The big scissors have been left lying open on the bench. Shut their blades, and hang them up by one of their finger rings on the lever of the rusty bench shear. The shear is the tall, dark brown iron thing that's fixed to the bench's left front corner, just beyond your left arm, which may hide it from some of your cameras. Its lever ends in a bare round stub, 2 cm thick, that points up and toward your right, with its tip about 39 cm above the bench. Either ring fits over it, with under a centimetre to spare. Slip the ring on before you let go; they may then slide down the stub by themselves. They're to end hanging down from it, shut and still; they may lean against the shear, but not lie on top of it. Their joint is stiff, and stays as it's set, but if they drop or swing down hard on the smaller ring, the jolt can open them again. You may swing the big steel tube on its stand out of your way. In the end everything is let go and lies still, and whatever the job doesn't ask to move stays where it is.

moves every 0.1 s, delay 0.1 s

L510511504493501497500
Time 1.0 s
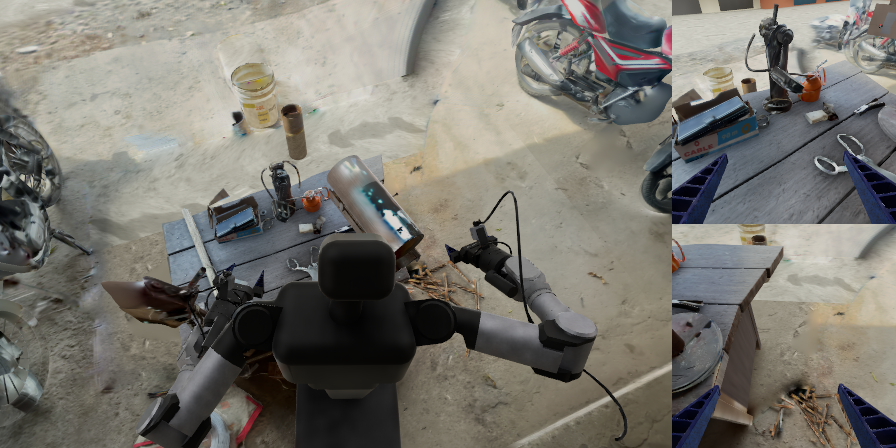C562 R606797392466559573591502540104e627710290 L426796366524526594597498476104e410734248

L520522507487501493500
L528523509485501492500
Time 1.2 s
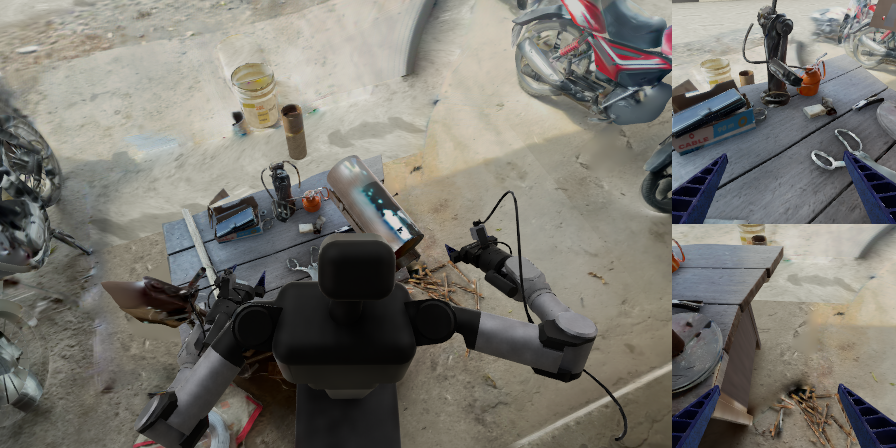C562 R606797392466559573591502540104e627710290 L428800367525532591597493476104e408735250

L528523509484501493500
L529521509484501494500
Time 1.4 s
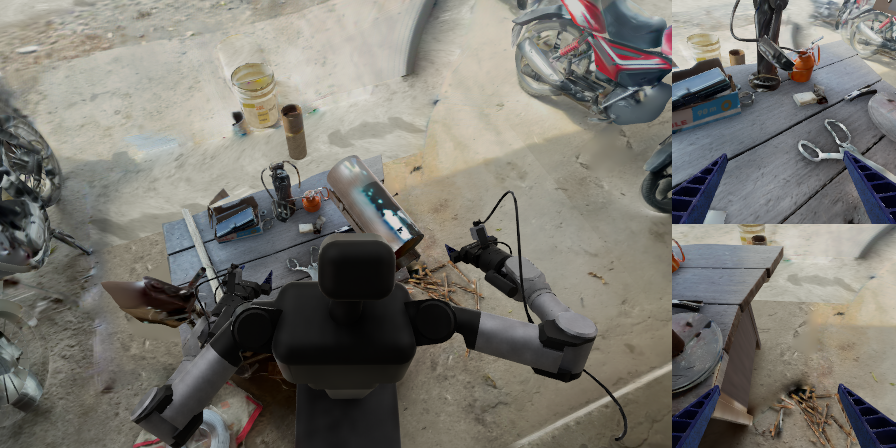C562 R606797392466559573591502540104e627710290 L433805369527541587596485477104e404737254

L530520508484501495500
L531519507484500496500
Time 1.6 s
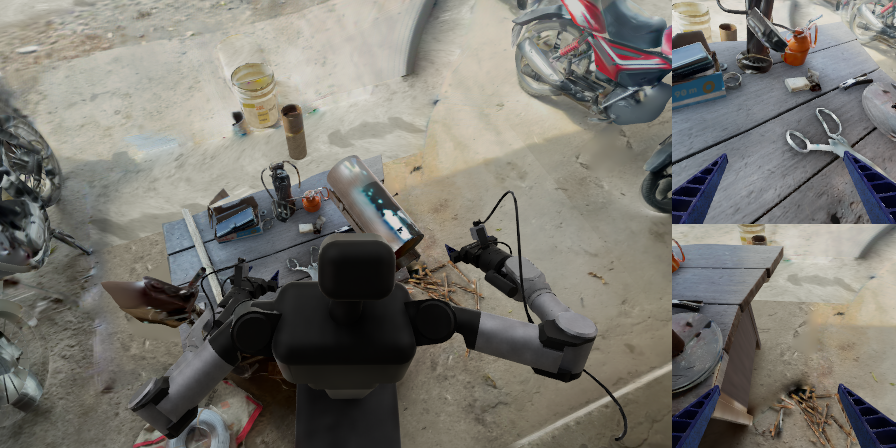C562 R606797392466559573591502540104e627710290 L439810370529550581596479480104e400740259

L530518507484499496500
L531516506484499497500
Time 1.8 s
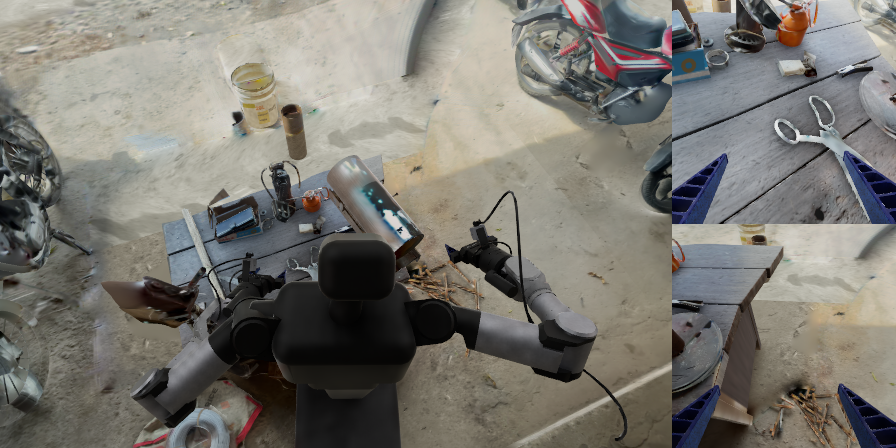C562 R606797392466559573591502540104e627710290 L444815371529560575595474484104e397745265

L530515506484499498500
L530513506484497498500
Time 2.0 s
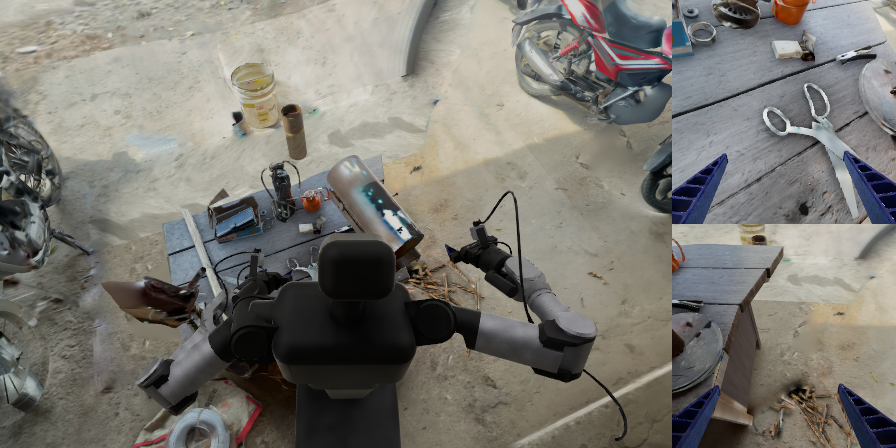C562 R606797392466559573591502540104e627710290 L450819372529568567595470489104e396752272

L530513505484497499500
L530511504485497500500
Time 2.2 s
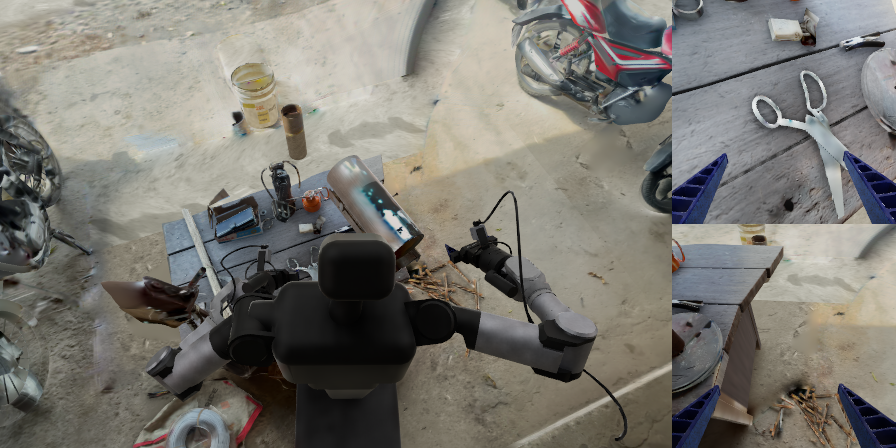C562 R606797392466559573591502540104e627710290 L455822373528576559595468495104e396760281

L528511504485496500500
L527510503484495500500
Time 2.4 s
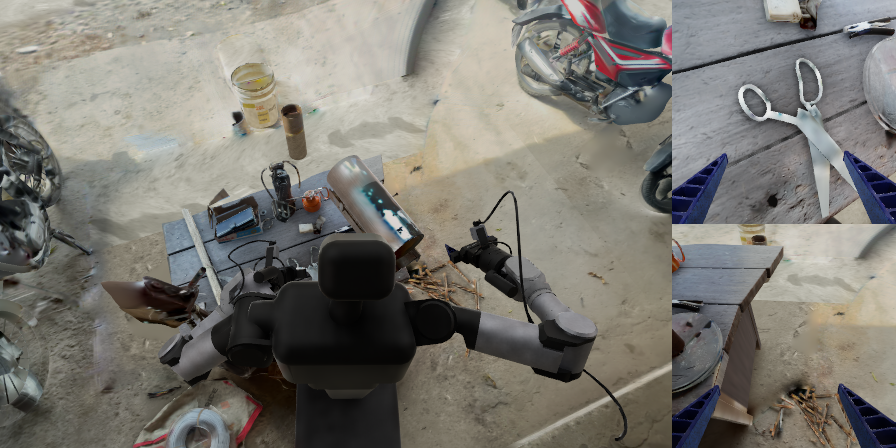C562 R606797392466559573591502540104e627710290 L462825373526584548595468504104e400770293

L525510503484495501500
L524509503485495501500
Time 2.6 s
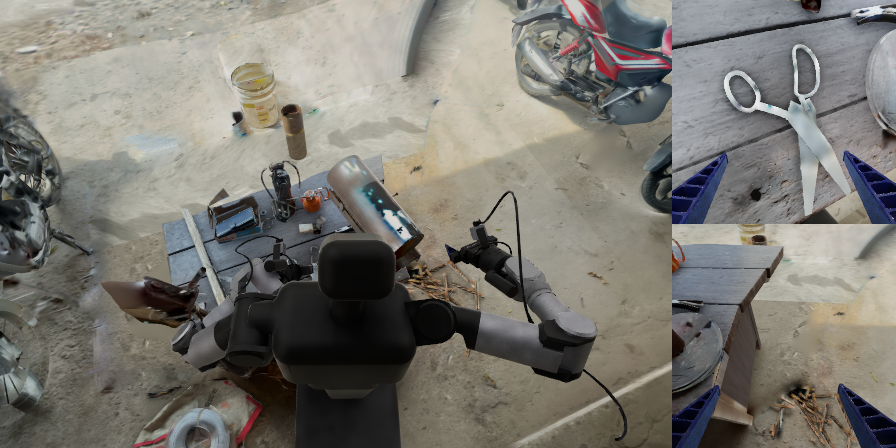C562 R606797392466559573591502540104e627710290 L466827373524588541595469510104e404774300

L522508502485494501500
L514505502491496501500
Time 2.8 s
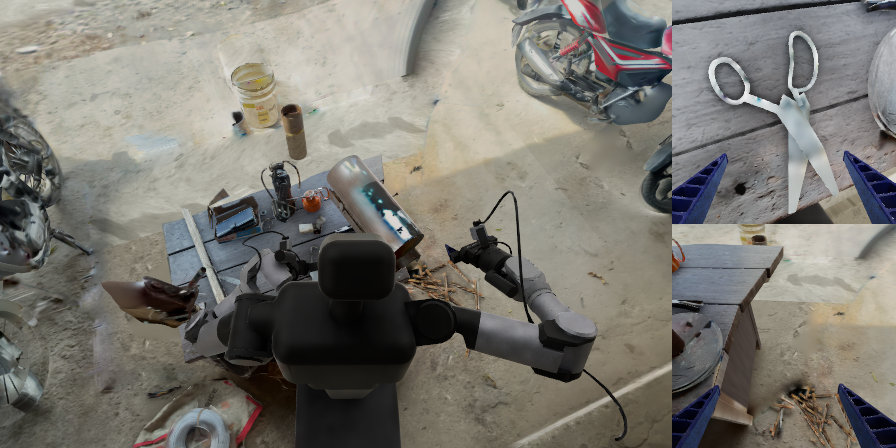C562 R606797392466559573591502540104e627710290 L470829373522592532594472517104e409778309

L512504502492497501500
L511505499490496501500e507497529
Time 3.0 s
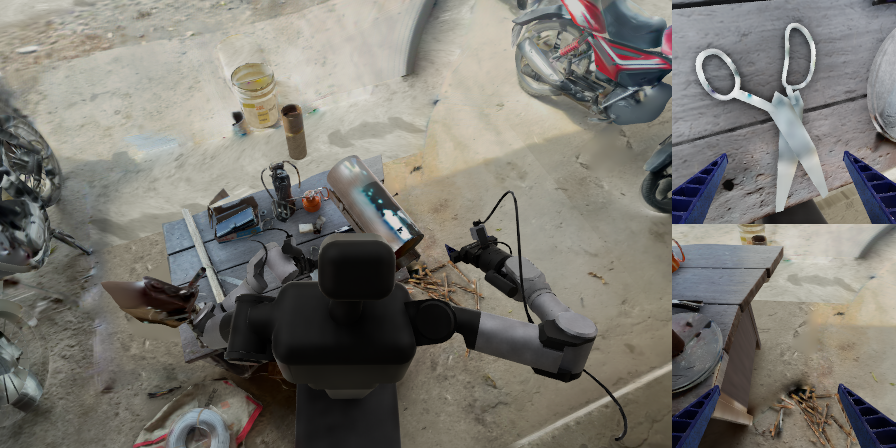C562 R606797392466559573591502540104e627710290 L473830374521594526594473522104e413780315

L512504501491497500500e504493531
L505503502495498501500
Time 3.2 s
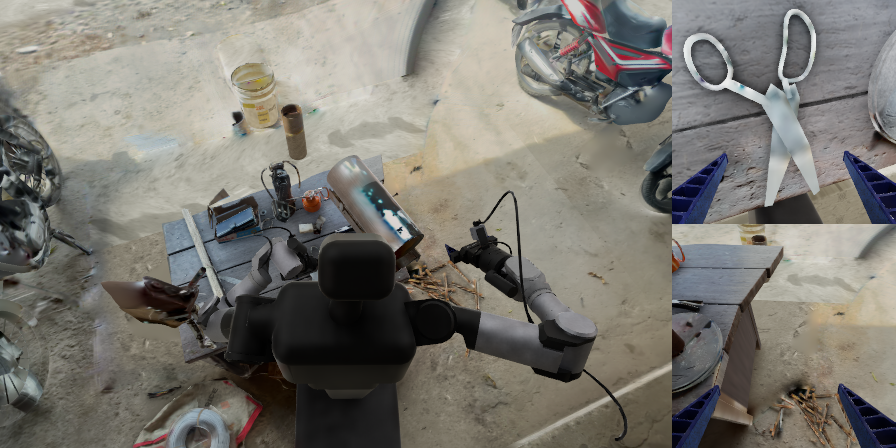C562 R606797392466559573591502540104e627710290 L476831373520596520593475526104e414780320

L505503501495498501500
L507503499494498501500e501493518
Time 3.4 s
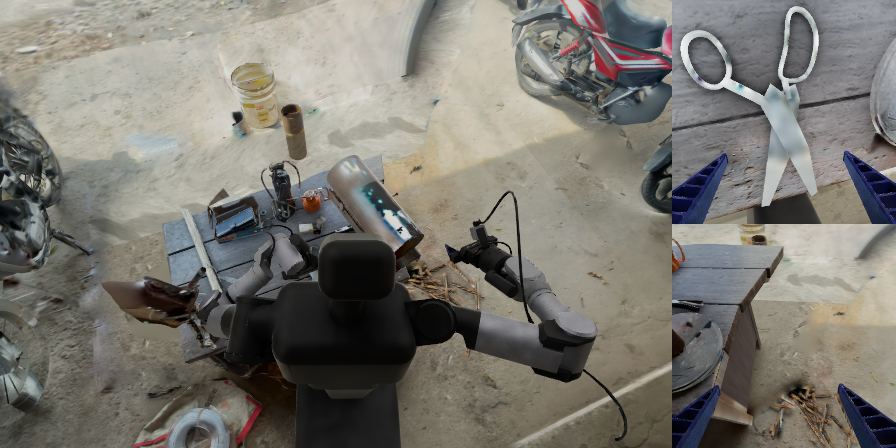C562 R606797392466559573591502540104e627710290 L476832374519597517593477529104e415779324

L506502500495498501500e497490520
L503502501496498501500
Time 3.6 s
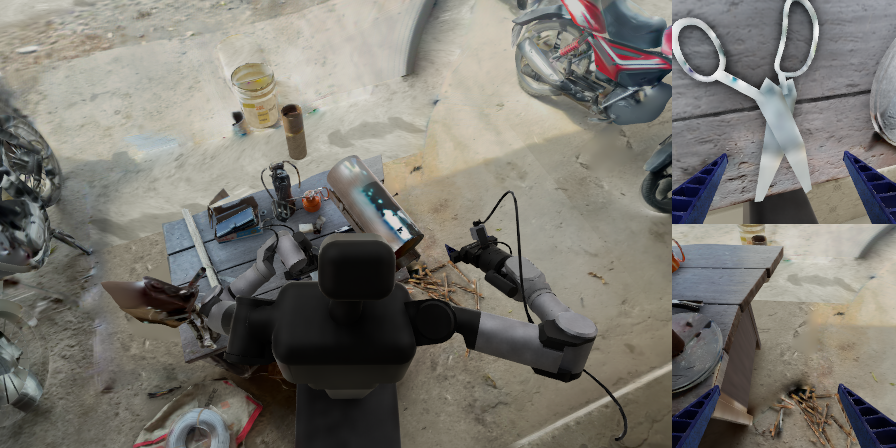C562 R606797392466559573591502540104e627710290 L478832373519597513592478531104e416778327

L504502500496498500500
L505502500496498500500e499492514
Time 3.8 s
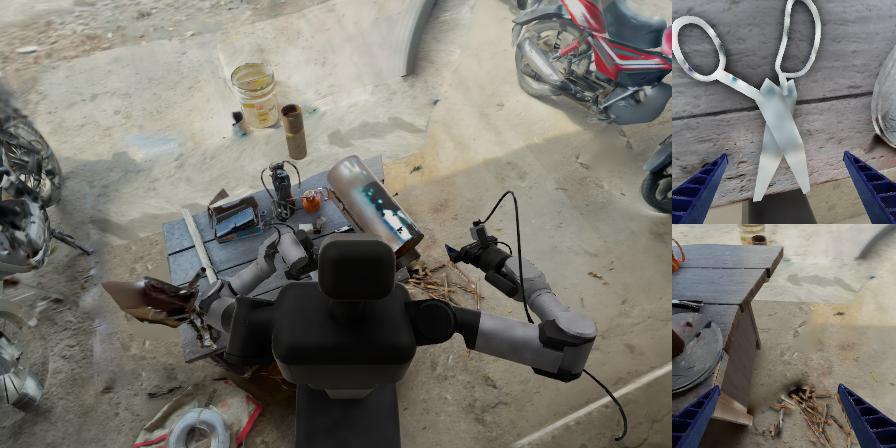C562 R606797392466559573591502540104e627710290 L479833373518598511592479533104e415777330

L505502500496498500500e497488517
L501501502
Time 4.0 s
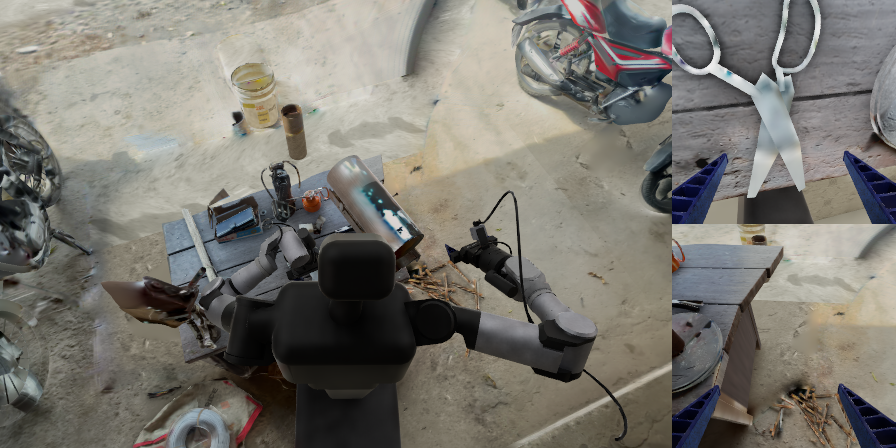C562 R606797392466559573591502540104e627710290 L480833373518598508591480536104e416776332

hold
hold
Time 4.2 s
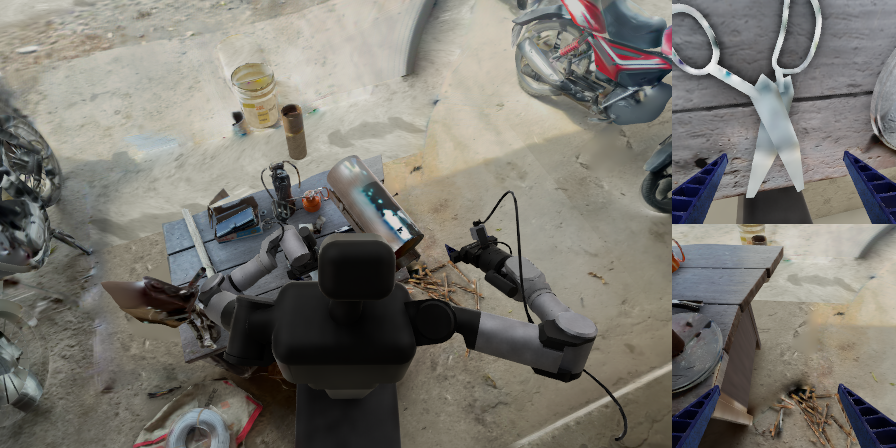C562 R606797392466559573591502540104e627710290 L480833373518598507591481536104e415774334

hold
hold
L500511500497501503484
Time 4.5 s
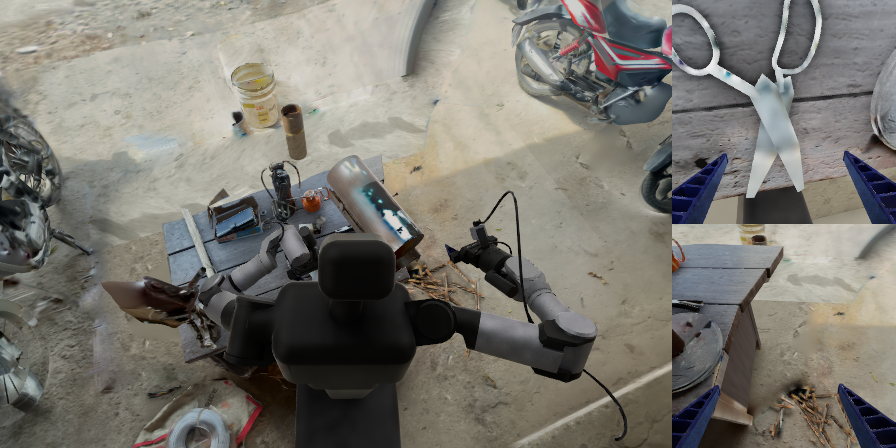C562 R606797392466559573591502540104e627710290 L480833373518598507591481536104e415774335

L500520499495501505484
L500520499496500504490
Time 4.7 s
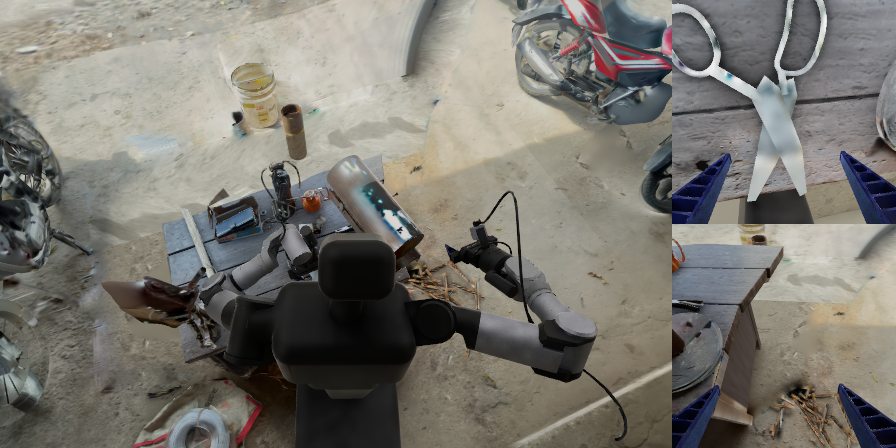C562 R606797392466559573591502540104e627710290 L480836373516599504592484536093e416774335

L499516500496500504487e504494512
L500513500496500504488e504492516
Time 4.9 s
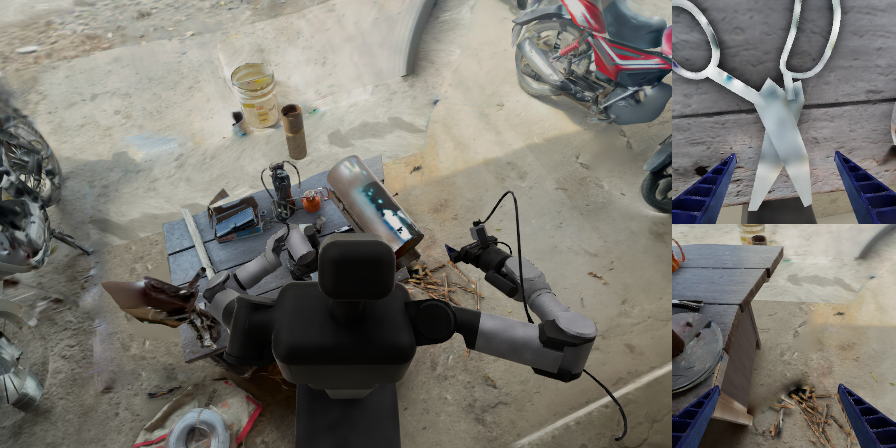C562 R606797392466559573591502540104e627710290 L480840373513599501592488537086e418775337

L498511501497501504493
L500509500498501503500
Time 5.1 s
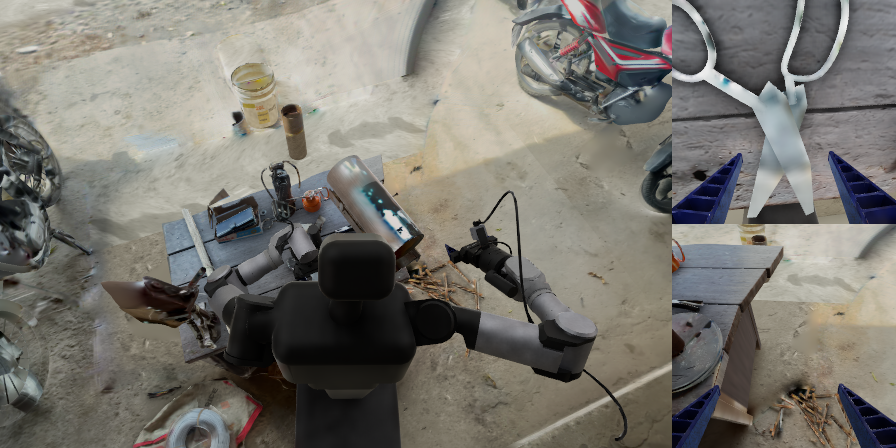C562 R606797392466559573591502540104e627710290 L480842373510600498593491537077e419773340

L502505500
L501504500498500502492e502494509
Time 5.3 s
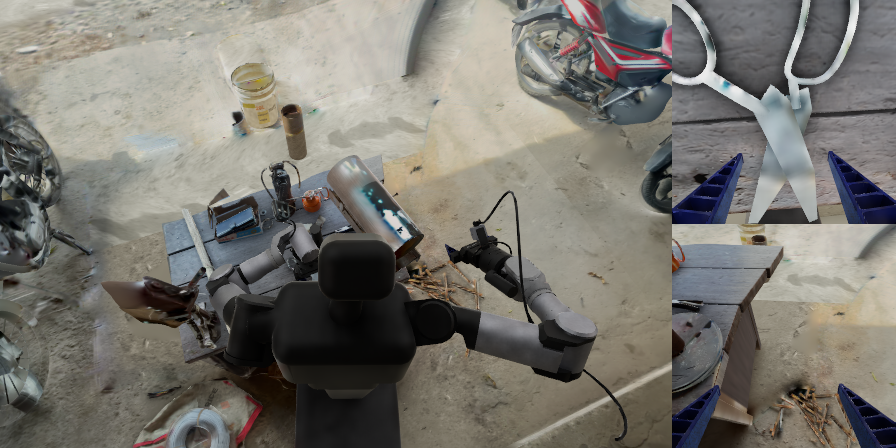C562 R606797392466559573591502540104e627710290 L480844373508600497593493537076e420773341

L500505500498500502492e502492511
L499505501498500503500
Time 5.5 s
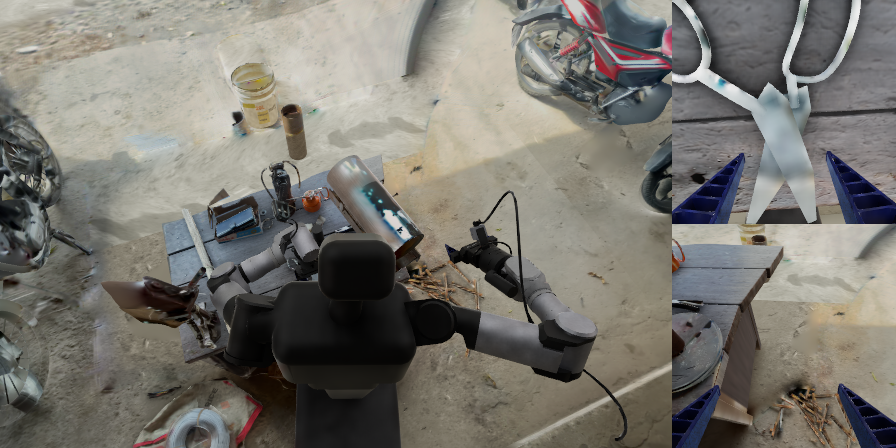C562 R606797392466559573591502540104e627710290 L480845373507600496593495537071e421772343

L499505500498500503500
L501505500498500502500
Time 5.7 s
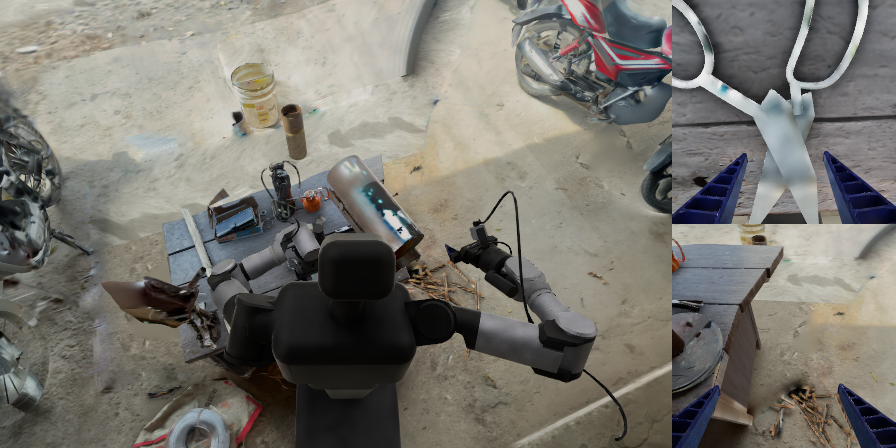C562 R606797392466559573591502540104e627710290 L480846373505600494593498537069e422771344

L500504499498500502500
L500502499499501501460e501495507
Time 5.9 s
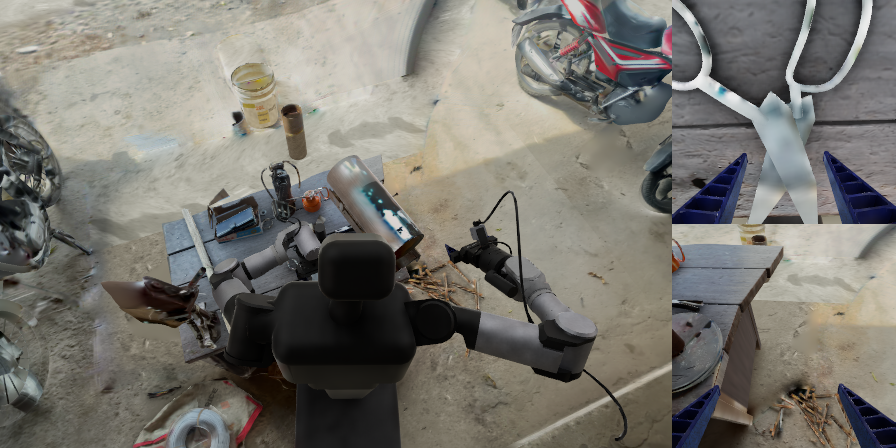C562 R606797392466559573591502540104e627710290 L480847373504600493593499537069e423771345

L501500499499501500460e499494506
L499500501500500500460
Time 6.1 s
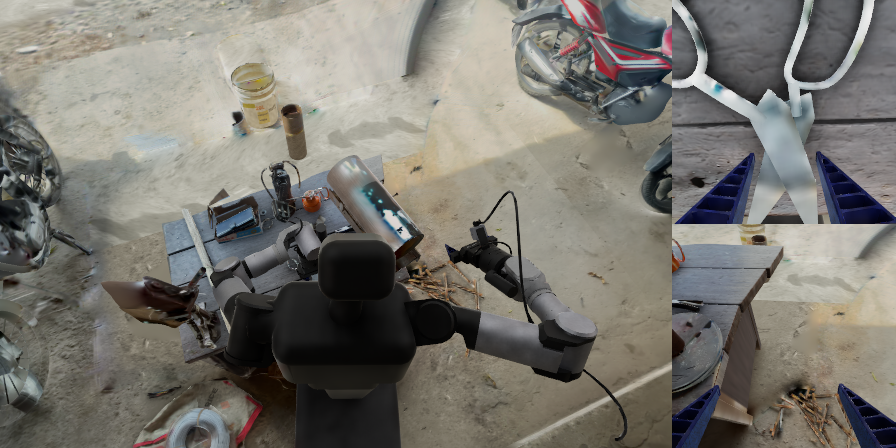C562 R606797392466559573591502540104e627710290 L480847373503600492593500537047e423771346

L500500500500500500463
L500500500500500500472
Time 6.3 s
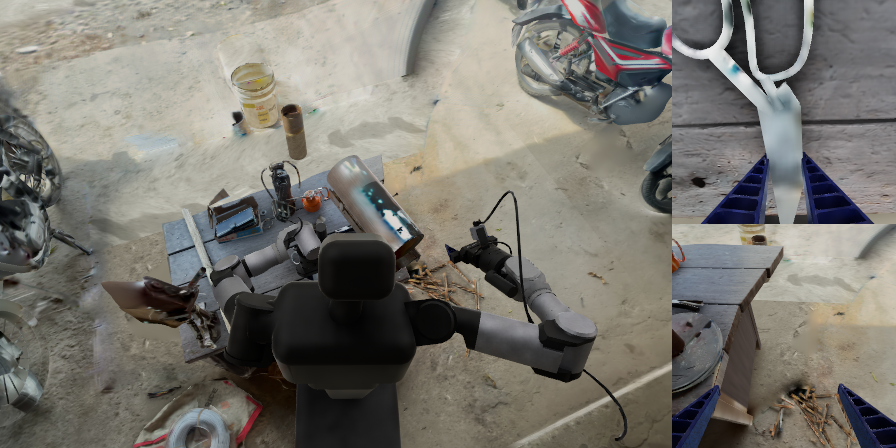C562 R606797392466559573591502540104e627710290 L480847373504600492593500537029e423770346

L500500500500500500472
L500500500500500500472
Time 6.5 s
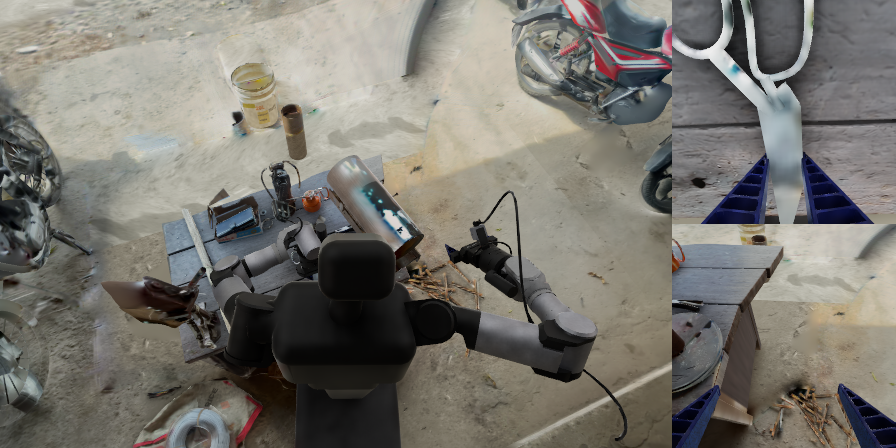C562 R606797392466559573591502540104e627710290 L480847373503600492593500537029e423770347

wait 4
L501489500499500504490
L501478500497500508490
L500477501500495509490
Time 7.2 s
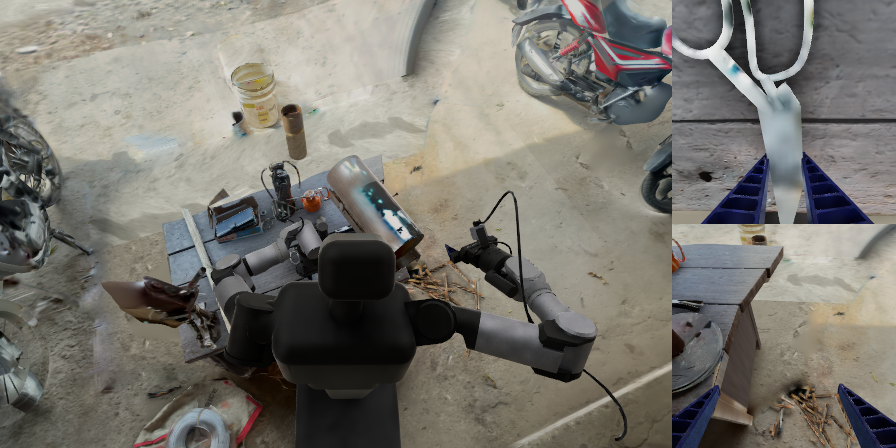C562 R606797392466559573591502540104e627710290 L479844373499600490593505537029e424769348

L493482500504489510490e503484515
L490482498505487511490e500482515
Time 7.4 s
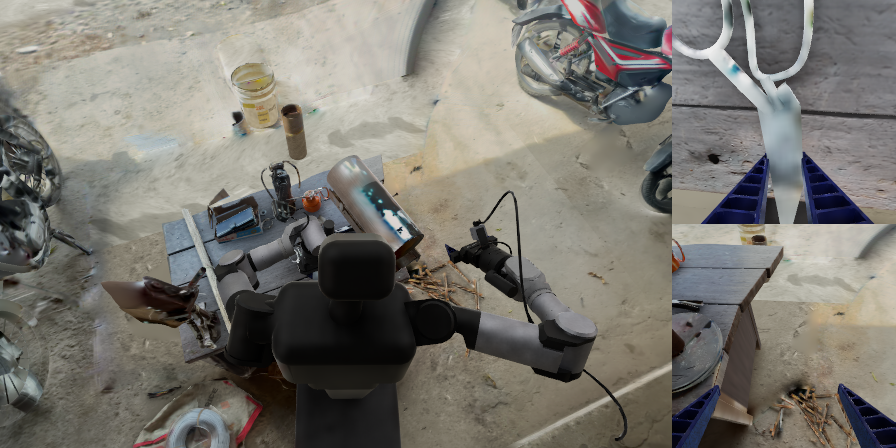C562 R606797392466559573591502540104e627710290 L479840372493599490590511543029e426767351

L489480500506488512490
L489478498505488511490
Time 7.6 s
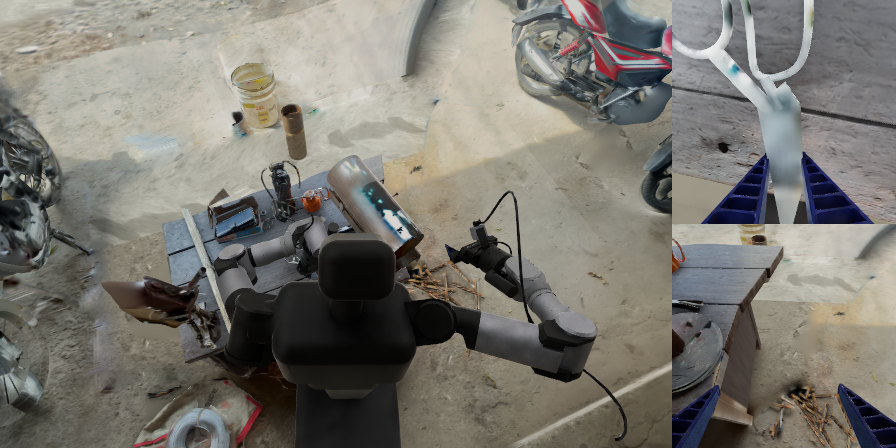C562 R606797392466559573591502540104e627710290 L476837372485599493583517553029e427764354

L489477498505488510490e504483514
L488474499505487511490e502468522
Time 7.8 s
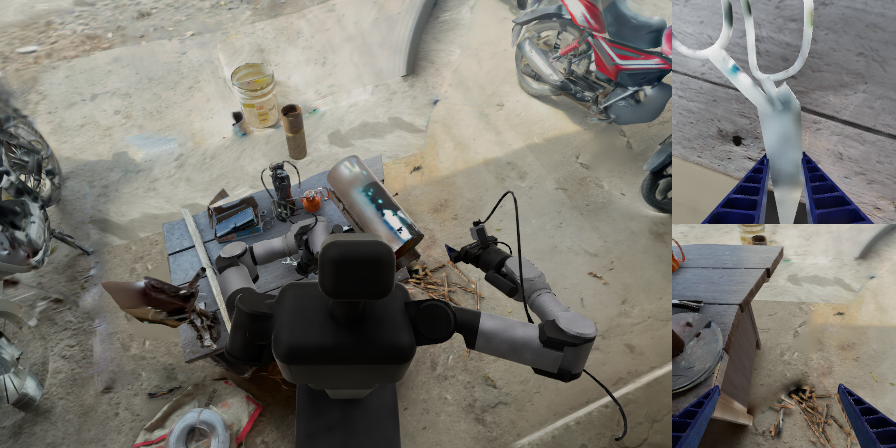C562 R606797392466559573591502540104e627710290 L474832371478597494576521561029e428762356

L485472500506487512490
L484470500506488511490
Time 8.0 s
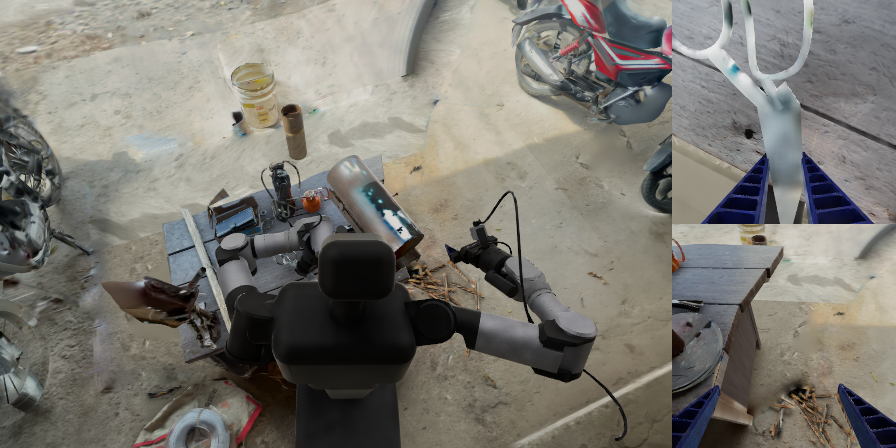C562 R606797392466559573591502540104e627710290 L471827371471595495567525570029e428756360

L483469499506488511490
L482467500506487512490e506454518
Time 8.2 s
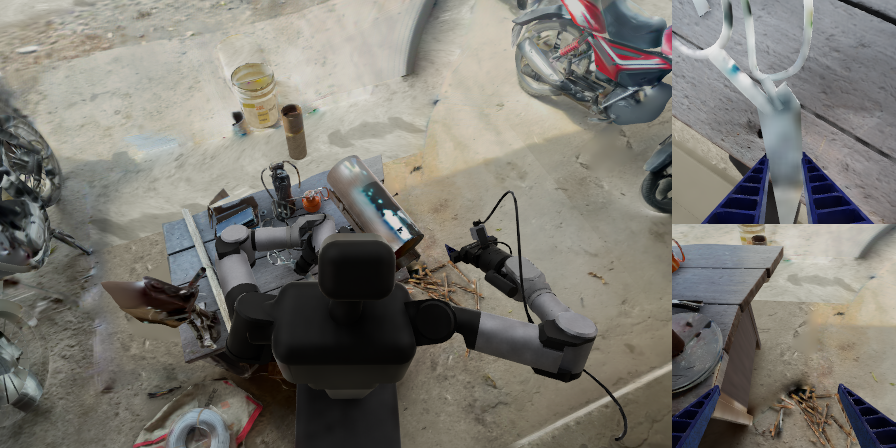C562 R606797392466559573591502540104e627710290 L468821370464593495558527577029e429748364

L482466500506487512490e507454515
L481465500507487511490
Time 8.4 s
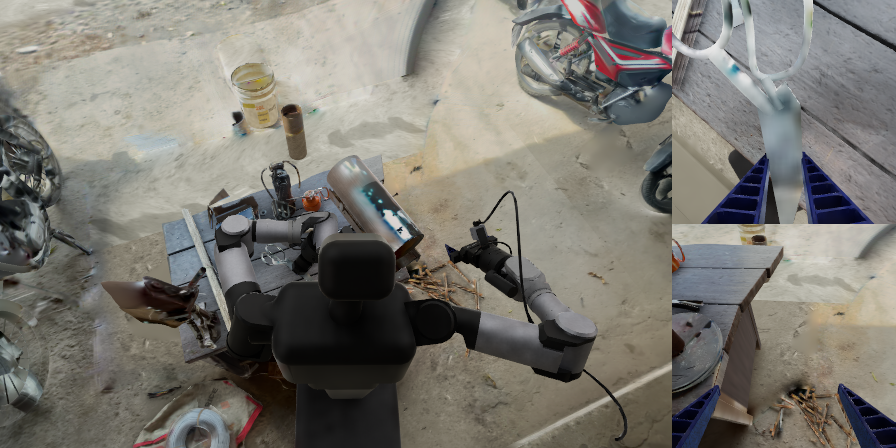C562 R606797392466559573591502540104e627710290 L464814369456590494547529583029e430740367

L481465498506487511490
L479464497506487511490e503457504
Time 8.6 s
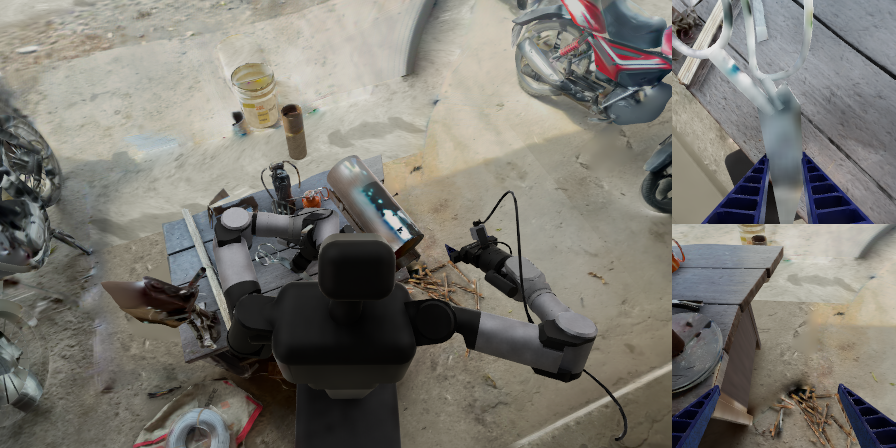C562 R606797392466559573591502540104e627710290 L461808368450586493536529589029e431732369

L478464498507487511490
L477464497507487510490
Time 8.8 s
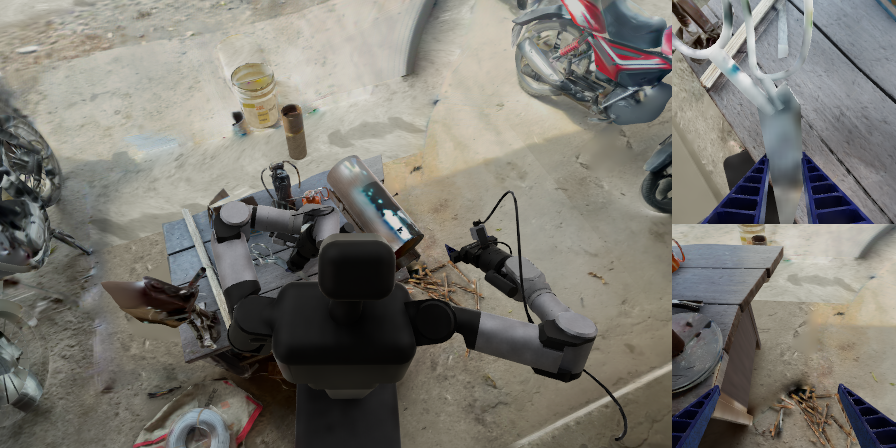C562 R606797392466559573591502540104e627710290 L455799367443582491522526594029e432722370

L476464495506486510490
L474464495507486510490e497458493
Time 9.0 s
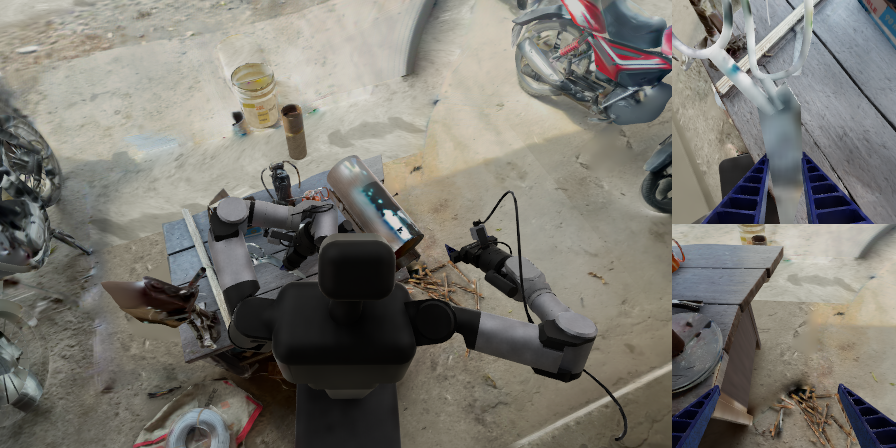C562 R606797392466559573591502540104e627710290 L452793366440579488513525596029e431717369

L474465494507486510490e496459490
L473466493507486510490
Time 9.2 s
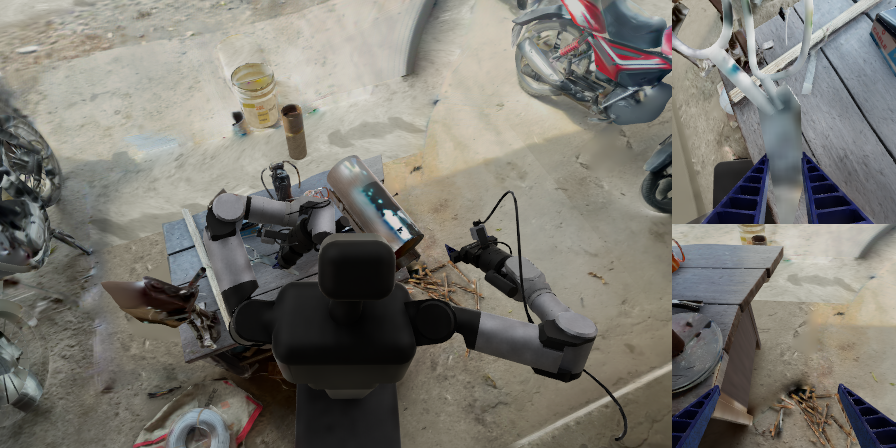C562 R606797392466559573591502540104e627710290 L446786365435575485501521598029e430709368

L472467492507485509490
L470469490507485509490
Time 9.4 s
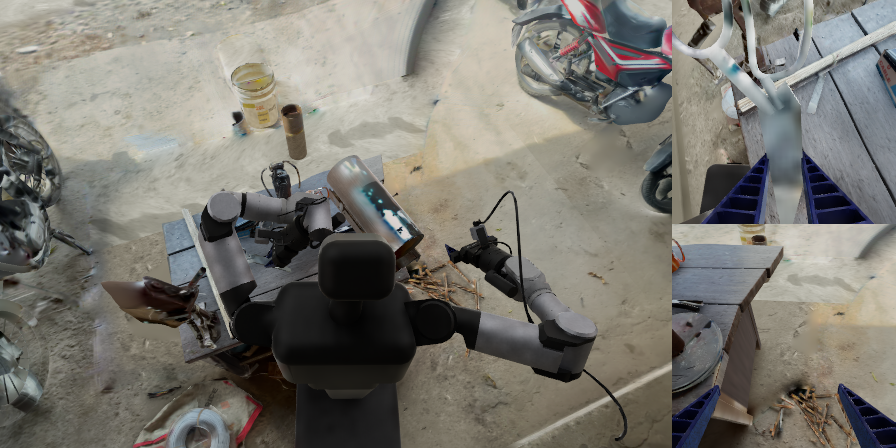C562 R606797392466559573591502540104e627710290 L441779363432571481490516598029e429702365

L469471489508485508490
L468474487508485508490
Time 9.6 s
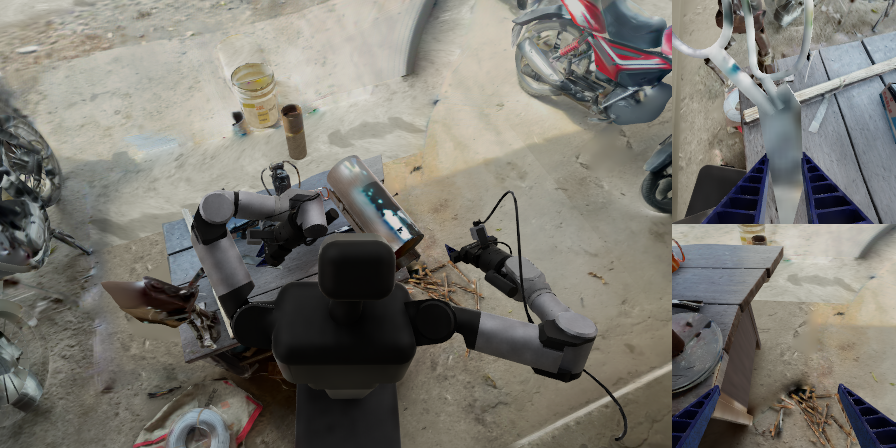C562 R606797392466559573591502540104e627710290 L435773361430568477478510597029e426696362

L467475485507485508490
L480485491504491504490
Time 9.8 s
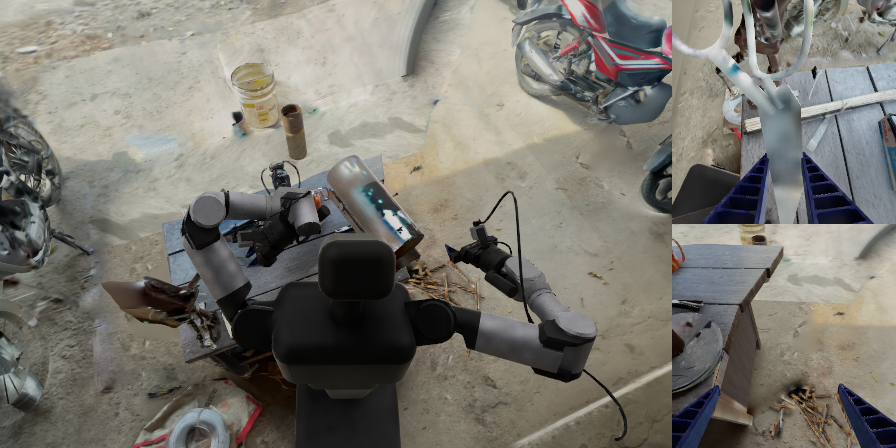C562 R606797392466559573591502540104e627710290 L428768358429565473467503594029e422692358

L494495497501497501490
hold
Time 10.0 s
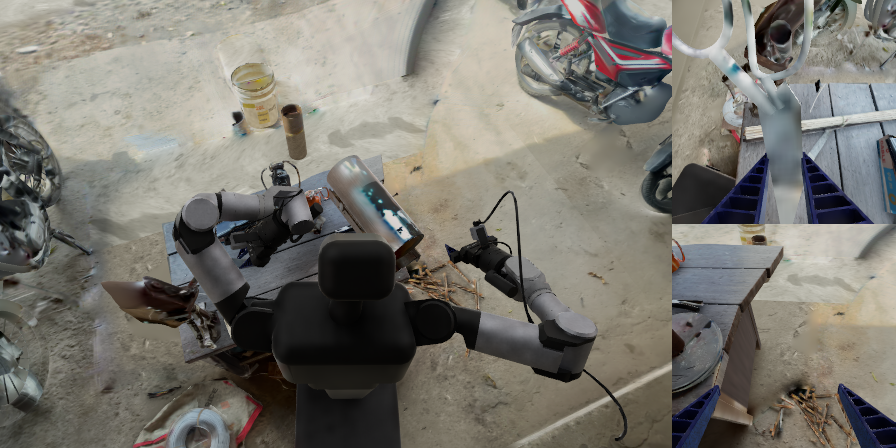C562 R606797392466559573591502540104e627710290 L425766356429565471462500593029e420689355

hold
L492510497
L483520494
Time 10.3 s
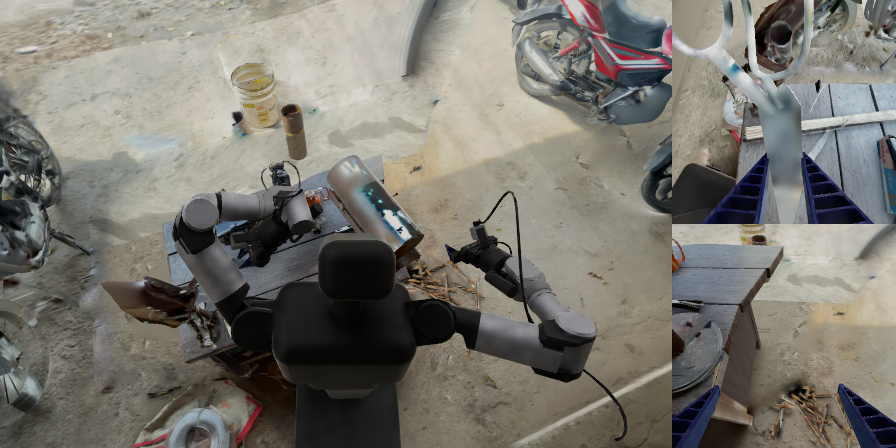C562 R606797392466559573591502540104e627710290 L425766356429565471462500593029e420689355

L481522491
L484520492e482520500
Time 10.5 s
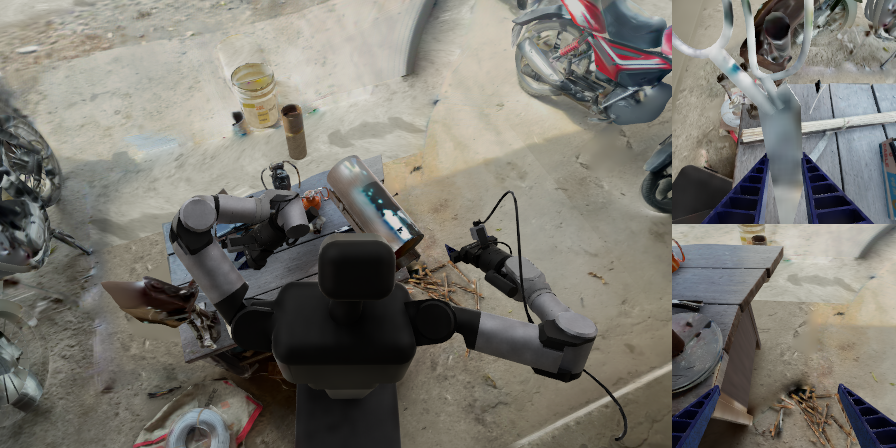C562 R606797392466559573591502540104e627710290 L421771355429565471462500593029e417691355

L488516494e485520501
L491514494
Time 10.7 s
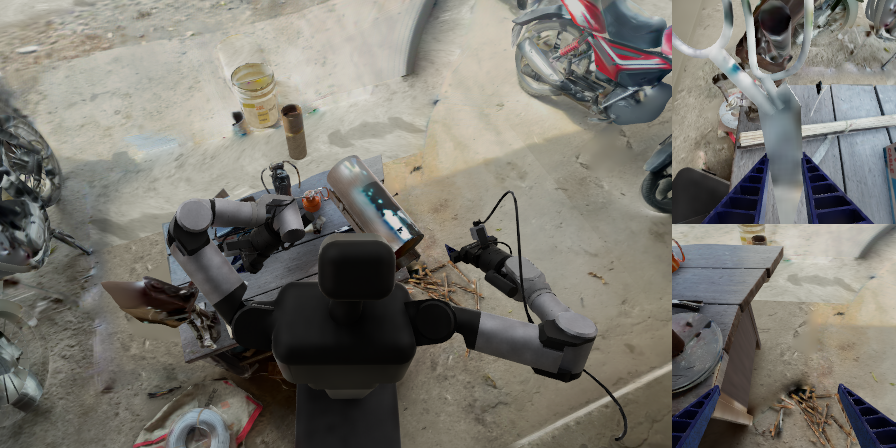C562 R606797392466559573591502540104e627710290 L418775354429564471462500592029e414695355

L491513496499500501490
L490514495499500502490
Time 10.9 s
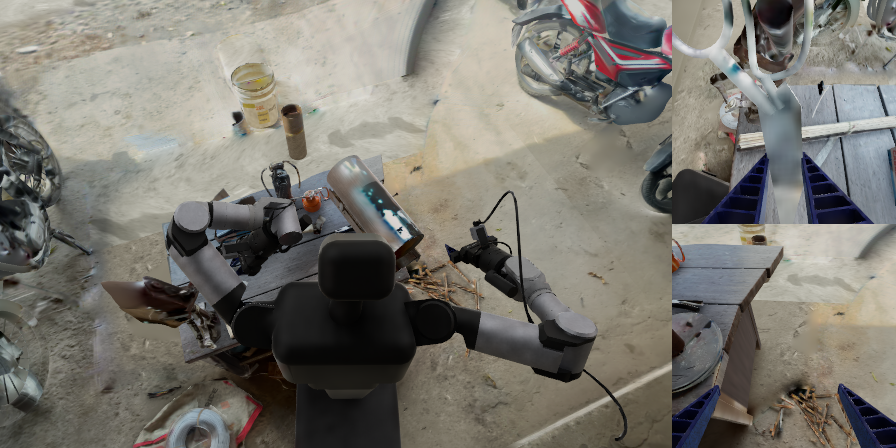C562 R606797392466559573591502540104e627710290 L416777353429564471462500593029e412697355

L488515494498500506490
L487516494496500509490
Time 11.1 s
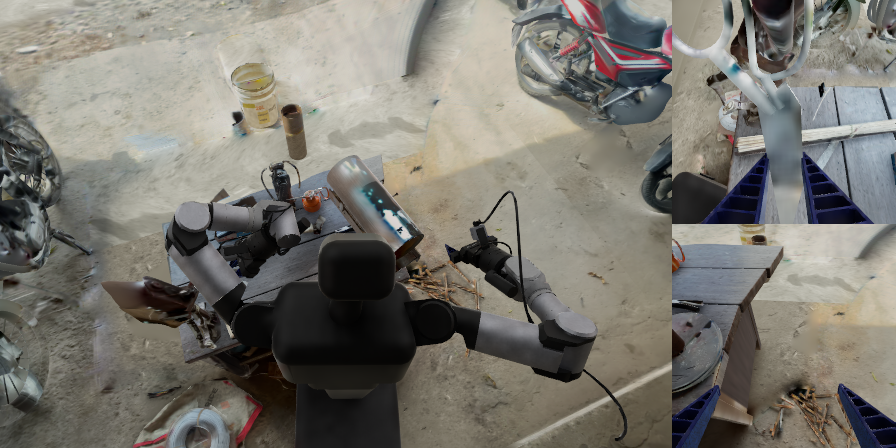C562 R606797392466559573591502540104e627710290 L414780352428562471462499592029e412699356

L486517494495500509490
L486516494496500509490
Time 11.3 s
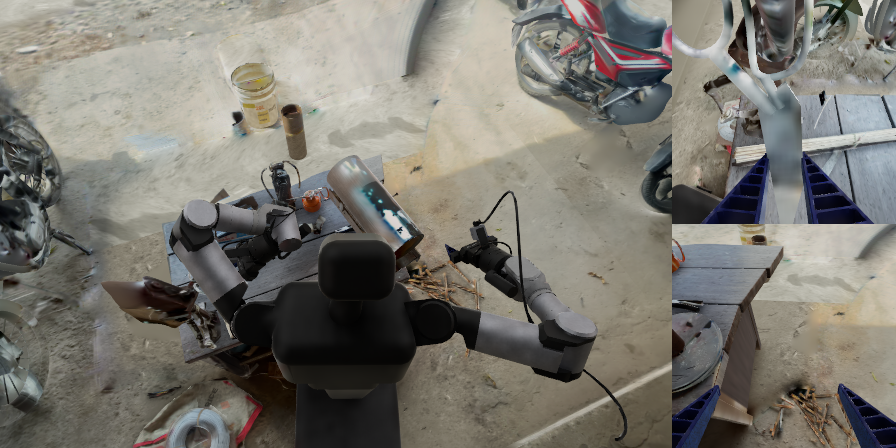C562 R606797392466559573591502540104e627710290 L411784351424557469462500593029e414702359

L486516493496500510490
L486516494496500510490e506528510
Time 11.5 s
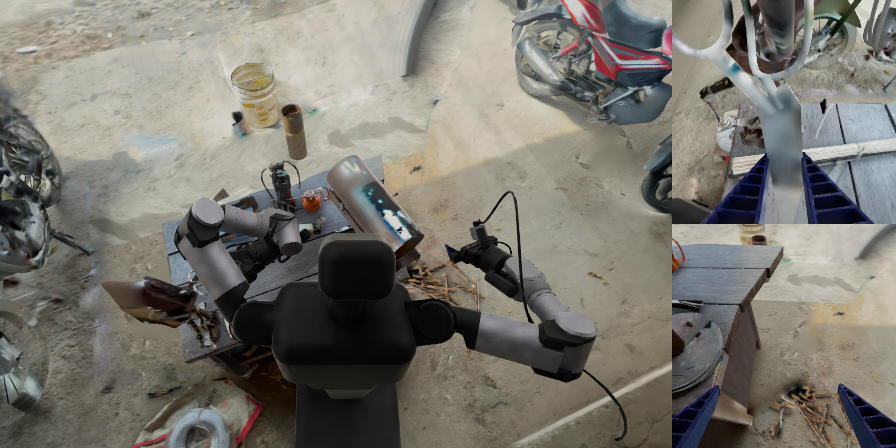C562 R606797392466559573591502540104e627710290 L408788350419550467462500593029e417708362

L486514494496500509490e503527507
L489512494496499507490
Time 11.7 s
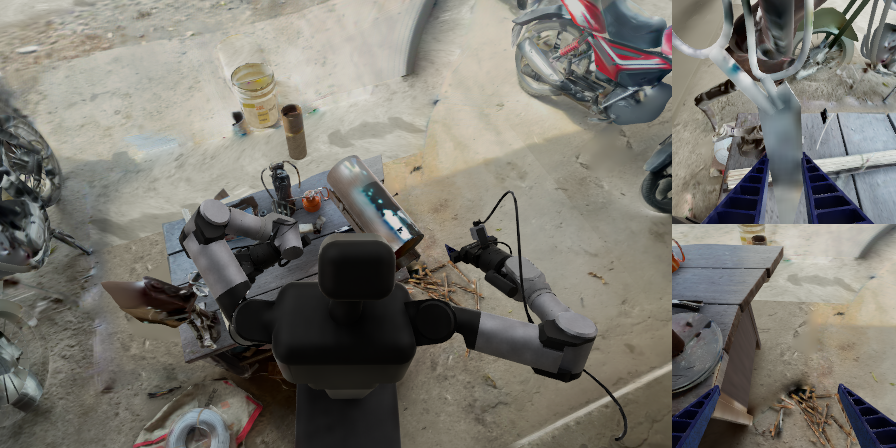C562 R606797392466559573591502540104e627710290 L406790349417545467462500593029e418712363

L491509496497500506490
L495505498499500504490
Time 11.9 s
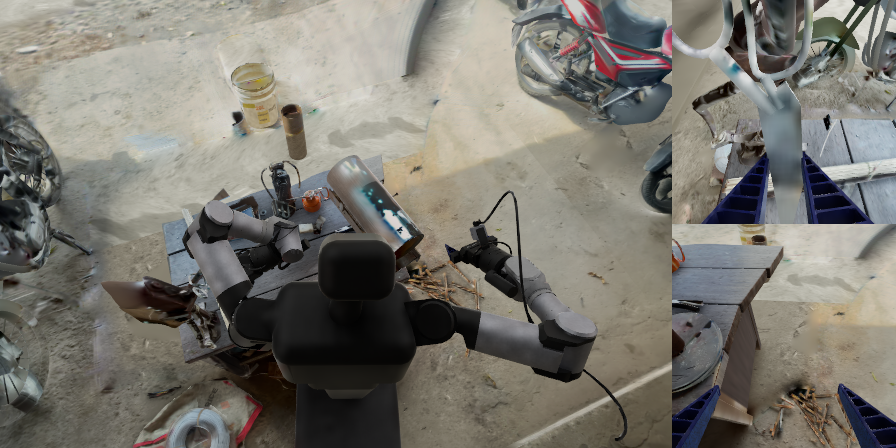C562 R606797392466559573591502540104e627710290 L404792348415540465462500593029e418715364

L496504498499500503490
L495505499499500503490
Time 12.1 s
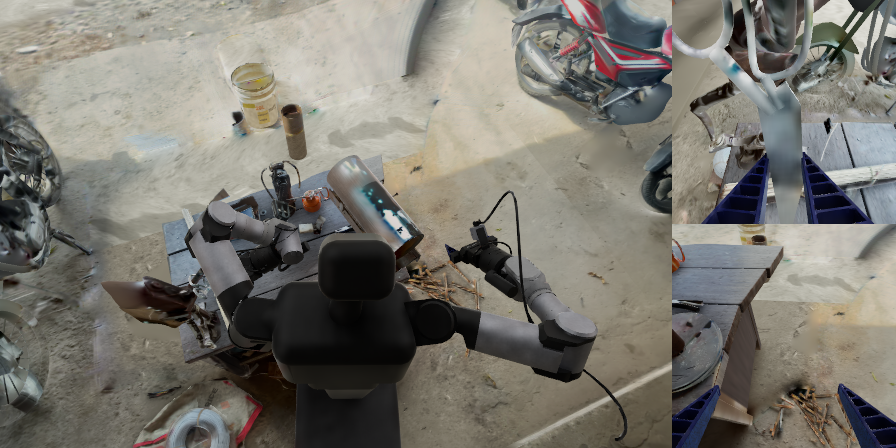C562 R606797392466559573591502540104e627710290 L403793348414538465462500593029e419717365

L495505498499500503490
L496504498499500503490
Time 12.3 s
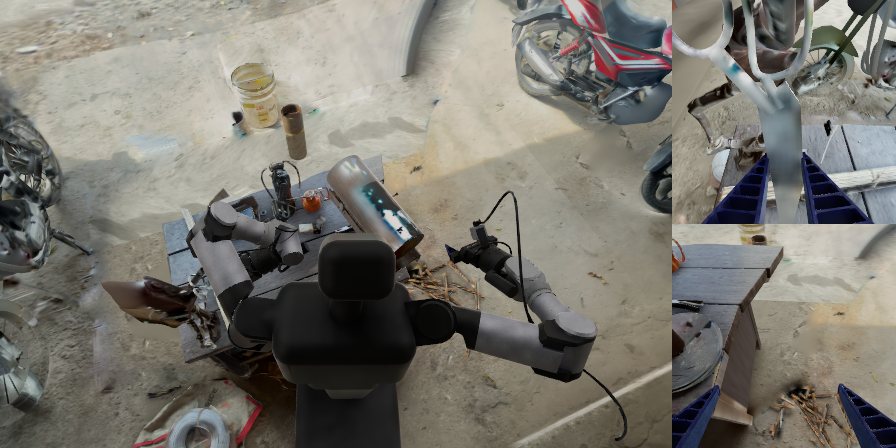C562 R606797392466559573591502540104e627710290 L402794348414536465462500593029e420719365

L496503498499500503490
L496503499499500503490
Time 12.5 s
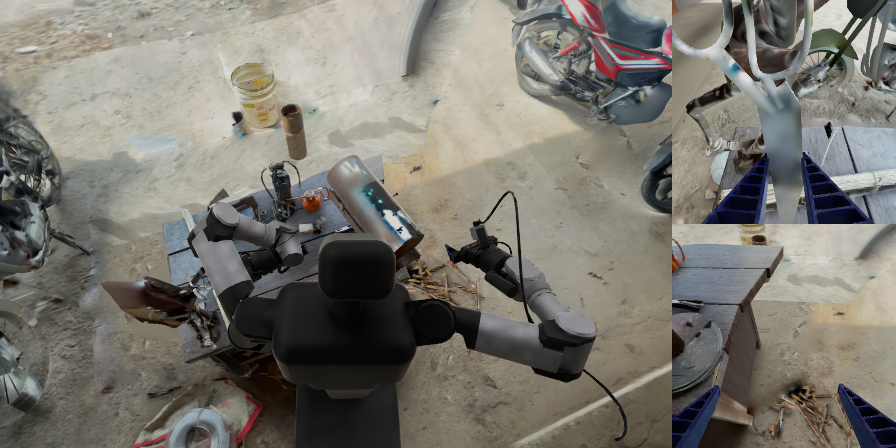C562 R606797392466559573591502540104e627710290 L401795347413534465462500593029e420720366

L496503499499500503490
L497503499
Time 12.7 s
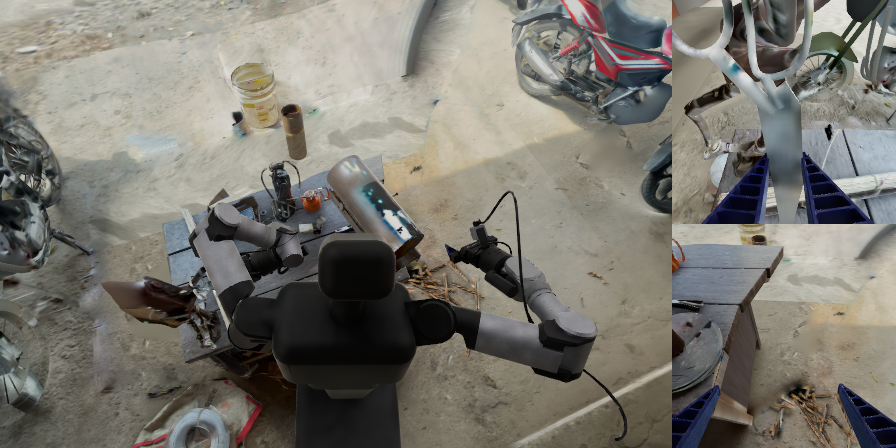C562 R606797392466559573591502540104e627710290 L401796347412533464462500593029e421721366

L498501499
hold
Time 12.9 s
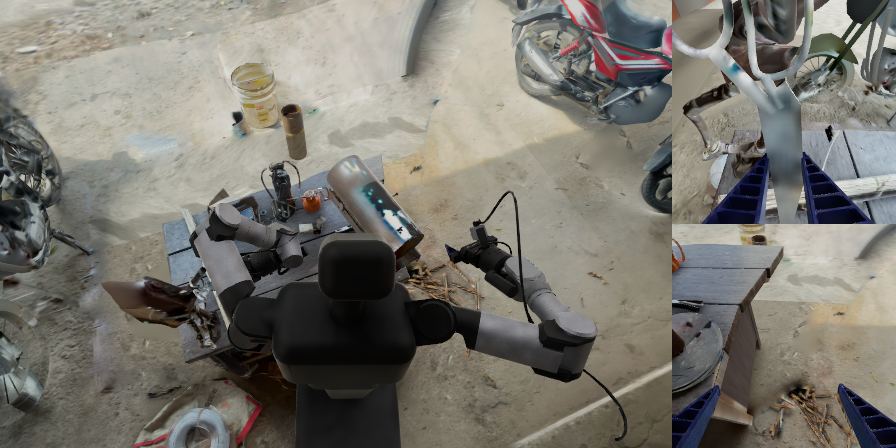C562 R606797392466559573591502540104e627710290 L400797347412532464462500592029e421722366

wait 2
L500500500500500500522
L500501500501500499522
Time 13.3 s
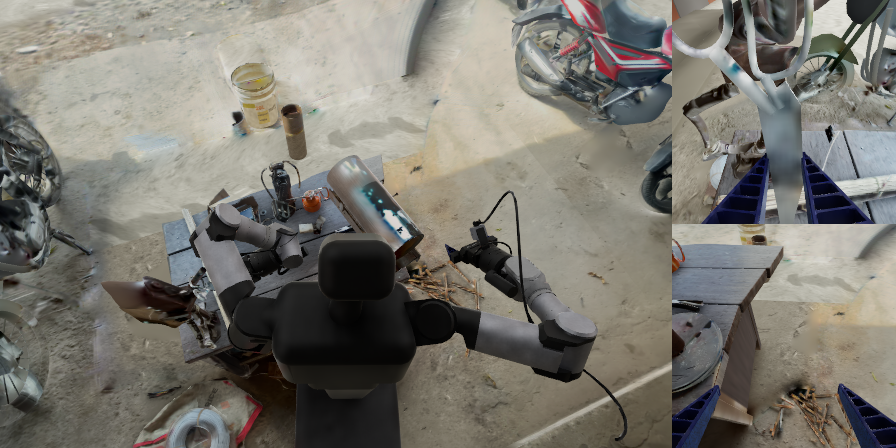C562 R606797392466559573591502540104e627710290 L400797347412532464462500593030e421722366

L510495504502500497529
L521490508502500494514
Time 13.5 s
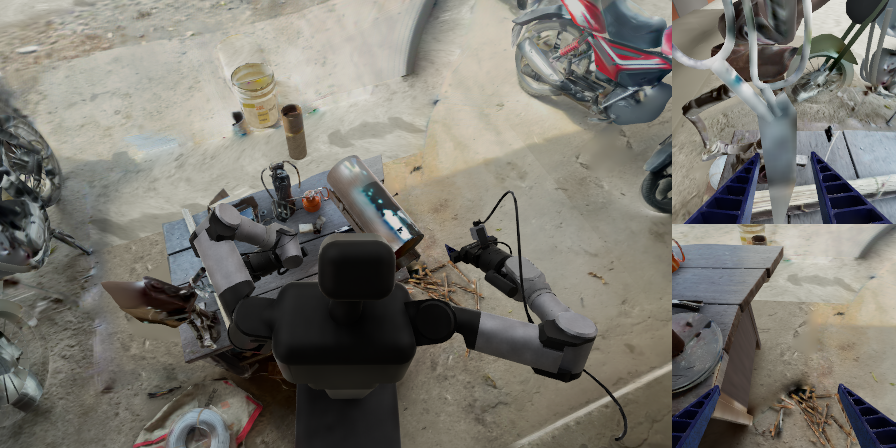C562 R606797392466559573591502540104e627710290 L401796347412533464462499593050e421721366

L516493508502500496507
L514493507502500497511
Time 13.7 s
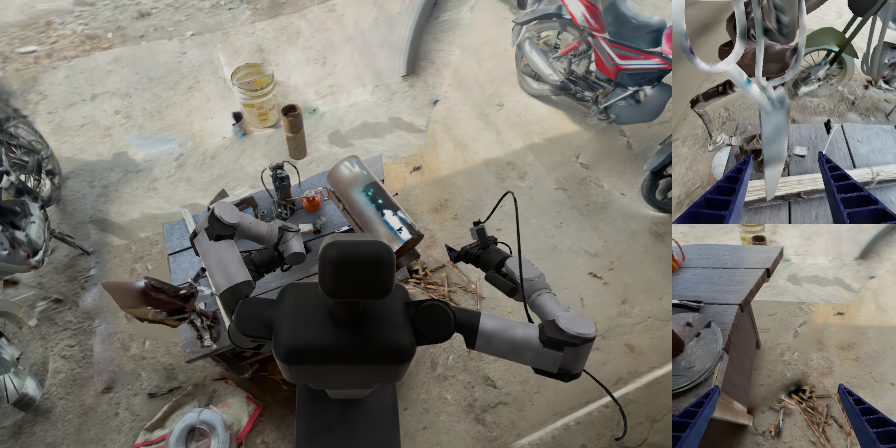C562 R606797392466559573591502540104e627710290 L405794349414537465462499592060e422719366

L516492506502500496510
L517492508502501495506
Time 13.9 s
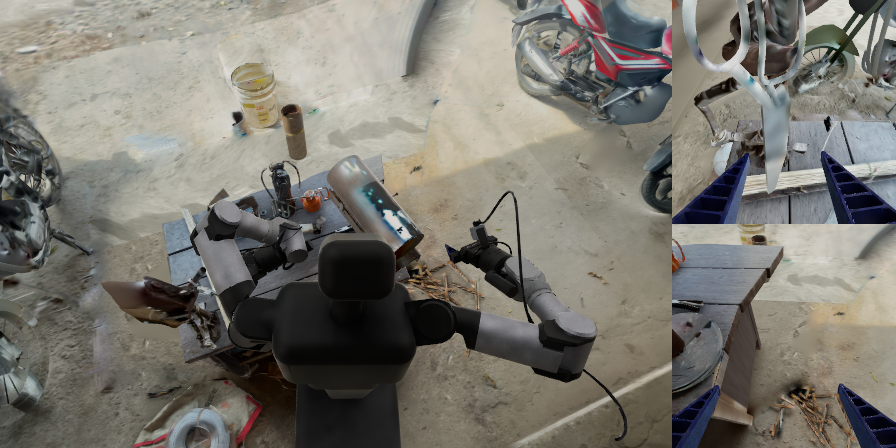C562 R606797392466559573591502540104e627710290 L407793349415538465461499592067e422718366

L510496504
L508497504501500498511
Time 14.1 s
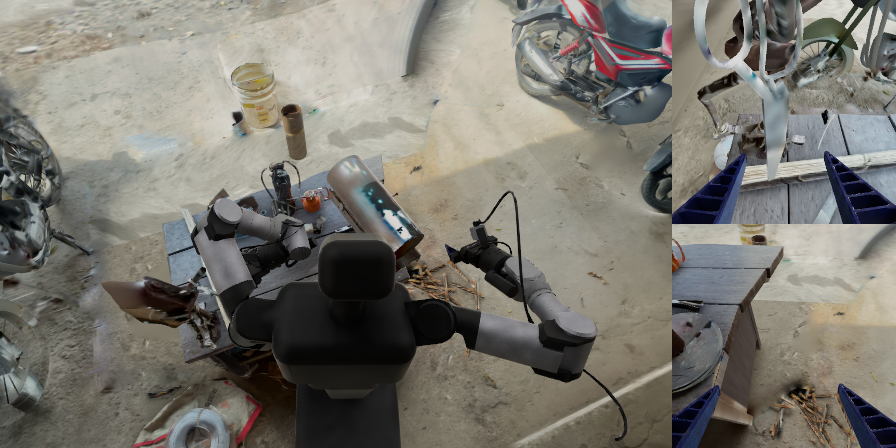C562 R606797392466559573591502540104e627710290 L410792351415541465462499592070e423716366

L509496504501500498511
L509496505501500498506
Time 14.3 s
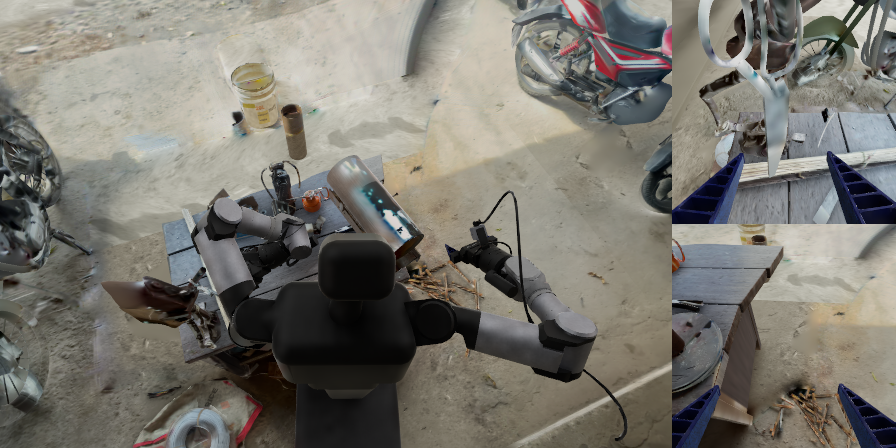C562 R606797392466559573591502540104e627710290 L412791351416542466462499592080e424715367

L508497504501500498500
L507497503
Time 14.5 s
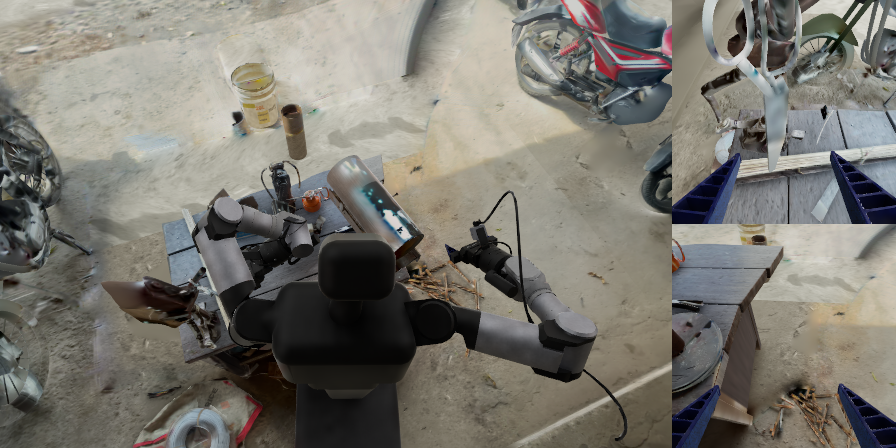C562 R606797392466559573591502540104e627710290 L413790352416543466462499592080e424714367

L506497503501501498500
L505498503
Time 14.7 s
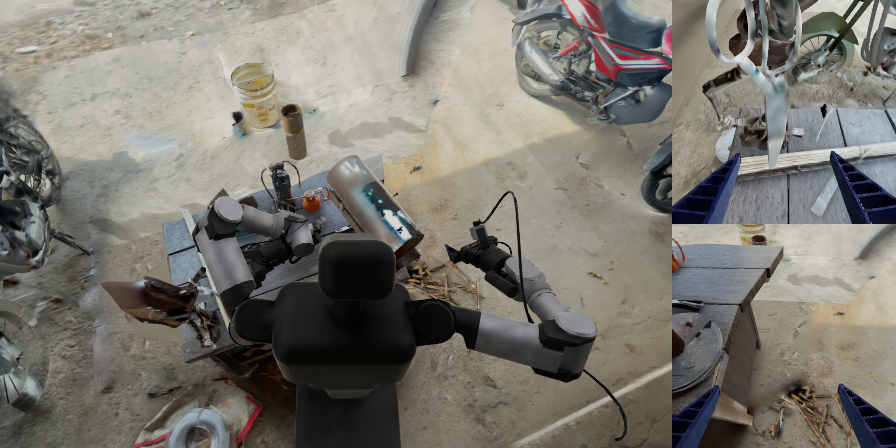C562 R606797392466559573591502540104e627710290 L414790352417543466462499592080e425713367

L505498502
L505498502501500498500
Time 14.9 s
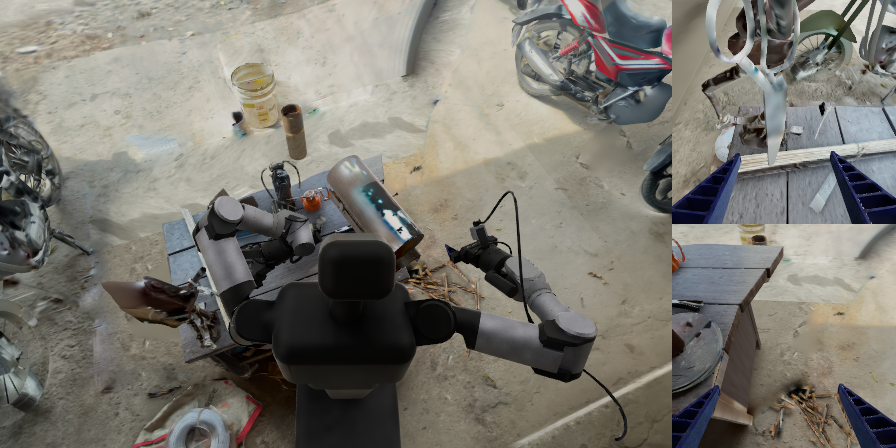C562 R606797392466559573591502540104e627710290 L414789353417544466462499593080e425713367

L504499502
L503500501e503495500
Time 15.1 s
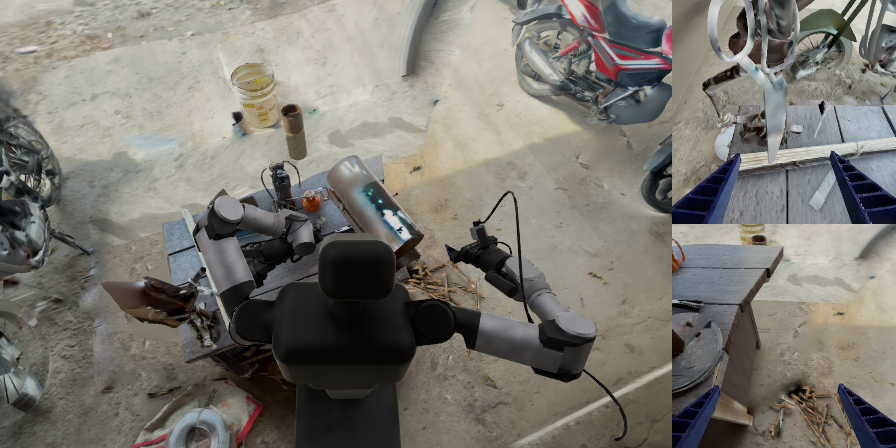C562 R606797392466559573591502540104e627710290 L415789353417545467462499593080e425712367

Le503496501
hold
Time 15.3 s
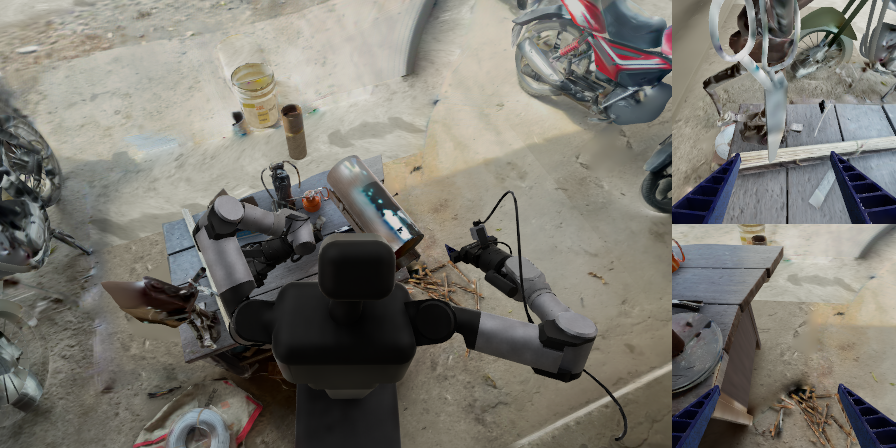C562 R606797392466559573591502540104e627710290 L415789353417545467462499593080e425712367

hold
hold
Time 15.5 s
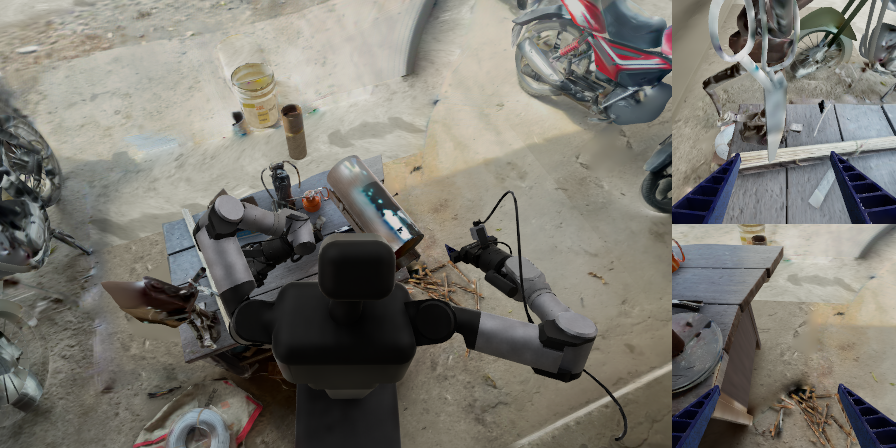C562 R606797392466559573591502540104e627710290 L415789353417545467462499593080e426711367

hold
hold
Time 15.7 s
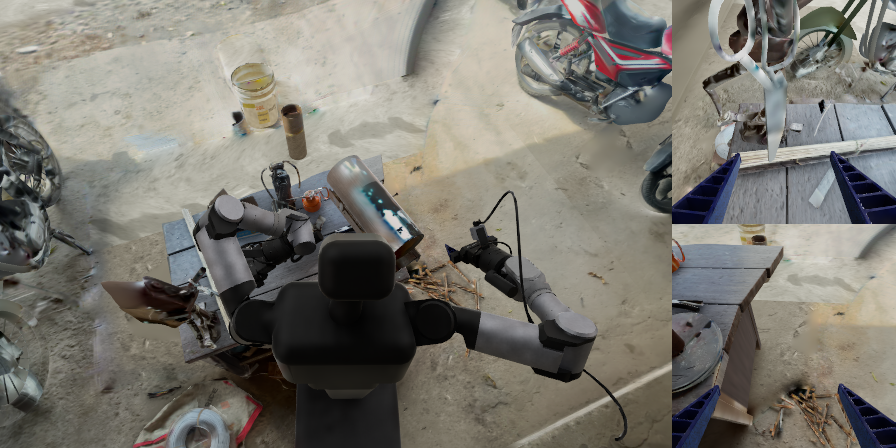C562 R606797392466559573591502540104e627710290 L416789353417546467462499593080e426711367

hold
hold
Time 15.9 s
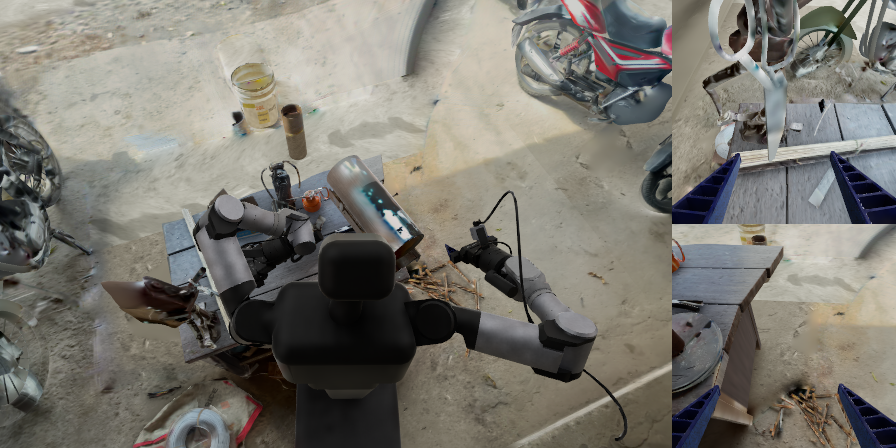C562 R606797392466559573591502540104e627710290 L416789353417546467462499593080e426711367

hold
hold
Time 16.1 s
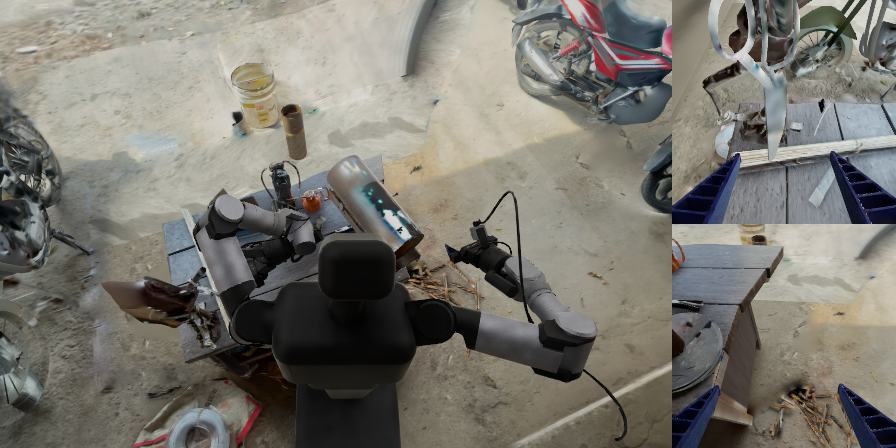C562 R606797392466559573591502540104e627710290 L416789353417546467462499593080e426711367

hold
hold
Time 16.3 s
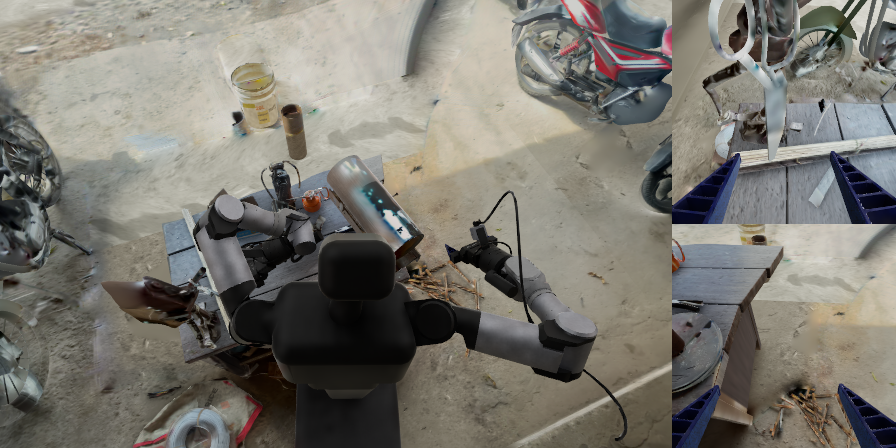C562 R606797392466559573591502540104e627710290 L416789353418546467462499593080e426711367

hold
hold
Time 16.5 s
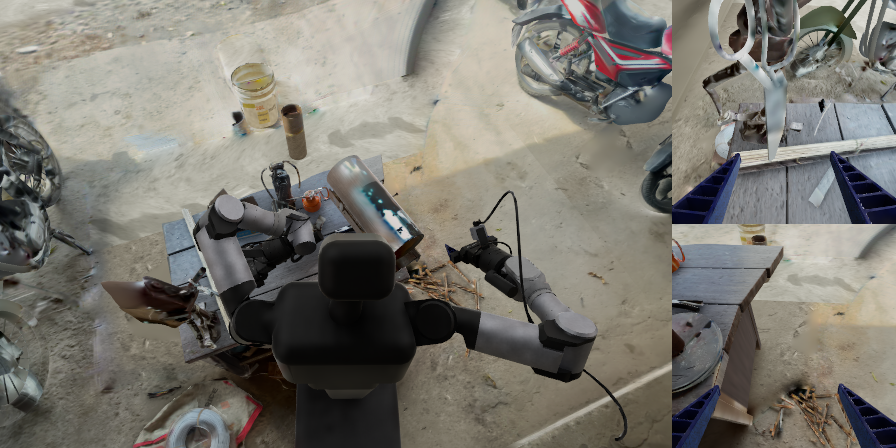C562 R606797392466559573591502540104e627710290 L416789353418546467462499593080e426711367

done
